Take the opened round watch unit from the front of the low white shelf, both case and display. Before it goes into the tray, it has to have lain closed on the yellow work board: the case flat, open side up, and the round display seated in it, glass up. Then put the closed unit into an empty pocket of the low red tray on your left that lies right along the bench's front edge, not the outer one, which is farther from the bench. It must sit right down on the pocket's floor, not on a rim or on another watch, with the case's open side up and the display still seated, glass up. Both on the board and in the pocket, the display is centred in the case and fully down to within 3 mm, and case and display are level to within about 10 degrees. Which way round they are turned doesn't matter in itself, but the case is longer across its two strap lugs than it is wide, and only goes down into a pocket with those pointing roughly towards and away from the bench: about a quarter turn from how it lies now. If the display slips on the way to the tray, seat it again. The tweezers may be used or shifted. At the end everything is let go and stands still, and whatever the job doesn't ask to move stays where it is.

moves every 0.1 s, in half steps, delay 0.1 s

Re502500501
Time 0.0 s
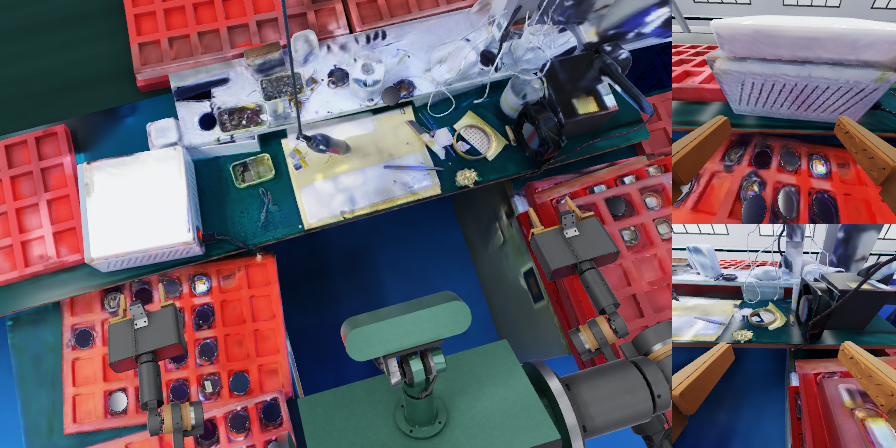C574 R611817352475536590596497527072e654816217 L401826309474539589596498529072e438826175

R494496500501496502500e509500505 L496498499
R489496501501492502500e523496508 L496498499
R487498501502490501500e534494512
R484498498501488502500e544490512
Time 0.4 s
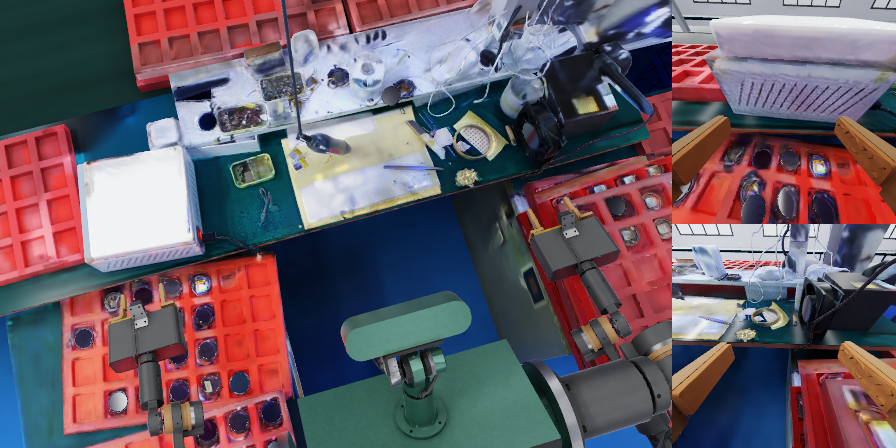C574 R611817352472535589595498531072e657815218 L401826309474539589596498529072e438826175

R483500495499486504500e556484516
R481502493499482502500e565480520
R480502490499478502500e573472522
R481504486499478504500e580466526
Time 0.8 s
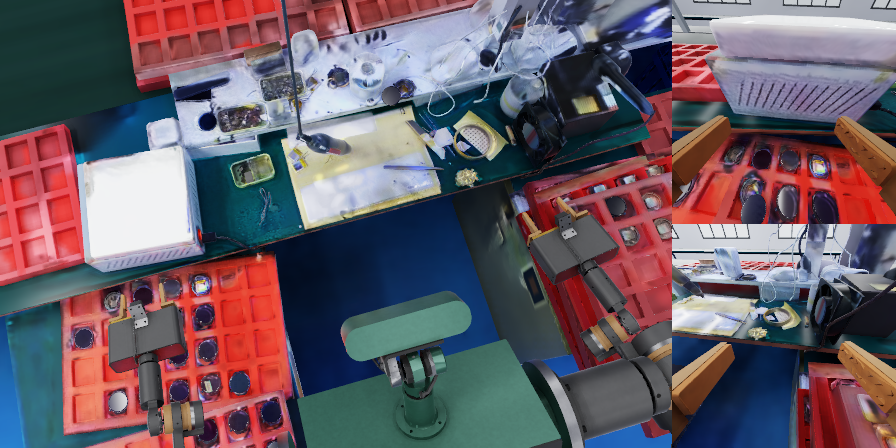C574 R607817350461535585591500542072e670810221 L401826309474539589596498529072e438826175

R482506483496476505500e585458532
R483510479492474506500e587450539
R487506478492476506500e589442546
R490508475488476505500e590430550
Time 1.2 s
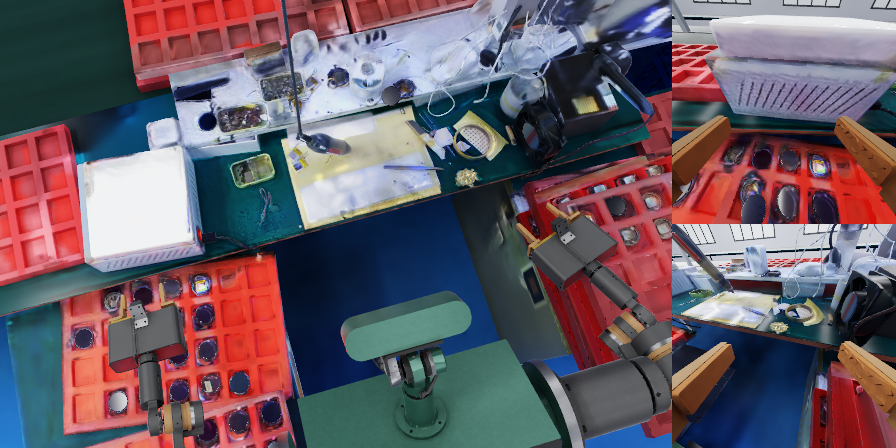C574 R604819346445536575582506557072e687800228 L401826309474539589596498529072e438826175

R493510471486474504500e588420558
R498506470484476504500e584410563
R504508470480478505500e578400570
R508504471480478505500e568392575
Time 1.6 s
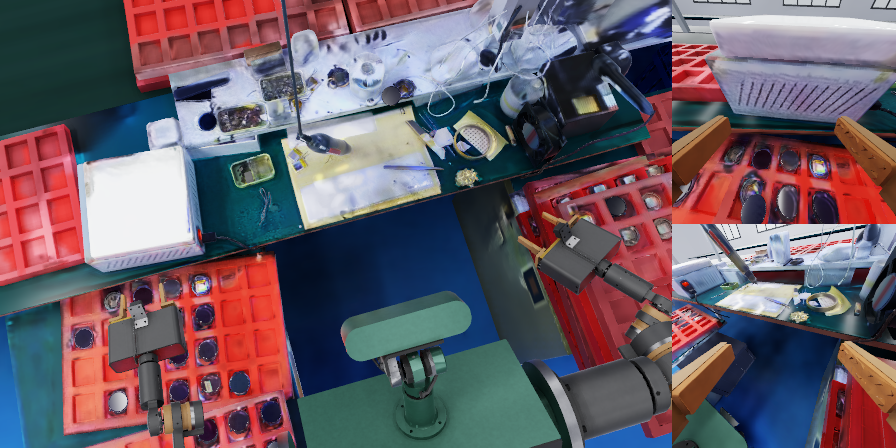C574 R603820340431540560570517569072e705783241 L401826309474539589596498529072e438826175

R514502473479482502500e559384579
R517500478474484503500e547378586
R521498483473486501500e532372592
R524492490475490499500e518370592
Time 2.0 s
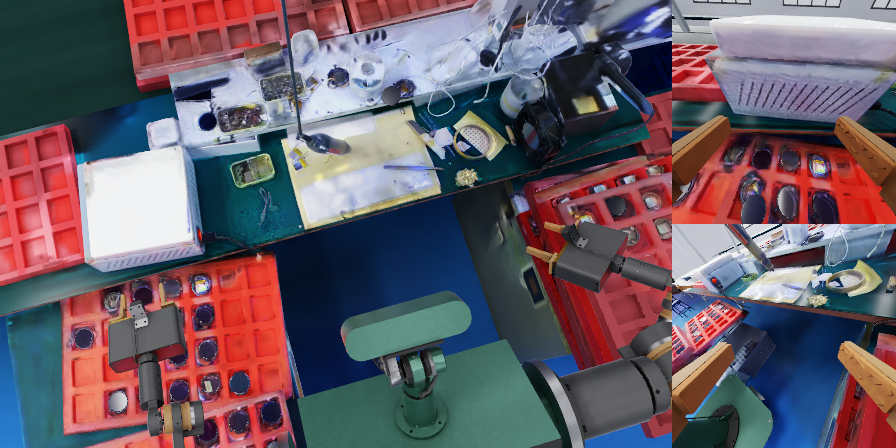C574 R606820335422546543560533573072e717758258 L401826309474539589596498529072e438826175

R522488496475492499500e502366596
R522480504471496500500e486352608
R521480514474498497500e469360603
R517478521478502496500e452370597
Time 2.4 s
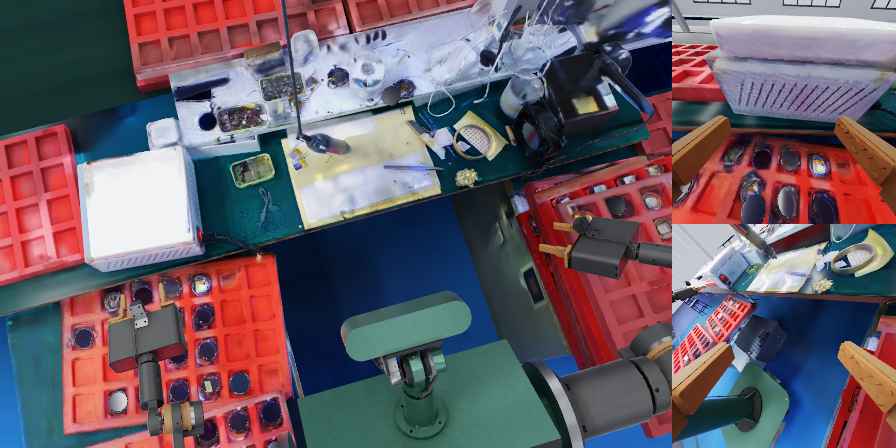C574 R610817335420553530557548567072e716730278 L401826309474539589596498529072e438826175

R513476528481504495500e436376594
R508472538483506493500e421382588
R500470544485506494500e407390586
R495470548488508492500e394400581
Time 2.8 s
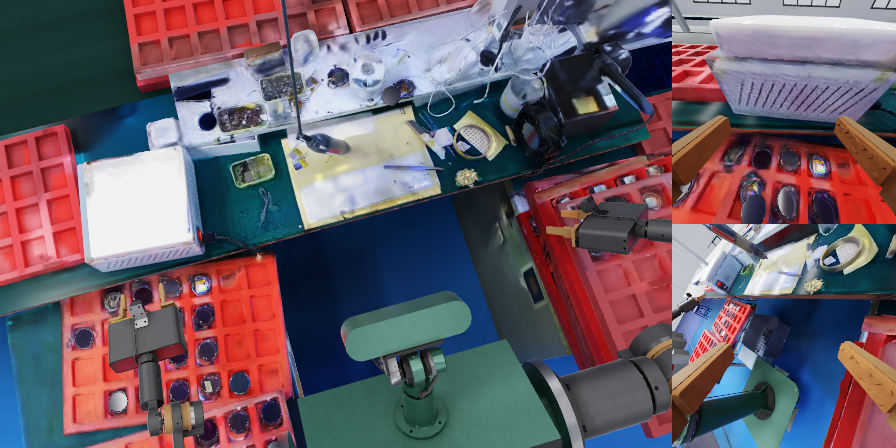C574 R612811342423558525561556557072e702705298 L401826309474539589596498529072e438826175

R488470551491508493500e386410572
R479468552495508495500e378422564
R474468555498508493500e372432556
R466468555500508494500e369442546
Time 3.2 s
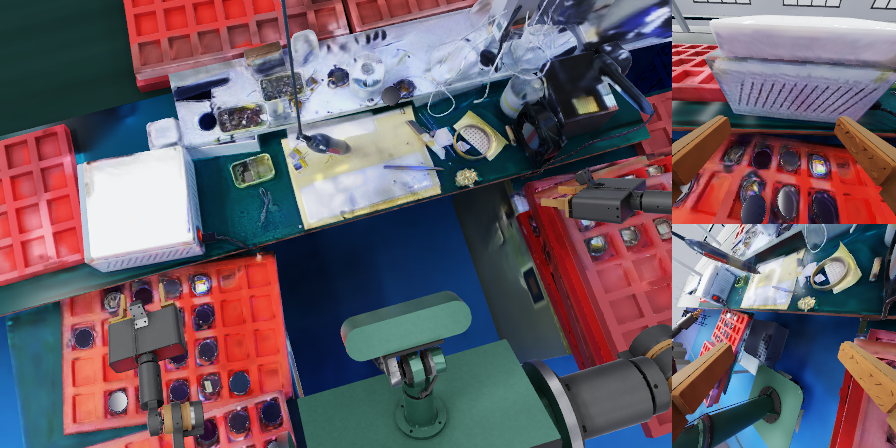C574 R608804354426562527566557549072e678687313 L401826309474539589596498529072e438826175

R460468553504506495500e367454538
R455468550505504497500e367464529
R450470546507504498500e372472520
R445470541507502498500e376480513
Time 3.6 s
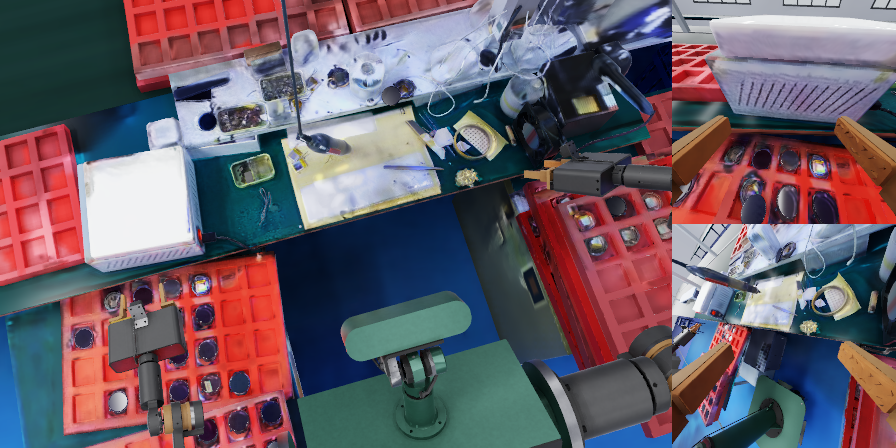C574 R599796365429562532569555547072e650677320 L401826309474539589596498529072e438826175

R443470534508502500500e381486504
R442472529510500501500e388494500
R442476523508498500500e396498494
R443478519508498500500e405502490
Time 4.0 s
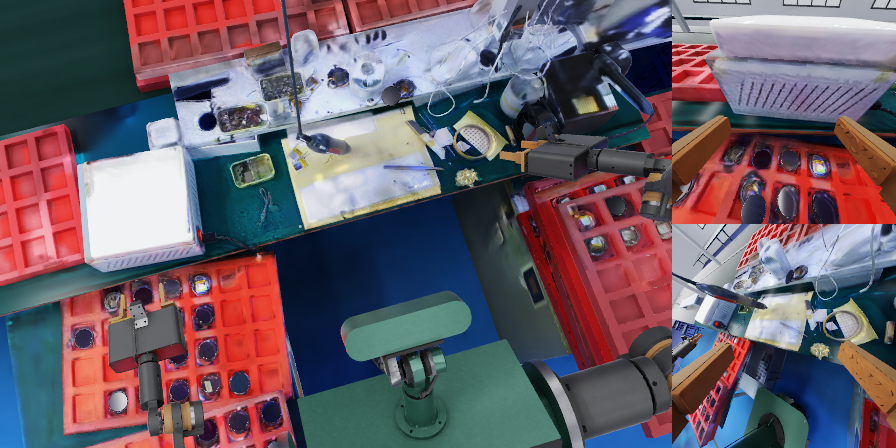C574 R586790373428559536569553550072e626675322 L401826309474539589596498529072e438826175

R446478514508498500500e416504487
R450480509508498502500e427506486
R457482507508498502500e437508487
R465486505506498502500e449508488
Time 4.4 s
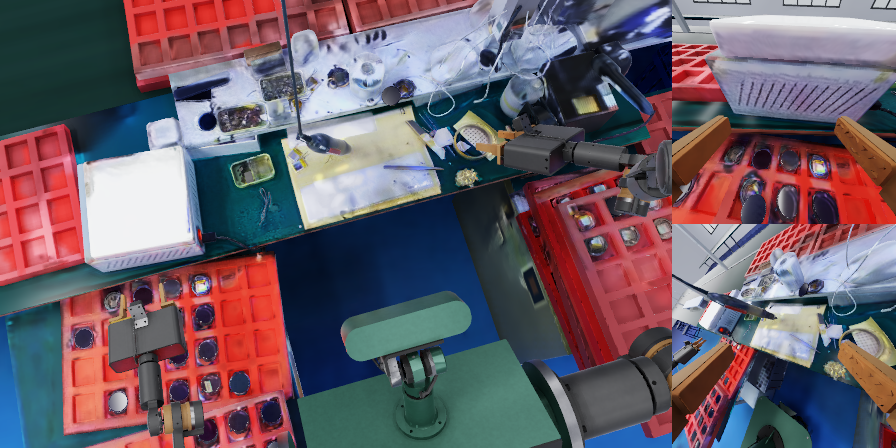C574 R574786375427556539567551554072e609676320 L401826309474539589596498529072e438826175

R472490503504498501500e461506489
R481492503504498501500e473504492
R491494502e485502494
R499496502e495498496
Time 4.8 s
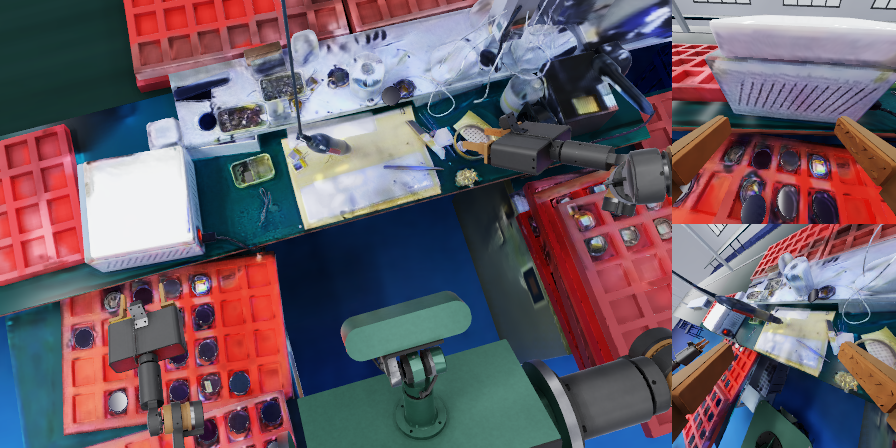C574 R568784375425554539565551556072e601678318 L401826309474539589596498529072e438826175

R503496503
R503498503
R503498503
R504496501
R502498501
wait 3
R495506511504496495480
R488514520508490488480
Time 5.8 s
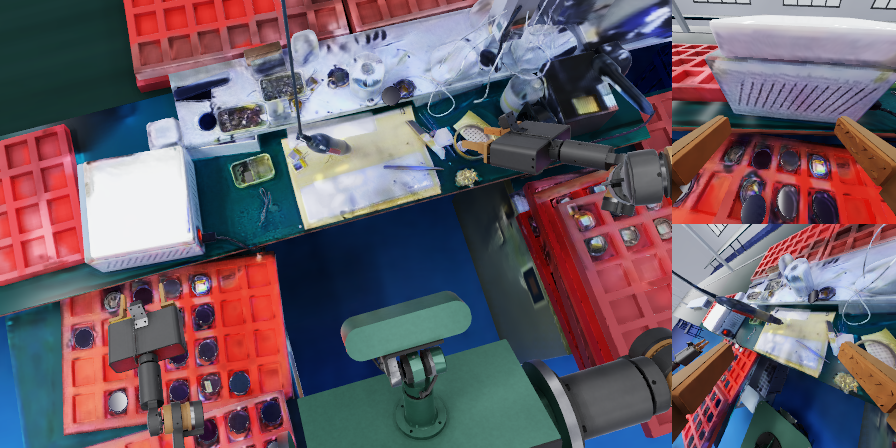C574 R568784376425554539565550557068e599678318 L401826309474539589596498529072e438826175

R478526535514480479488
R470534548520474472500
R465538551523472469500
R465538552523472469500
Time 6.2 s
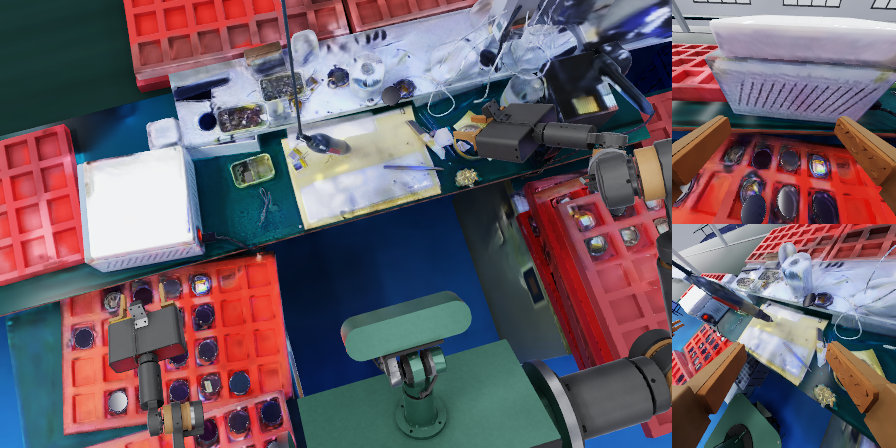C574 R563790385429562535563531571054e592683319 L401826309474539589596498529072e438826175

R465540552521472469500
R464540554522470467500
R464540554524470467500
R464540554523470469500
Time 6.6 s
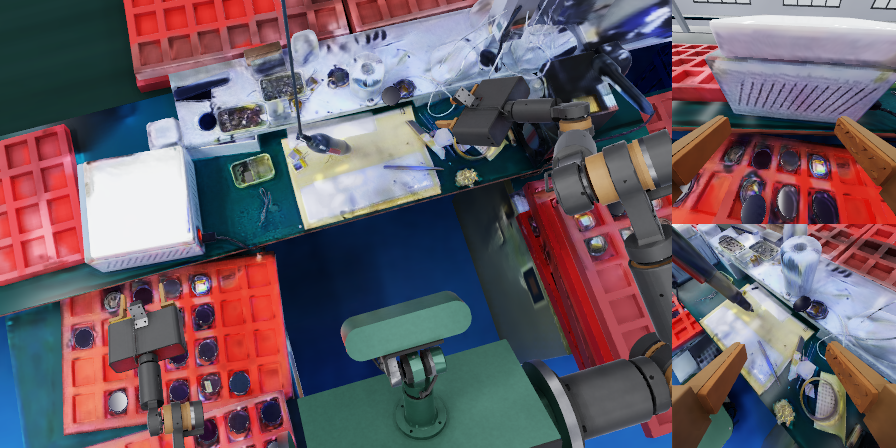C574 R556798396439572532550503587054e582693320 L401826309474539589596498529072e438826175

R462542554521470469500
R462542556522472467500
R457546557521472469500
R455548558521472470500
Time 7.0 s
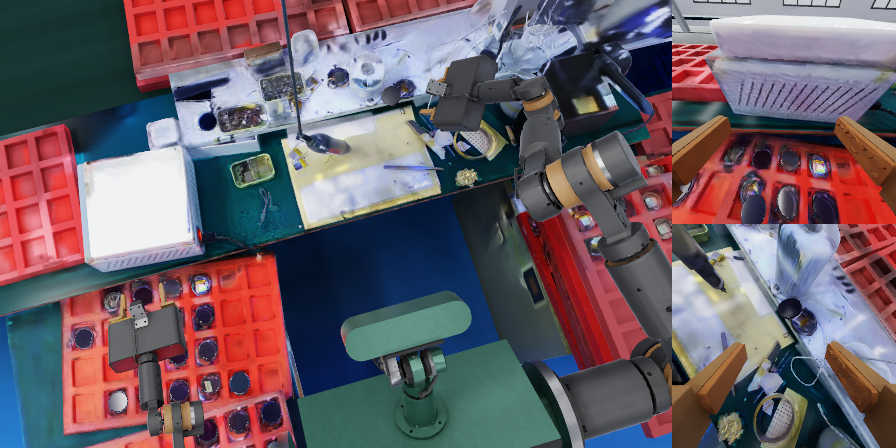C574 R548807409450580533527478594054e575704323 L401826309474539589596498529072e438826175

R457548548514482481500
R459546536507492491500
R470536525
R479526517
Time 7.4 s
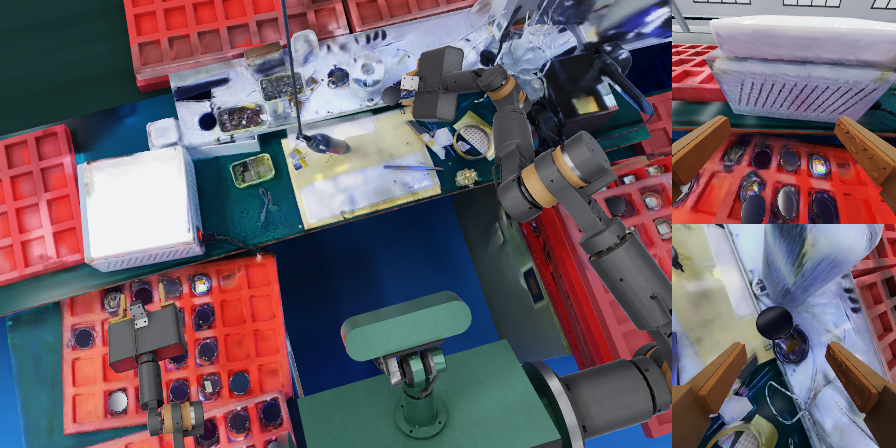C574 R539816418456583535514468594054e573716326 L401826309474539589596498529072e438826175

R489514509
R498506501
hold
hold
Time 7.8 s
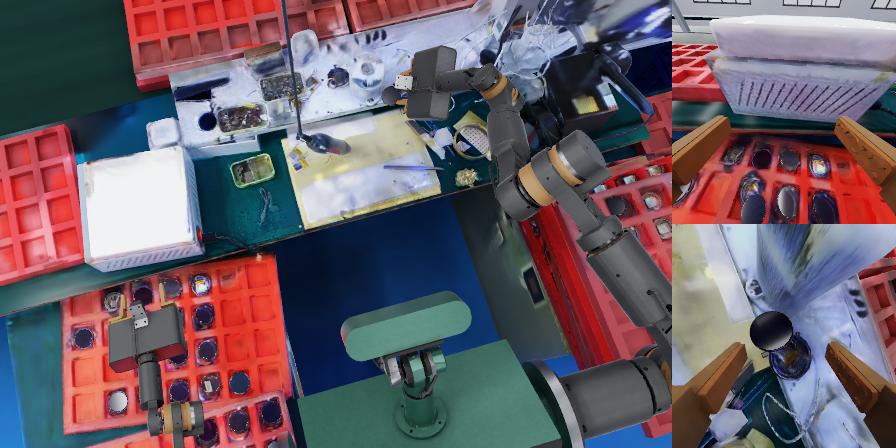C574 R537819420456583535513467594054e573720328 L401826309474539589596498529072e438826175

R494506500
R488514499
R486518498
R486520498502500499500
R484520498
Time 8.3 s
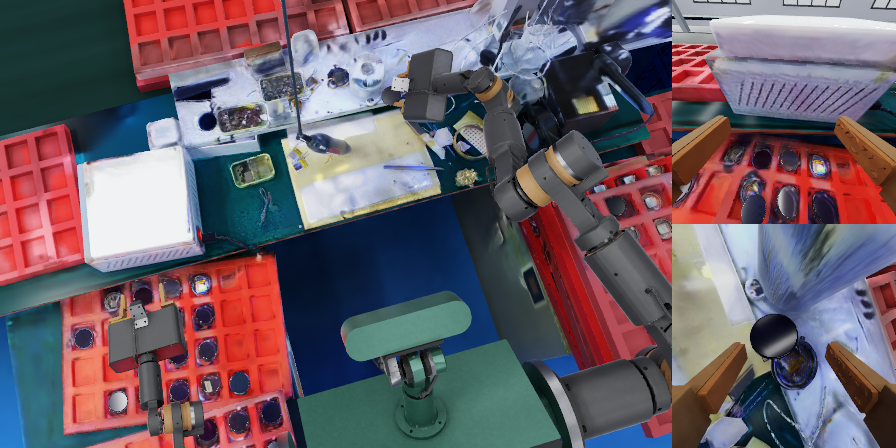C574 R536822420457583536514467593054e573722328 L401826309474539589596498529072e438826175

R482522497
R484520498
R486518498502500501500
R490512499
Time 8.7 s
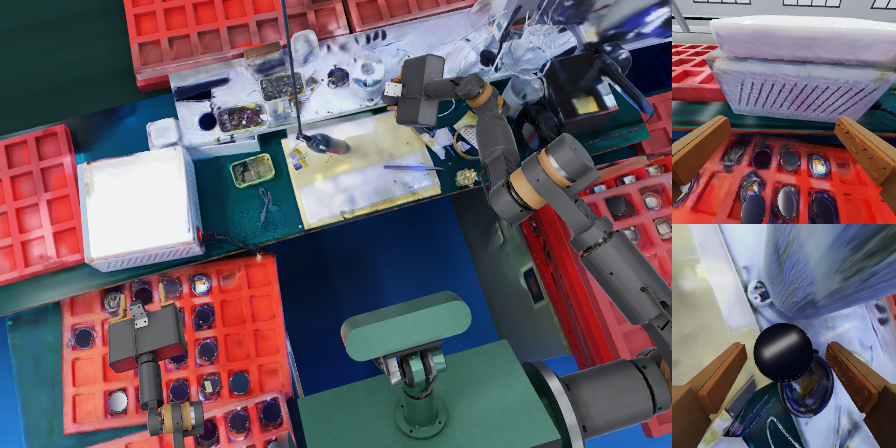C574 R532826420457583537514466593054e571725328 L401826309474539589596498529072e438826175

R492510498
R496504499
hold
hold
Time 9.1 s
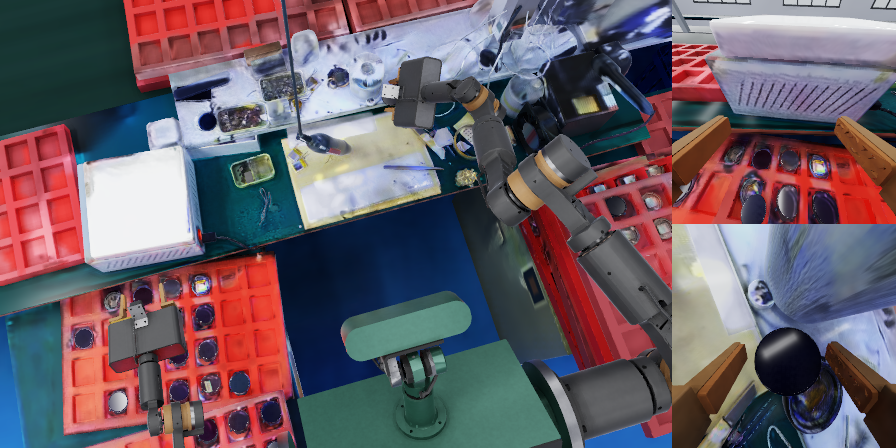C574 R531827419457582537513465593054e571727328 L401826309474539589596498529072e438826175

hold
R500500500501500498495
R500502500501500498495
R498500499500500500493
R500500500500500500493
R500500500500500500493
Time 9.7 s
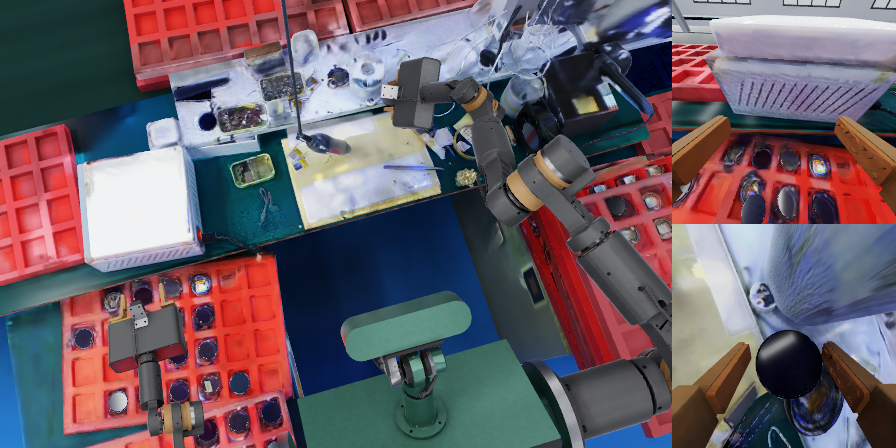C574 R531827419457583537513465593047e571727328 L401826309474539589596498529072e438826175

R500500500500500500493
R500500500500500500493
R500500500500500500493
R500500500500500500495
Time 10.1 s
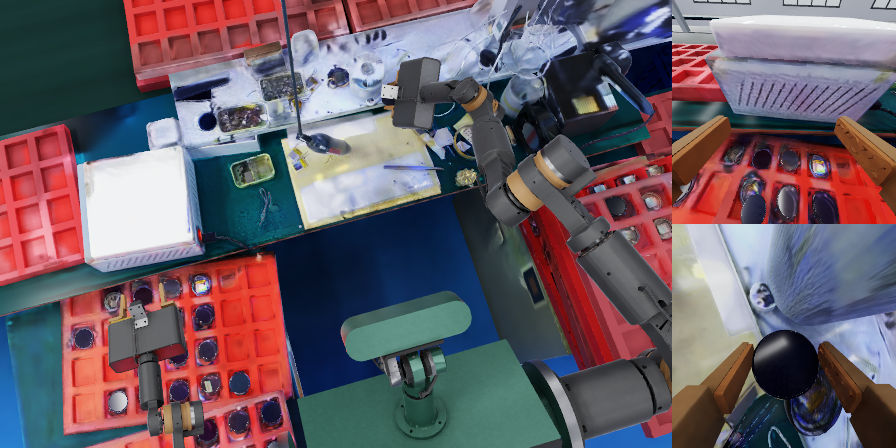C574 R531827419457583537513465593043e571727328 L401826309474539589596498529072e438826175

R500500500500500500495
R500492500500500500507
R500482500
R503478503496500505500
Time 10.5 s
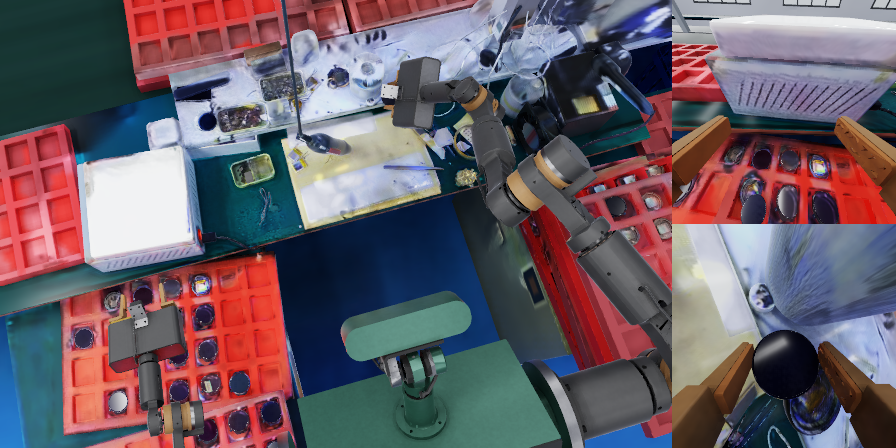C574 R531826419457582537513465593043e571726328 L401826309474539589596498529072e438826175

R507478504490502512500
R512484508485504517500
R512490508482506520500
R514494510481506524500
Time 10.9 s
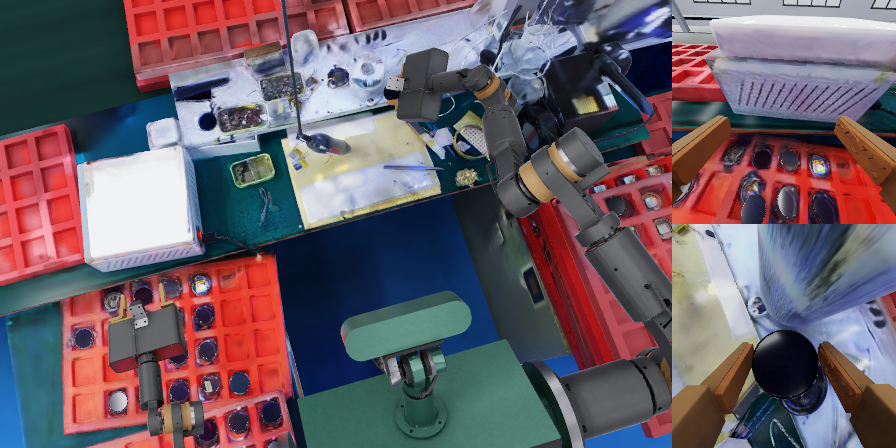C574 R532822420450581531518475595043e576725331 L401826309474539589596498529072e438826175

R514496510481506524500
R516498509482506520500
R512498508484504519500
R512500508487504515500
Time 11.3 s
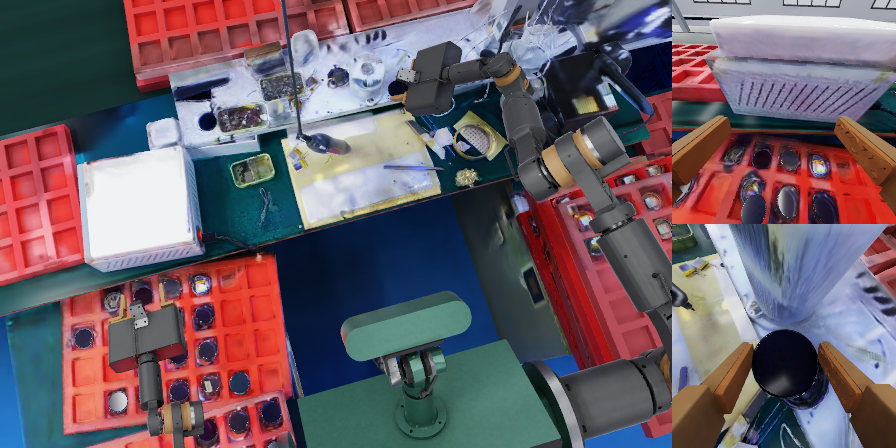C574 R535821421438576522524492597043e585728338 L401826309474539589596498529072e438826175

R512502508490504514500
R512504508494502507500
R514508508
R507506504
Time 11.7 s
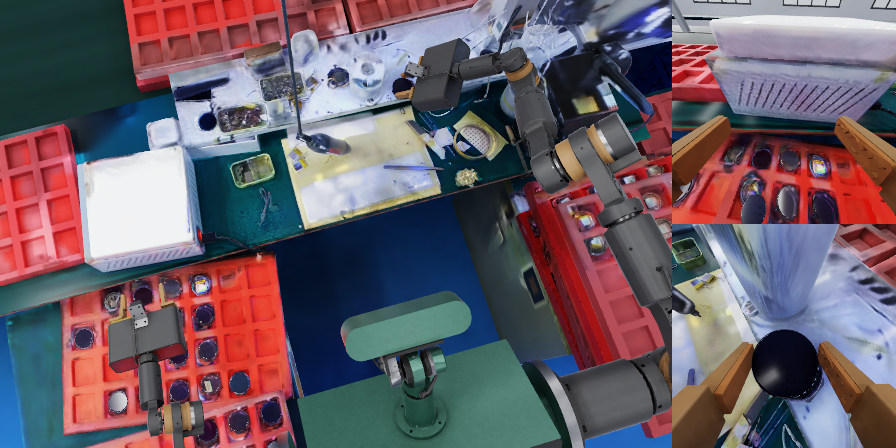C574 R537822423433572519527499596043e590732342 L401826309474539589596498529072e438826175

hold
hold
hold
R501502502
R505504504
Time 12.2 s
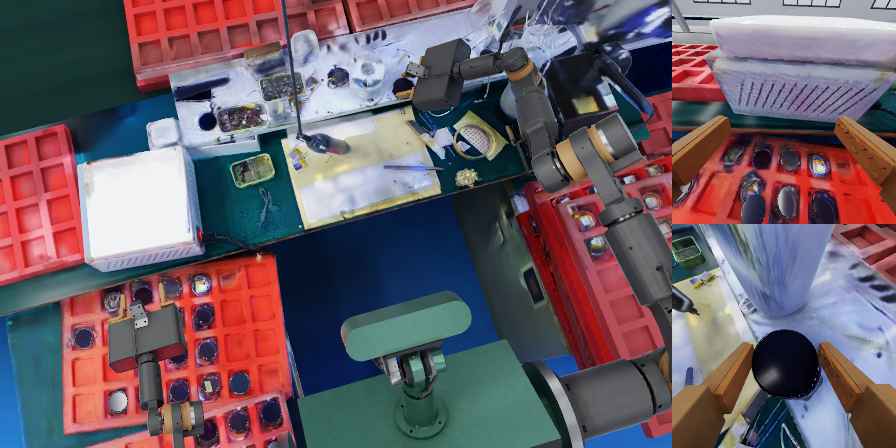C574 R537822423433572519527500596043e591733342 L401826309474539589596498529072e438826175

R505506504
R505506504
R504506501
R502506501
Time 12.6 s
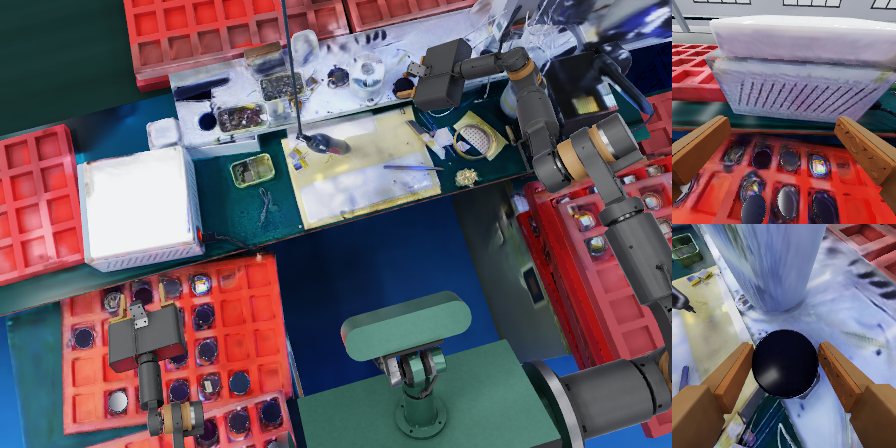C574 R538823424433572519527500596043e592734343 L401826309474539589596498529072e438826175

hold
hold
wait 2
R499502502
R499504502
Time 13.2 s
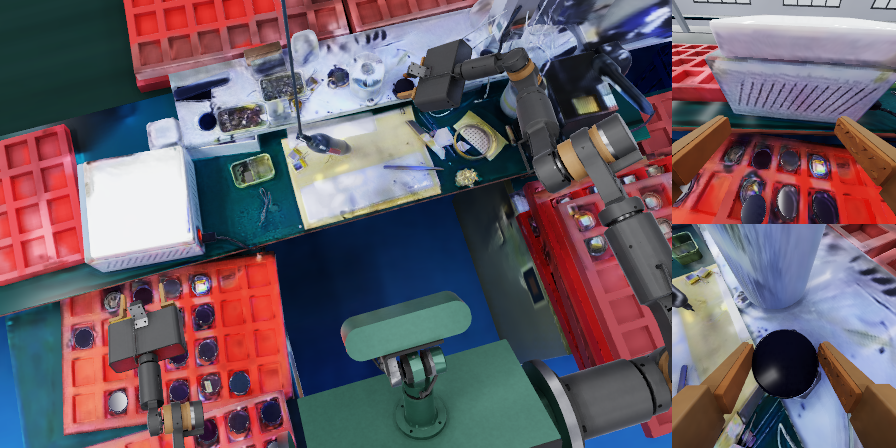C574 R538824424433572519526500596043e592735343 L401826309474539589596498529072e438826175

hold
hold
R498500501499500502516
R498500499499500502516
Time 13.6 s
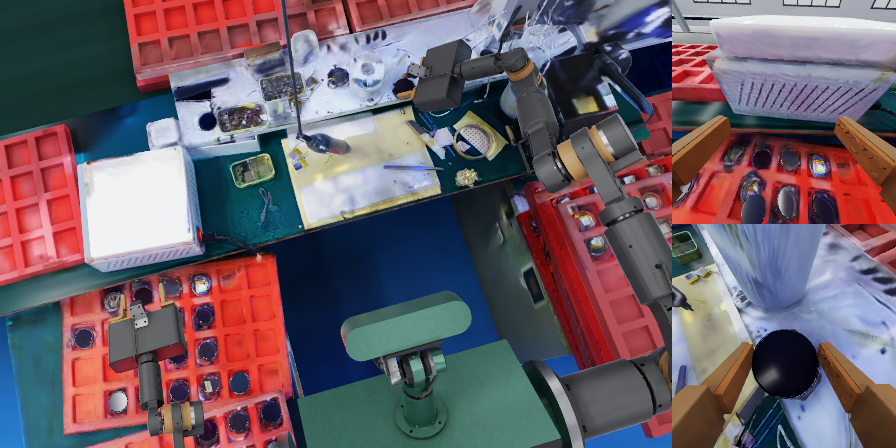C574 R538824424433572519526500596046e592735343 L401826309474539589596498529072e438826175

R500500500500500500509
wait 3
R502502499
R505504497
R502504499
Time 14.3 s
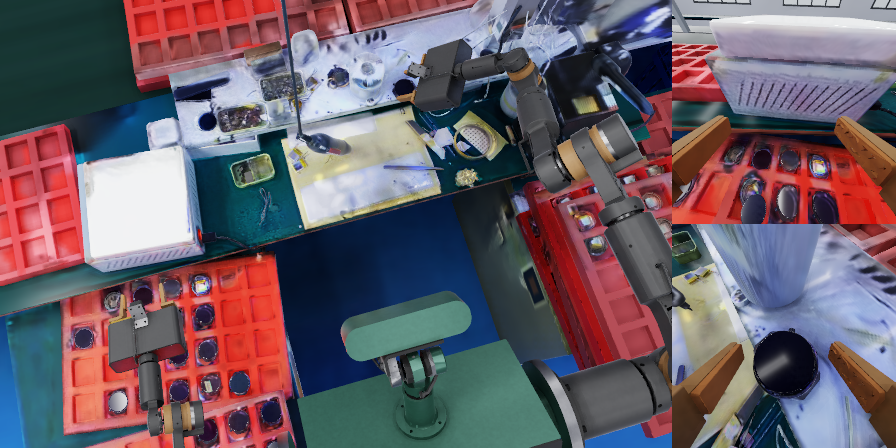C574 R539825424433572519527500596058e593736343 L401826309474539589596498529072e438826175

R500506500
R500508500
R500508500
R500506500
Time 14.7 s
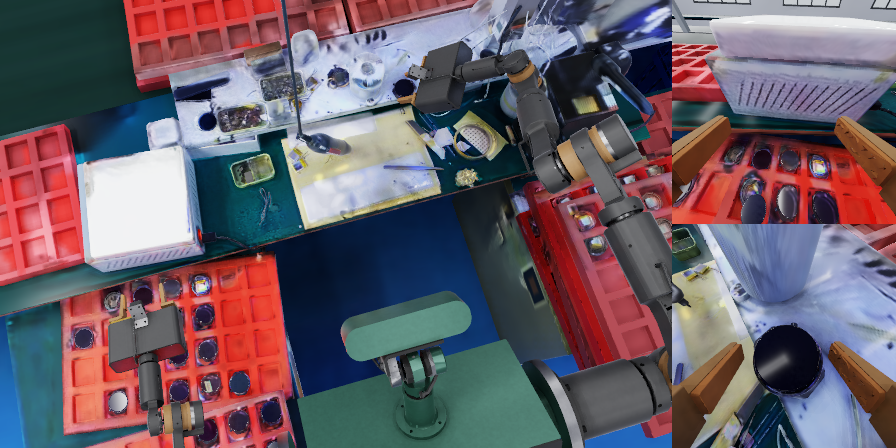C574 R539826424433572518526500596058e593736343 L401826309474539589596498529072e438826175

R500506500
R500504500
hold
hold
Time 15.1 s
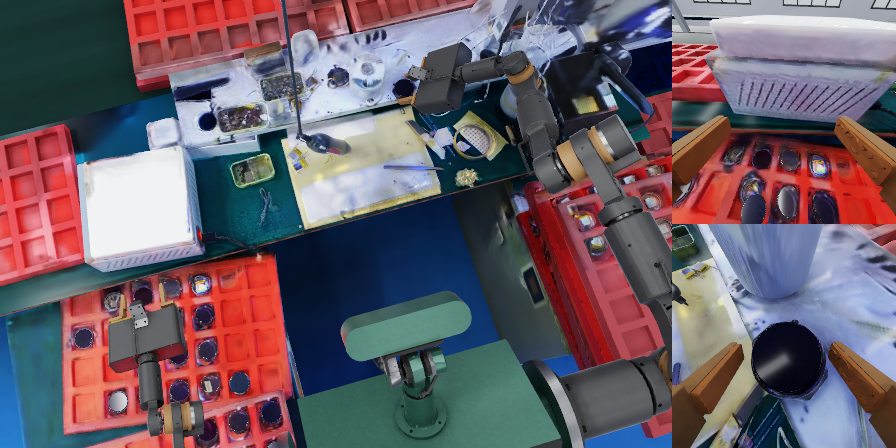C574 R539827424433572518526500596058e593737343 L401826309474539589596498529072e438826175

hold
R500500500500500500495
R500500500500500500495
R500500500500500500490
R500500500500500500490
R500500500500500500490
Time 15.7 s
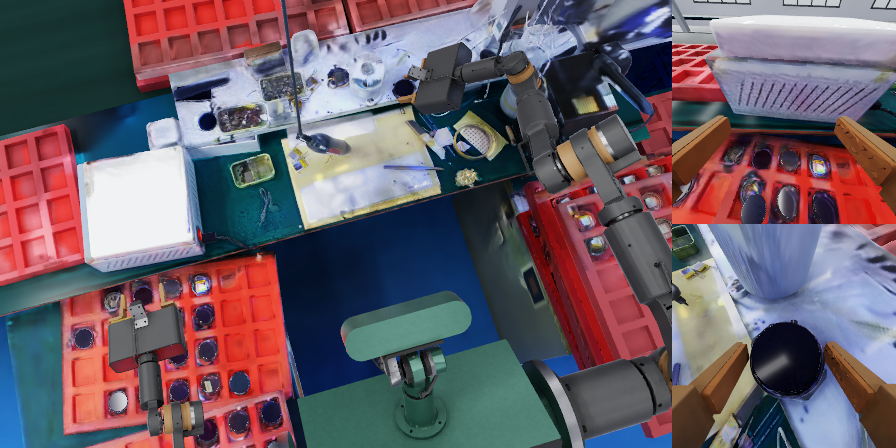C574 R539827424433572518526500596050e593737343 L401826309474539589596498529072e438826175

R500500500500500500490
R500500500500500500495
R500500500500500500495
R501490498500500500495 L513502499494504500500
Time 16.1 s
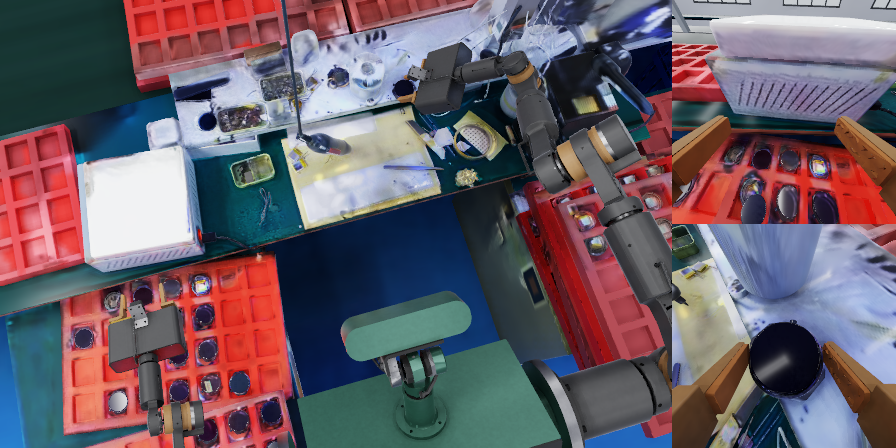C574 R539827424433572518526500596049e593737343 L401826309474539589596498529072e438826175

R501482496500500500505 L523504498487506501500
R501482475 L542504499479512500500
R502488457 L556506499471516500500
R499492437500498500500 L568504500465520501500
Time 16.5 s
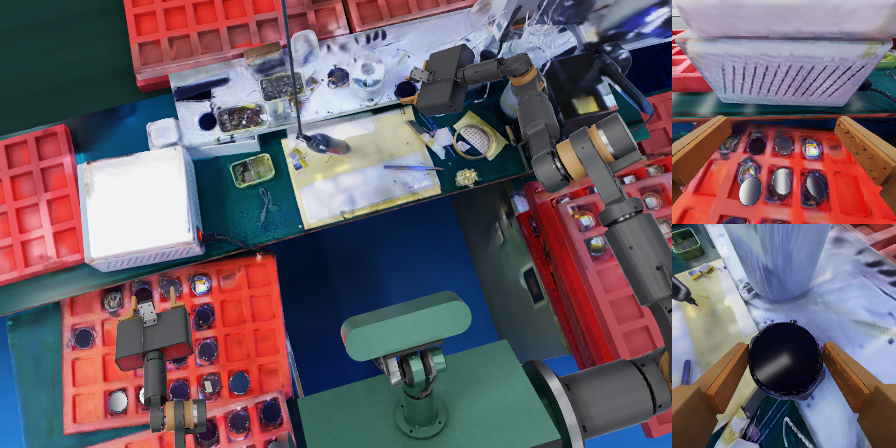C574 R540825420433572518526500596049e590732342 L408829308480551583597501523072e434828181

R500498425 L577506501461524499500
R498504410498496499500 L583506509463524500500
R495508399498494499500 L583506515462524502500
R481514395500492500500 L584508519461524499500e495500650
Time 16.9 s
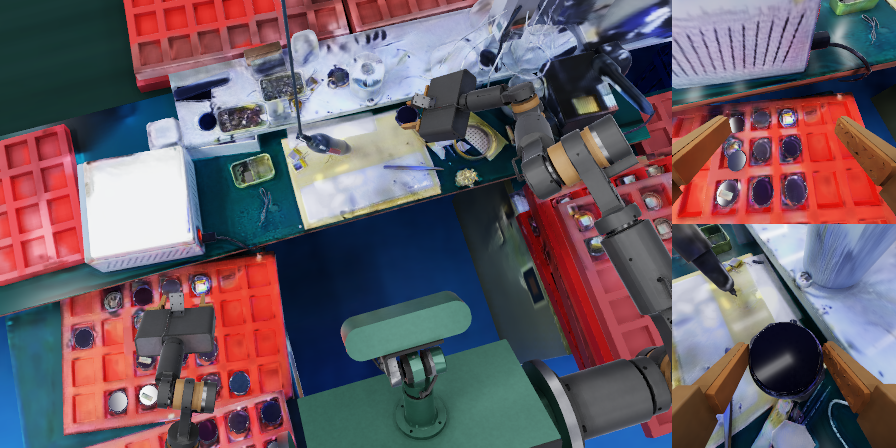C574 R540825403433572517524500597049e582721335 L424832307492575566600506505072e428832204

R471518396500492500500 L584508526463524500500
R457526403498490499500 L586512528462524502500
R444530410498488499500 L586514528460522501500
R431530421499486502500 L577512528465520501500
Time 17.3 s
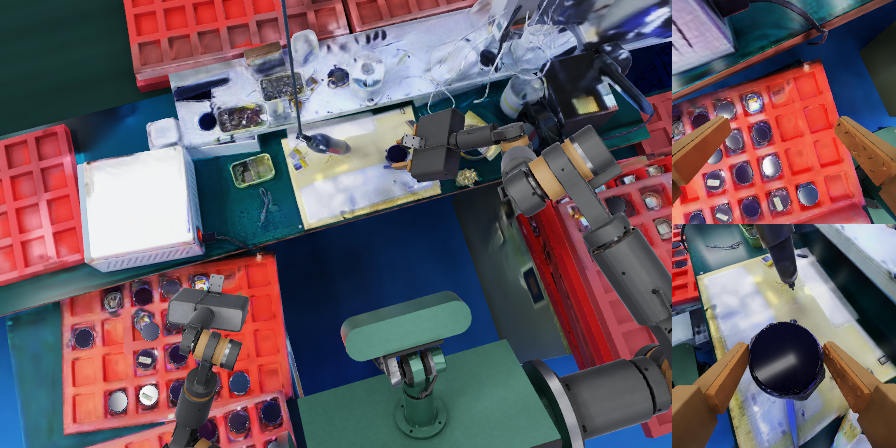C574 R533829383431572512517500599049e574717328 L442836310501592540599505484072e432830232

R423532427499486502500 L568510523469518500500
R419530440500486500500 L550508516475512499500
R416528452498486499500 L536504514484508500500
R420522465500488500500 L517502507494504500500
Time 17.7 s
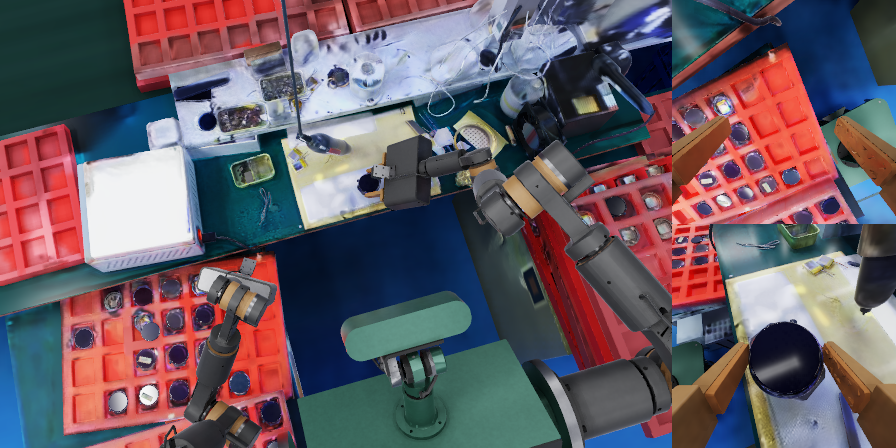C574 R516835369430572505507500600049e566720322 L455839314505598519596500473072e440824248

R425520471500490500500 L505500504
R437520474500492500500
R446518477500492500500
R459520482
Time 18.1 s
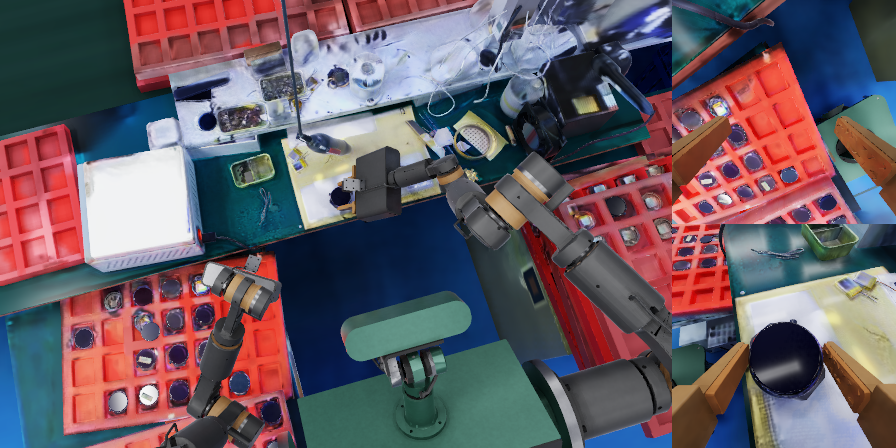C574 R502840363430572500500500600049e562725319 L457839315505598517596500471072e441823250

R468520489500496500500
R479518492
R489516495
R497510497
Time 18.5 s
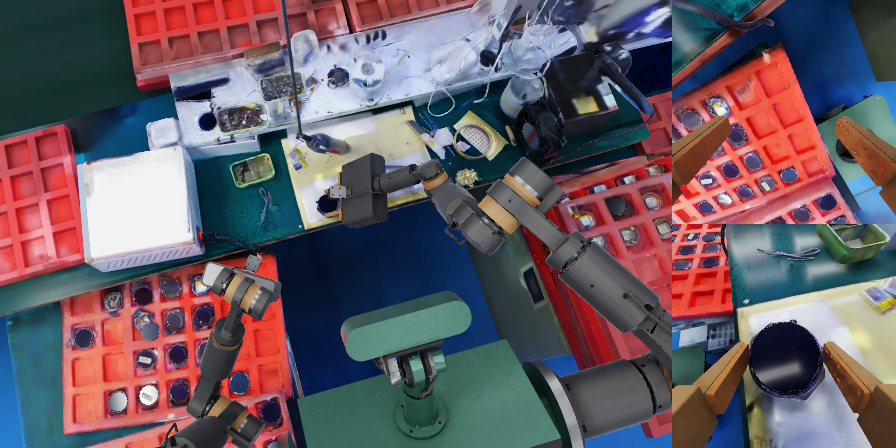C574 R496843361430572498497500600049e560729318 L457839315505598517596500471072e441823250

hold
hold
hold
R499504502
R499506502
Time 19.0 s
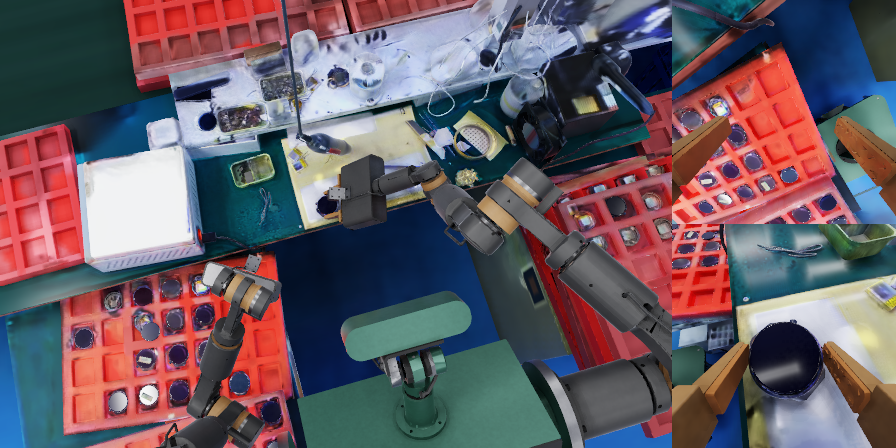C574 R495844360430572498497500600049e560730318 L457839315505598517596500471072e441823250

R500506500
R500506500
R502504501
R502504501
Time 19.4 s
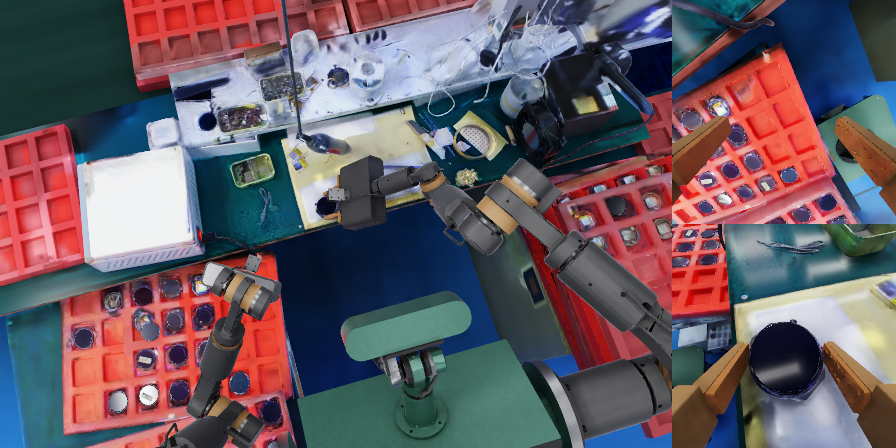C574 R495845360430572498497500600049e560732318 L457839315505598517596500471072e441823250

R500506500
R499508502
R500500500
R500500500500500500500
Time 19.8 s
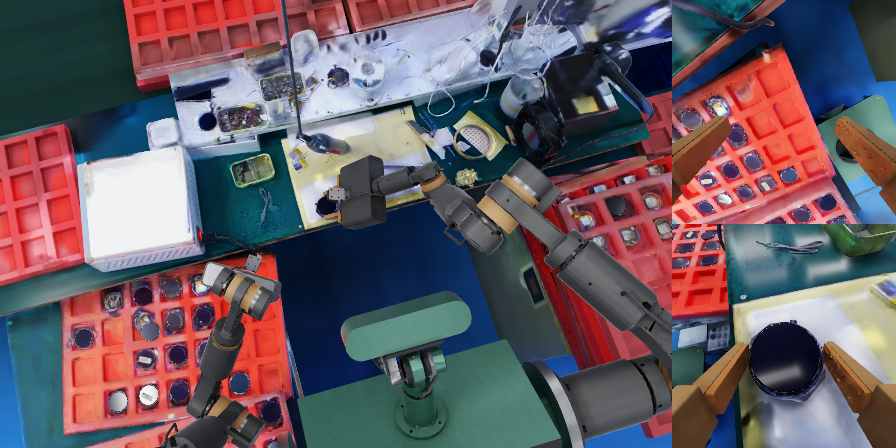C574 R495845360430571497497501600049e560732319 L457839315505598517596500471072e441823250

R495496496
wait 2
R501500498500500500514
R500500500500500500512
R500500500500500500506
hold
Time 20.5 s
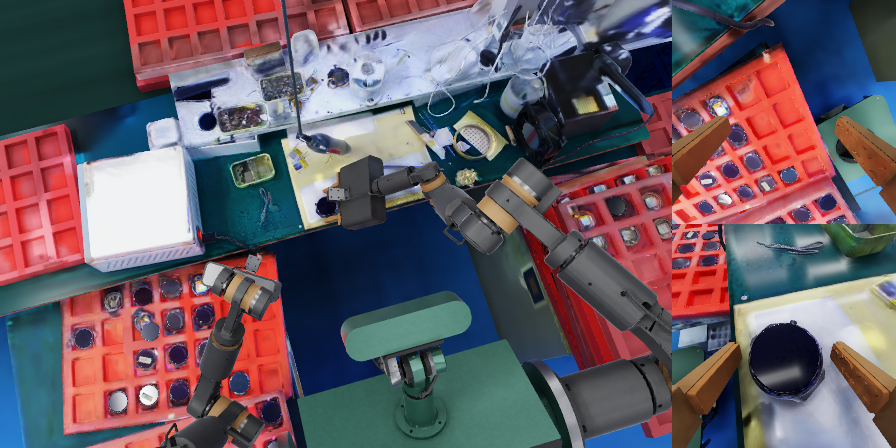C574 R495845360430571497497500600061e560732319 L457839315505598517596500471072e441823250

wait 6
R506486502
R512474501
R532464503 L510498507500504500495
R551462504500502500500 L522496517500508500495
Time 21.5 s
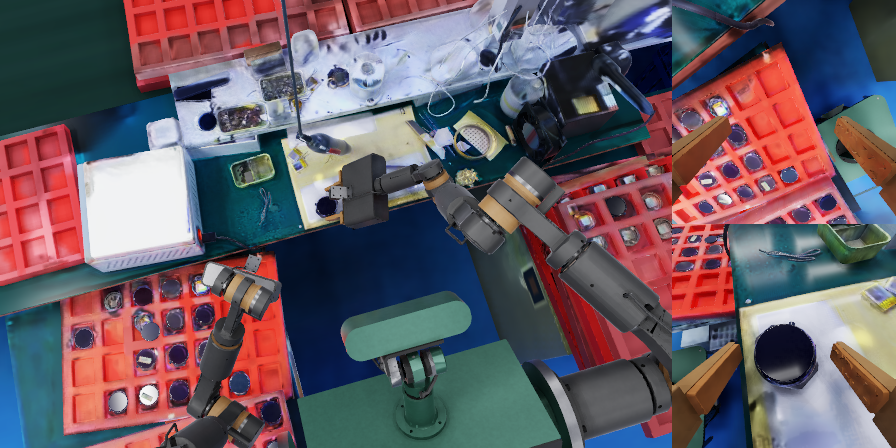C574 R497842360430571497497501600061e561728318 L457839315505598517596500471071e441823251

R575458508500506500500 L539492532500512500490
R593456509500506500500 L553490542500516500491
R605456511500508500500 L569488557500522500495
R611456512500508500500 L581486566500526500500
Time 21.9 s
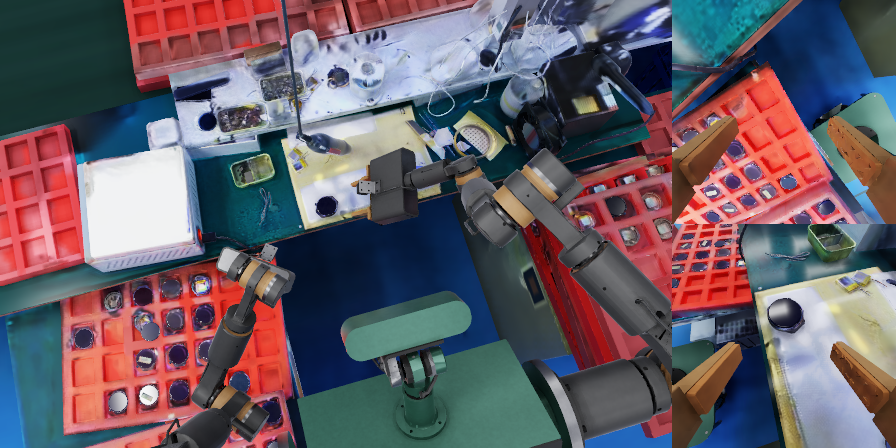C574 R514833360429571499499501600061e564718319 L466838322507598516592500461061e444819257

R601462511501508498500 L579486574500524500500
R590466511501506498500 L574490579499524502500
R565474506500504500500 L566492585499522502500
R546482507e502494499 L559496587498518501500
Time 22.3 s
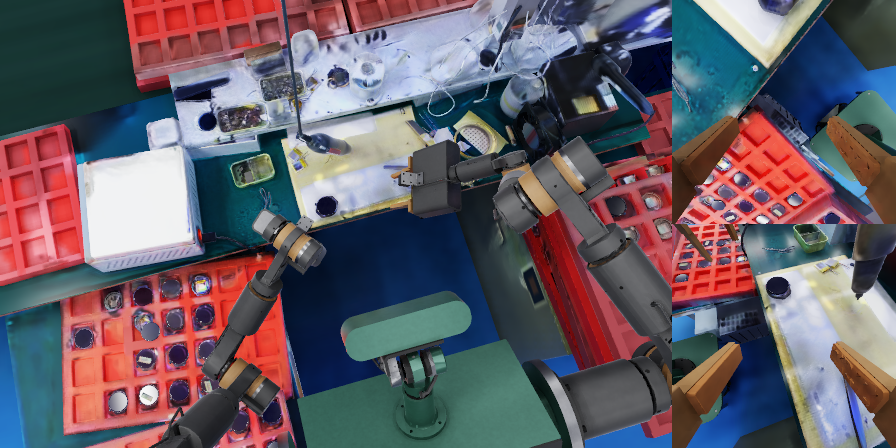C574 R534826363430571502504501600061e569710321 L483836338509599514583500445060e451809269

R524490503e491504493 L548500580497514503500
R508498502 L540500571497512503500e540434544
L532504557499510502500e539446532
L529508543500506500500
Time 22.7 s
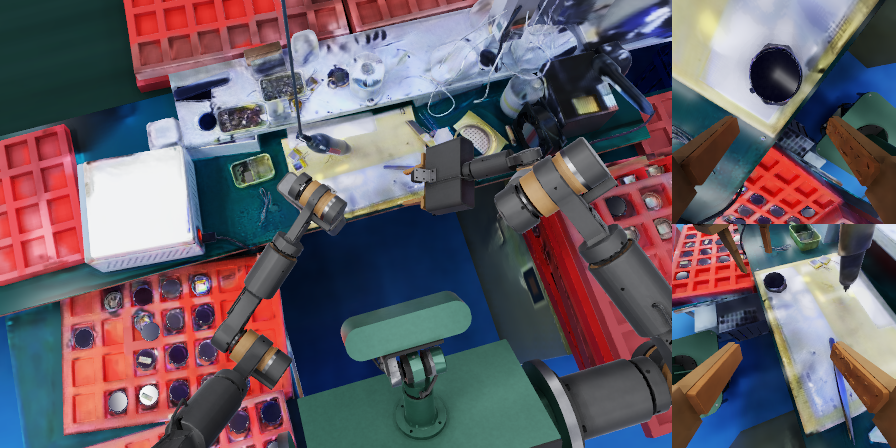C574 R538824363430571503505500600061e569710321 L493837354509599511577500436060e457796280

L518514526
Re486512490 L510514515
Re486512490 L506510508
L502502501e513498497
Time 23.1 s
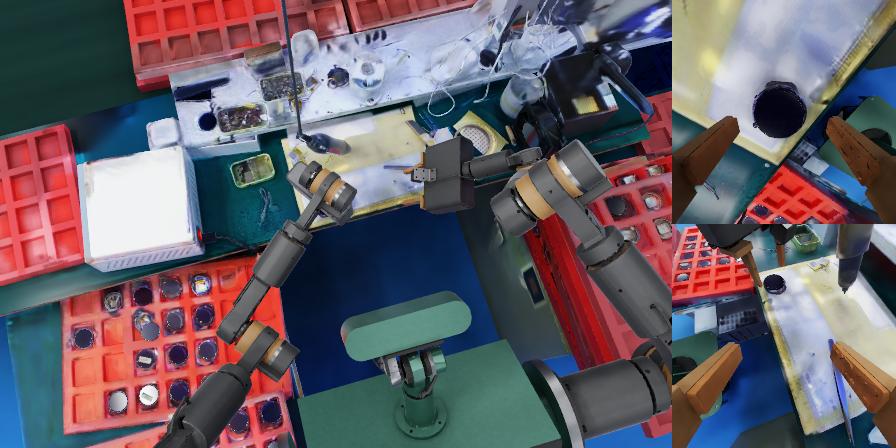C574 R538823363430571503505501600061e568710320 L496840359509599511576500435060e460790283

Le514500496
hold
hold
hold
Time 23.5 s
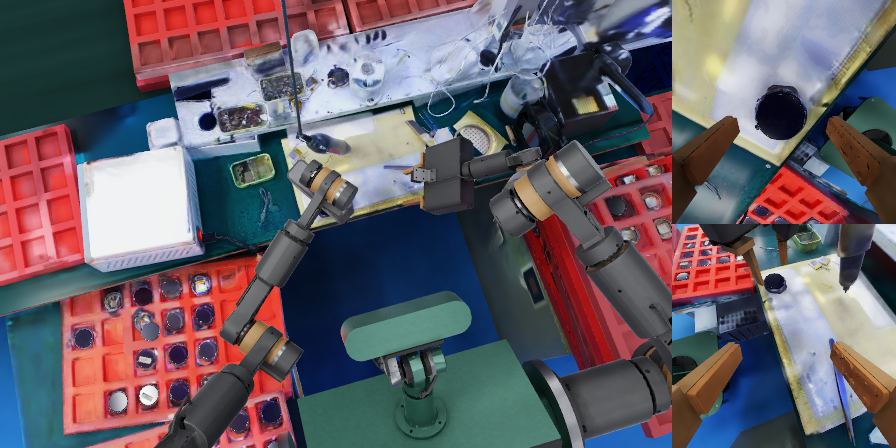C574 R538824363430571503505501600061e568711320 L497839360509599511576501435060e461790283

hold
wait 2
L499506502500504500500
L499512502500506500500
L499518502500506500500
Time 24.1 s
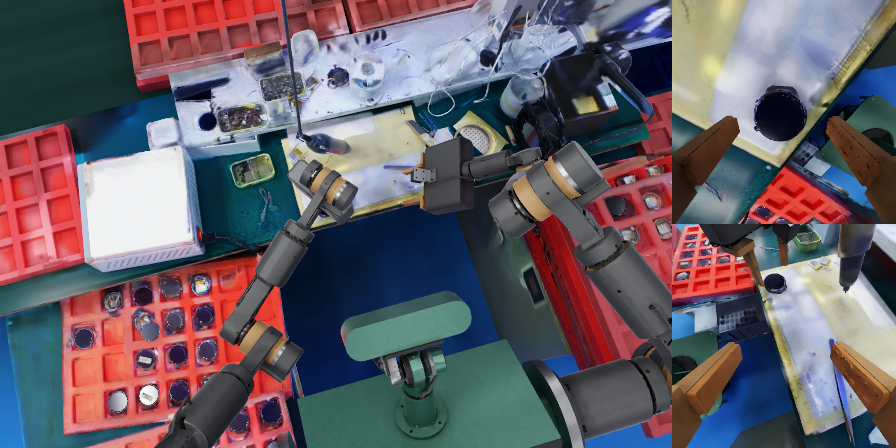C574 R538823363430571503504500600061e568711319 L497840360509599511574501433060e461790283

L499520502500508500500
L498518501e512502495
L498518501e517502492
L502514499
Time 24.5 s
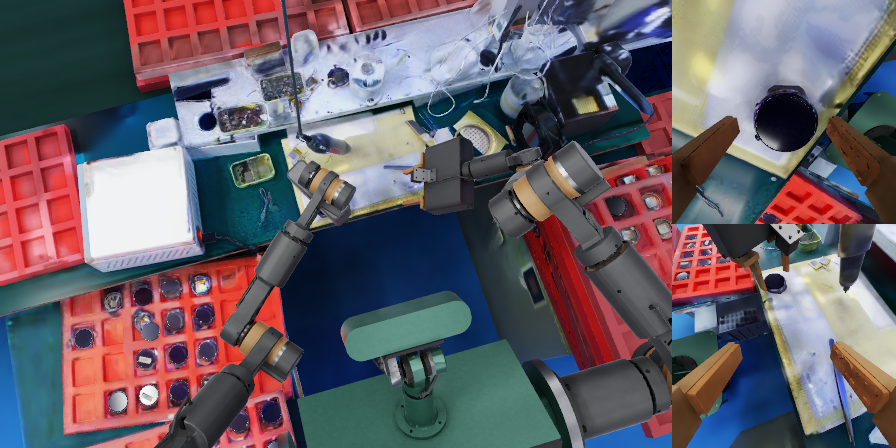C574 R538823363430571503504500600061e568711319 L496844361509599511572501430060e461790283

L501510498
L500504500
hold
hold
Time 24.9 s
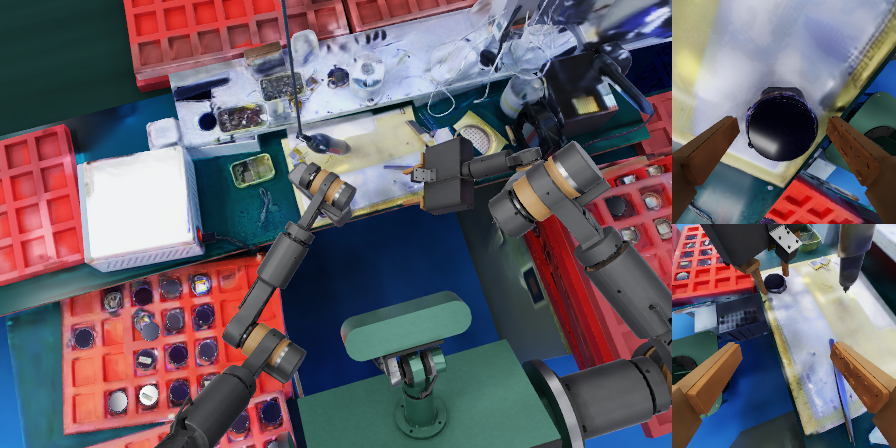C574 R538823363430571503505500600061e568711319 L496846360510599511572500430060e462791282

hold
L500500500500500500495
L500500500500500500495
L500500500500500500490
L500500500500500500490
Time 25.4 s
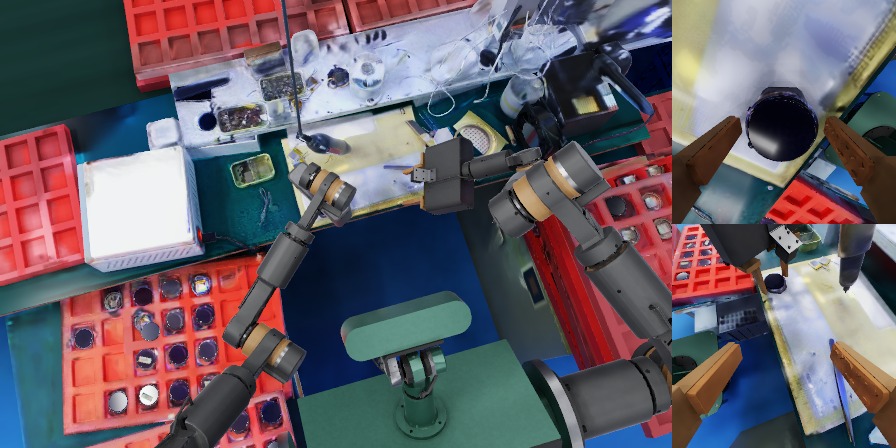C574 R538823363430571503505500600061e568711319 L496846360510599511572500430055e462791282

L500500500500500500490
L500500500500500500490
L500500500500500500490
L500500500500500500495
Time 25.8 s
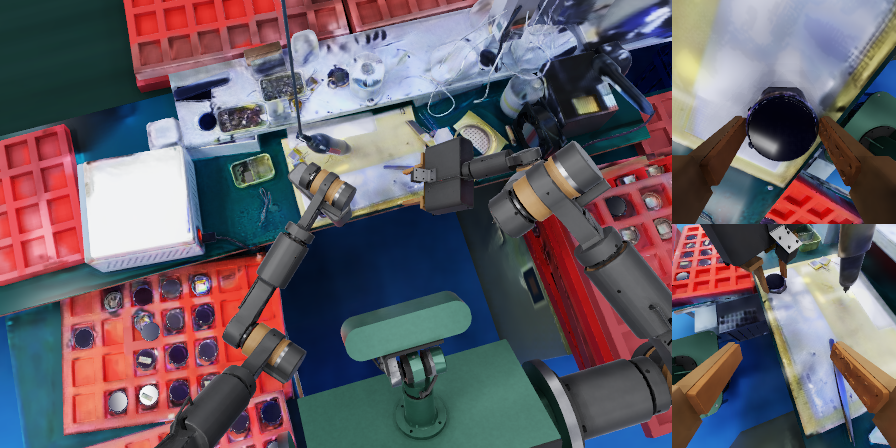C574 R538823363430571503505500600061e568711319 L496846360510599511572500430048e462791282

L500500500500500500495
L499490498500500500495
L497478495500500500505
L490480476500494500500
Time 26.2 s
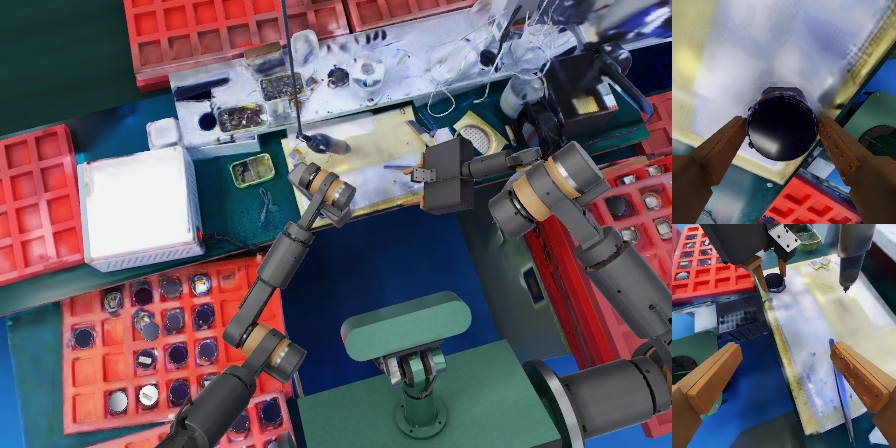C574 R538823363430571503505500600061e568711319 L496845360509599510572500430048e463792281

L483484458500486500500
L478494436498478499500
L473496424500474500500e525564434
L464504407501468498500e527570418
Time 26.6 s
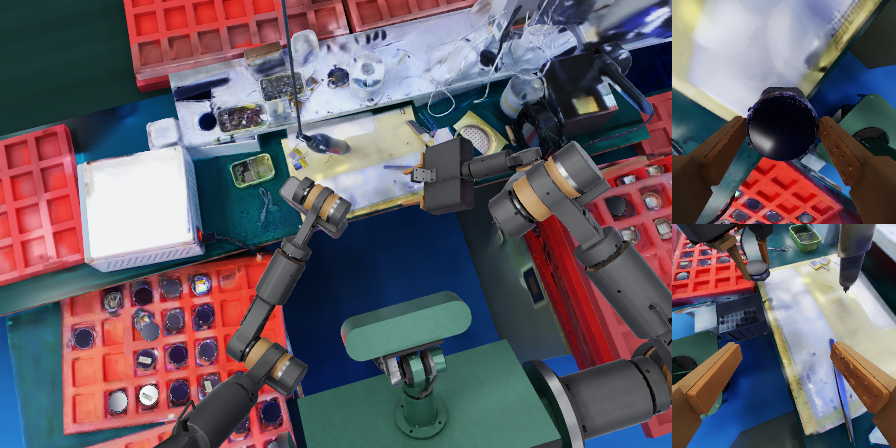C574 R538823363430571503505500600061e568711319 L491841350507599512580501440048e464800274

L461508394499462498500
L450524397498458499500
L444538403499454498500
L435556413499452498500
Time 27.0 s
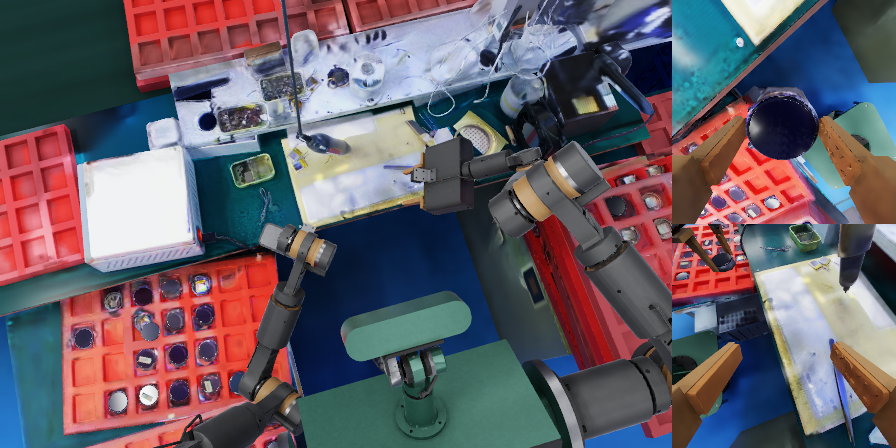C574 R538823363430571503505500600061e568711319 L481843330505599514594500466048e467814256

L432566423500452500500
L437566435498458501500
L443564445498464499500
L450558457500470500500
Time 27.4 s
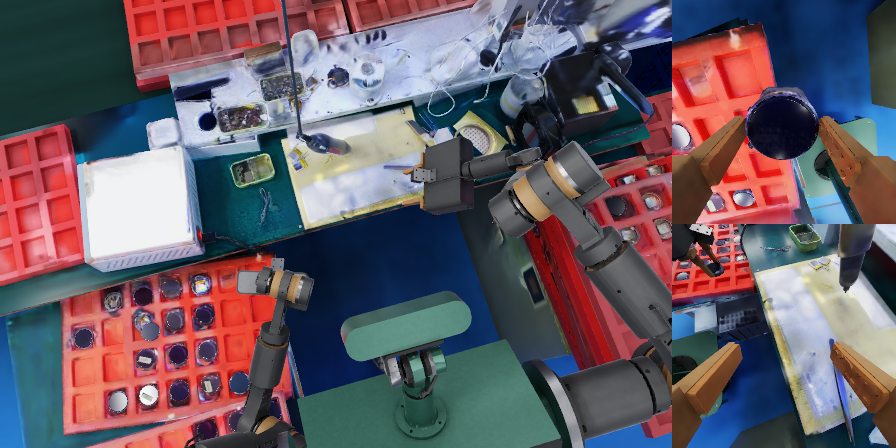C574 R538823363430571503505500600061e568711319 L468856315500599514600500499048e465824239

L457554461498476499500
L468546472498484499500
L476542483500492500500
L484532489500496500500
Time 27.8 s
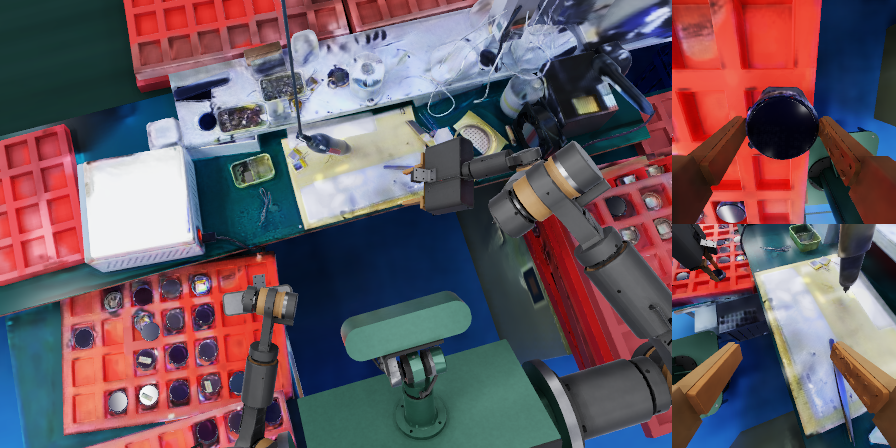C574 R538823363430571503505500600061e568711319 L460866309498599514599500515048e464827229

L488522490
L495510496
L498504499
hold
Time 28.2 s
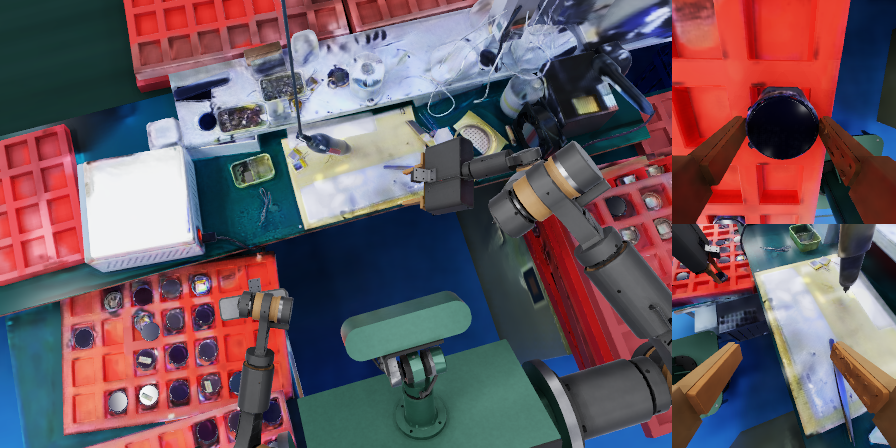C574 R538823363430571503505500600061e568711319 L457870308498599515599500517048e462828226

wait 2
L501502498
L499504496
L499506496
L499504498
L499504498
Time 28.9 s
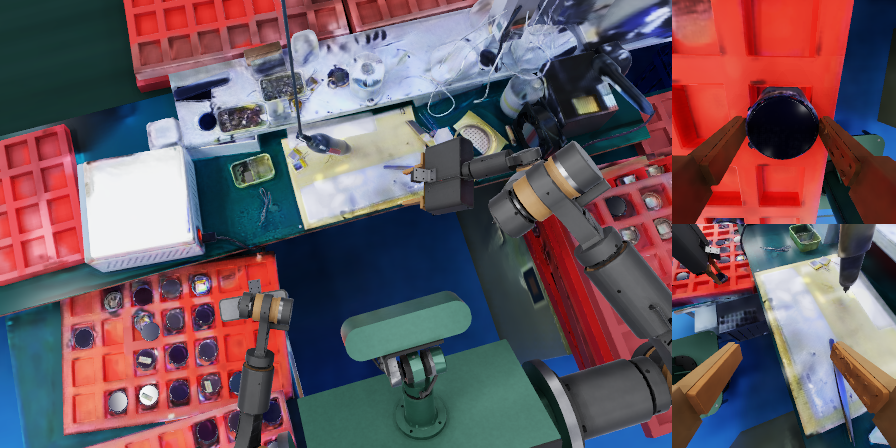C574 R538823363430571503505500600061e568711319 L457870308498599514599500517048e462828225

L499506498
L499506498
L501504498
L500506500
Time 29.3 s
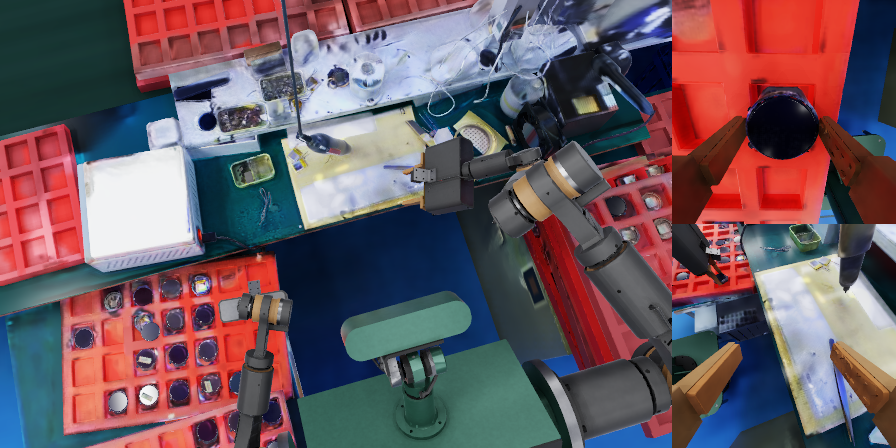C574 R538823363430571503505500600061e568711319 L457871307498599515599500517048e462829225

L500506500
L500504500
L500506500
L500506500
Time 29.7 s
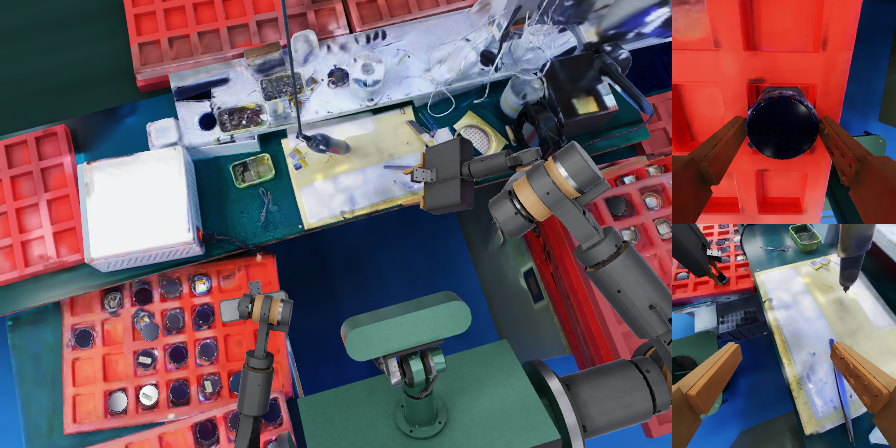C574 R538823363430571503505500600061e568711319 L457872307498599515599500517048e462829224

L501506498
L500506500
L500504500
L500504500
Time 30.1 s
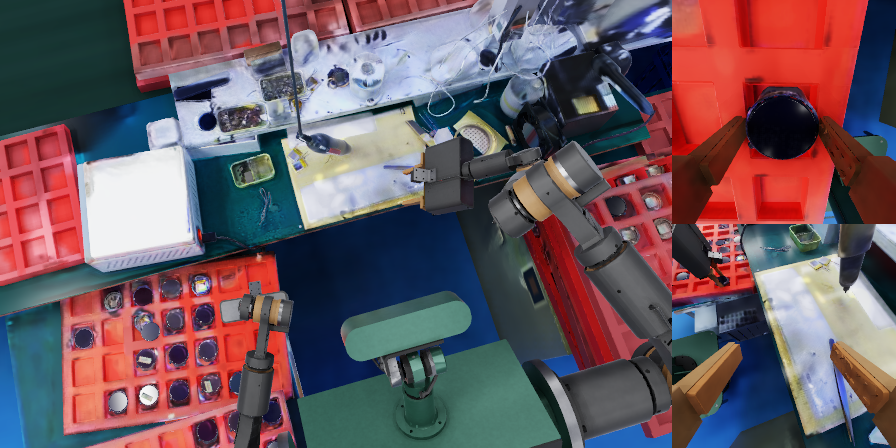C574 R538823363430571503505500600061e568711319 L457874307498599515599500517048e461829224

L500504500
L498506499
L500506500
L500500500
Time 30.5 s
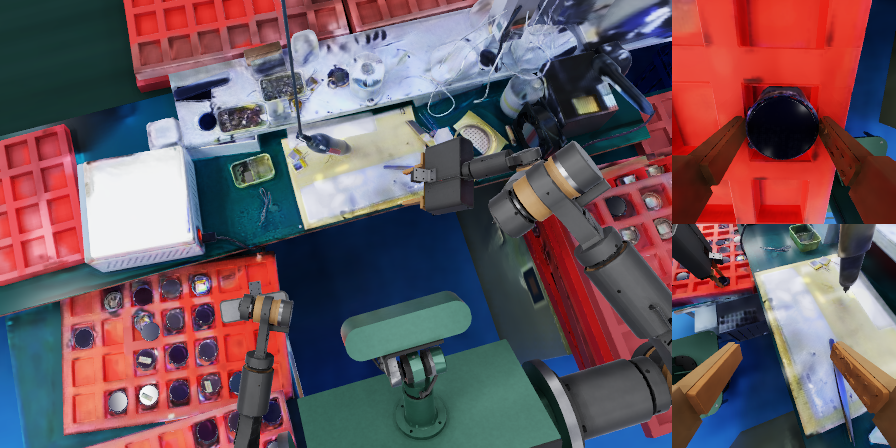C574 R538823363430571503505500600061e568711319 L457874307498599515599499517048e461829224

L500500500
L500500500
L501498498
L501496498
hold
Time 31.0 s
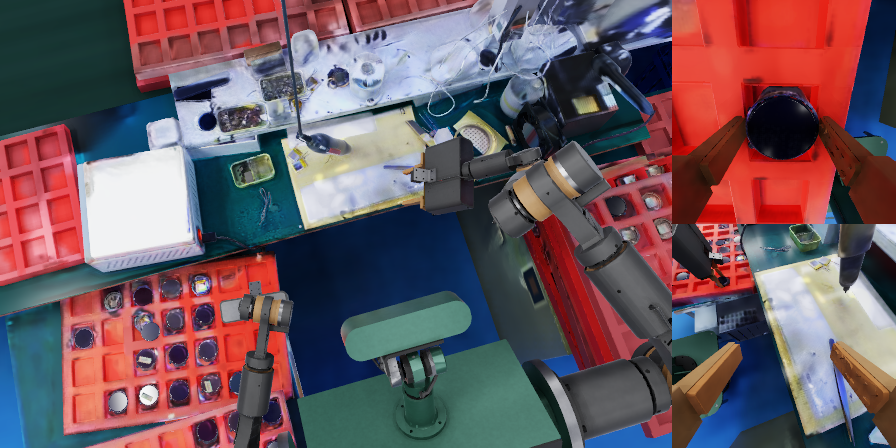C574 R538823363430571503505500600061e568711319 L457874307498599515599500517048e461829224

hold
hold
hold
L501498498
L499496496
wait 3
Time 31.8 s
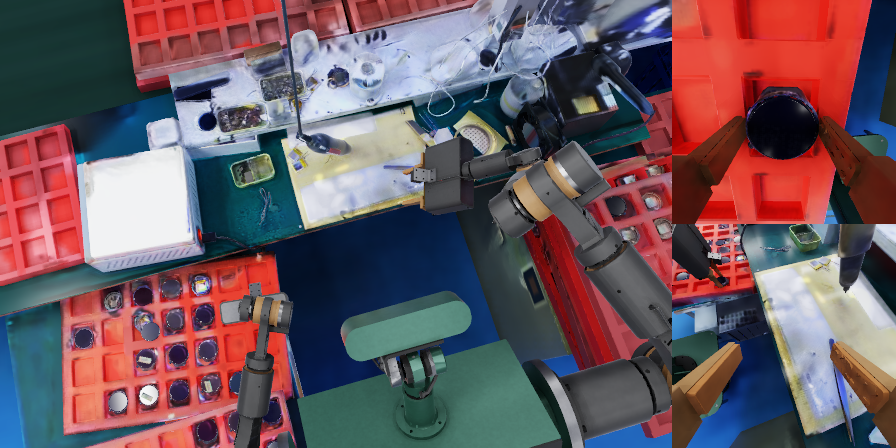C574 R538823363430571503505500600061e568711319 L457874306498599514599499517048e461829223

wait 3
L500500500500500500514
L500500500500500500508
hold
hold
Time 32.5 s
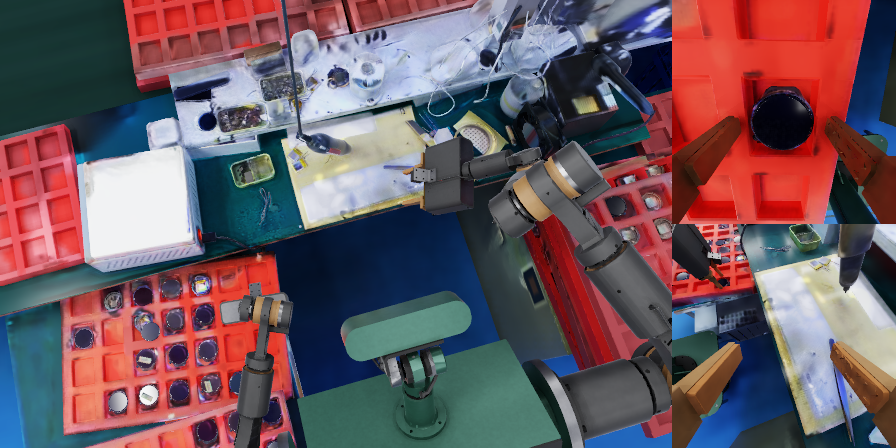C574 R538823363430571503505500600061e568711319 L457874306498599514599499517057e461829223

hold
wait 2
L500494500
L502486501
L501472502
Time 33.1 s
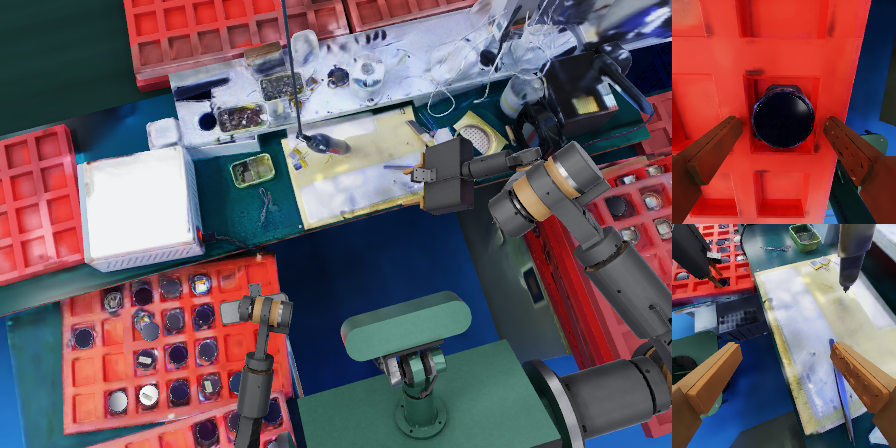C574 R538823363430571503505500600061e568711319 L457873306498599514599500517056e462829224

L501464502
L501456504
L501450502
L501458504
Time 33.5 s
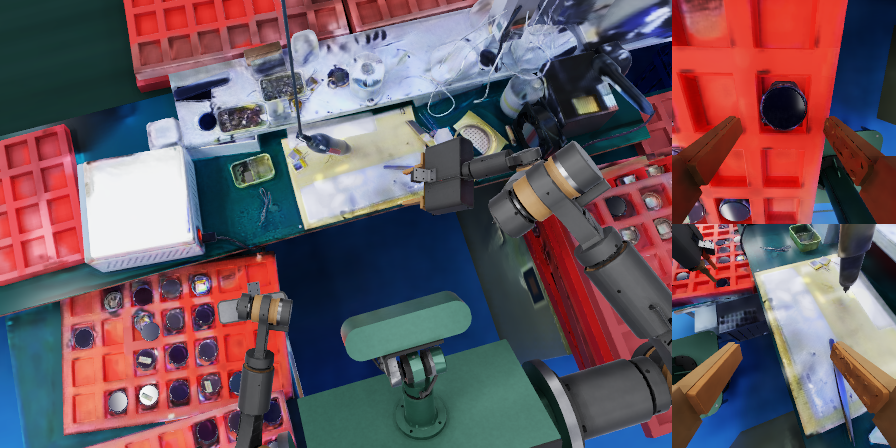C574 R538823363430571503505500600061e568711319 L457866305498599513599500517056e463828226

L501470504
L501486502
L501496502
hold
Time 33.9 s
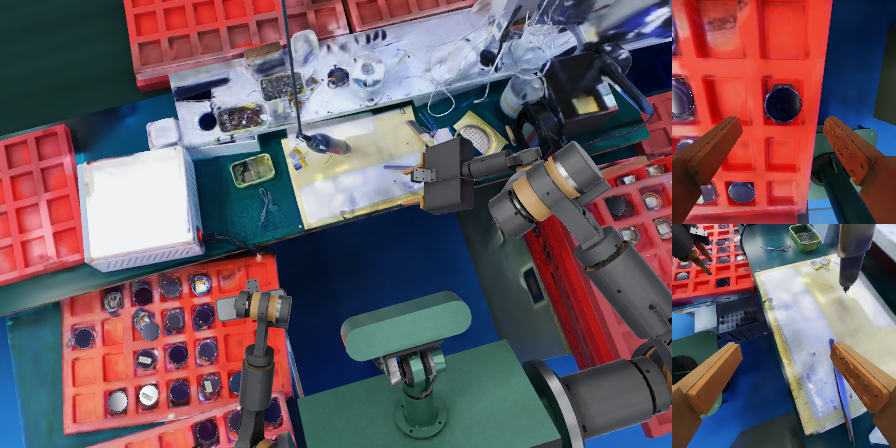C574 R538823363430571503505500600061e568711319 L457861306498599513599500517056e464827229

hold
hold
hold
hold
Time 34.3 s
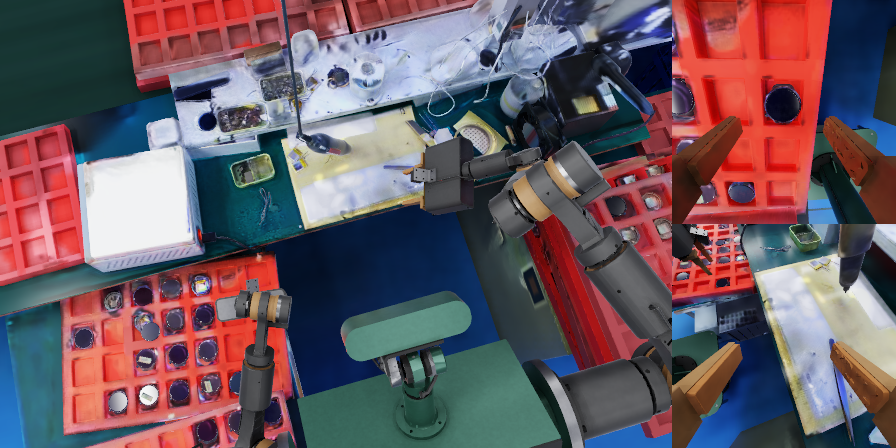C574 R538823363430571503505500600061e568711319 L457861306498599513599500517056e464827229

hold
hold
hold
hold
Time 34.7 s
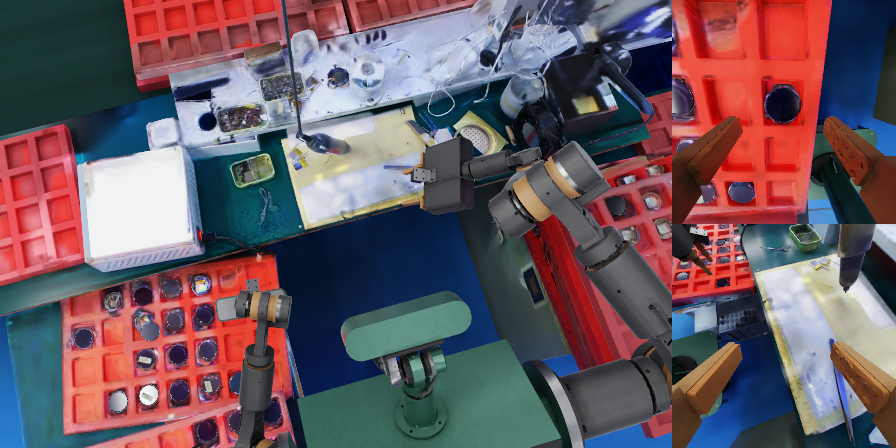C574 R538823363430571503505500600061e568711319 L457860306498599513599500517056e464827229

hold
hold
hold
hold
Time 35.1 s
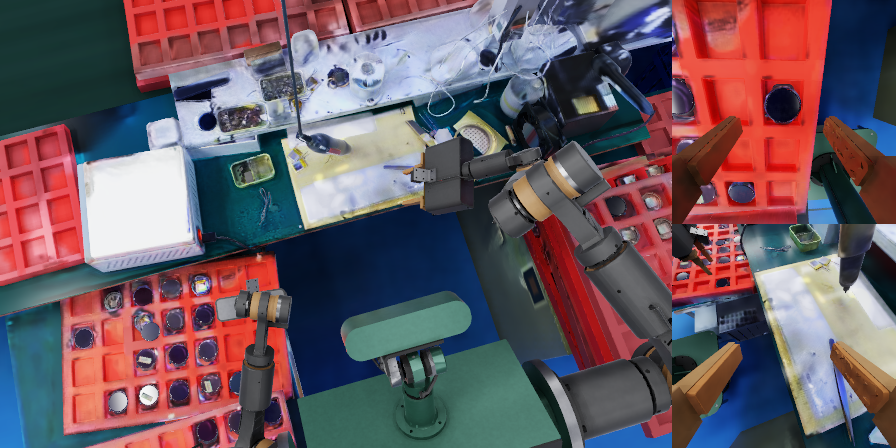C574 R538823363430571503505500600061e568711319 L457860306498599513599500517056e464827229

done
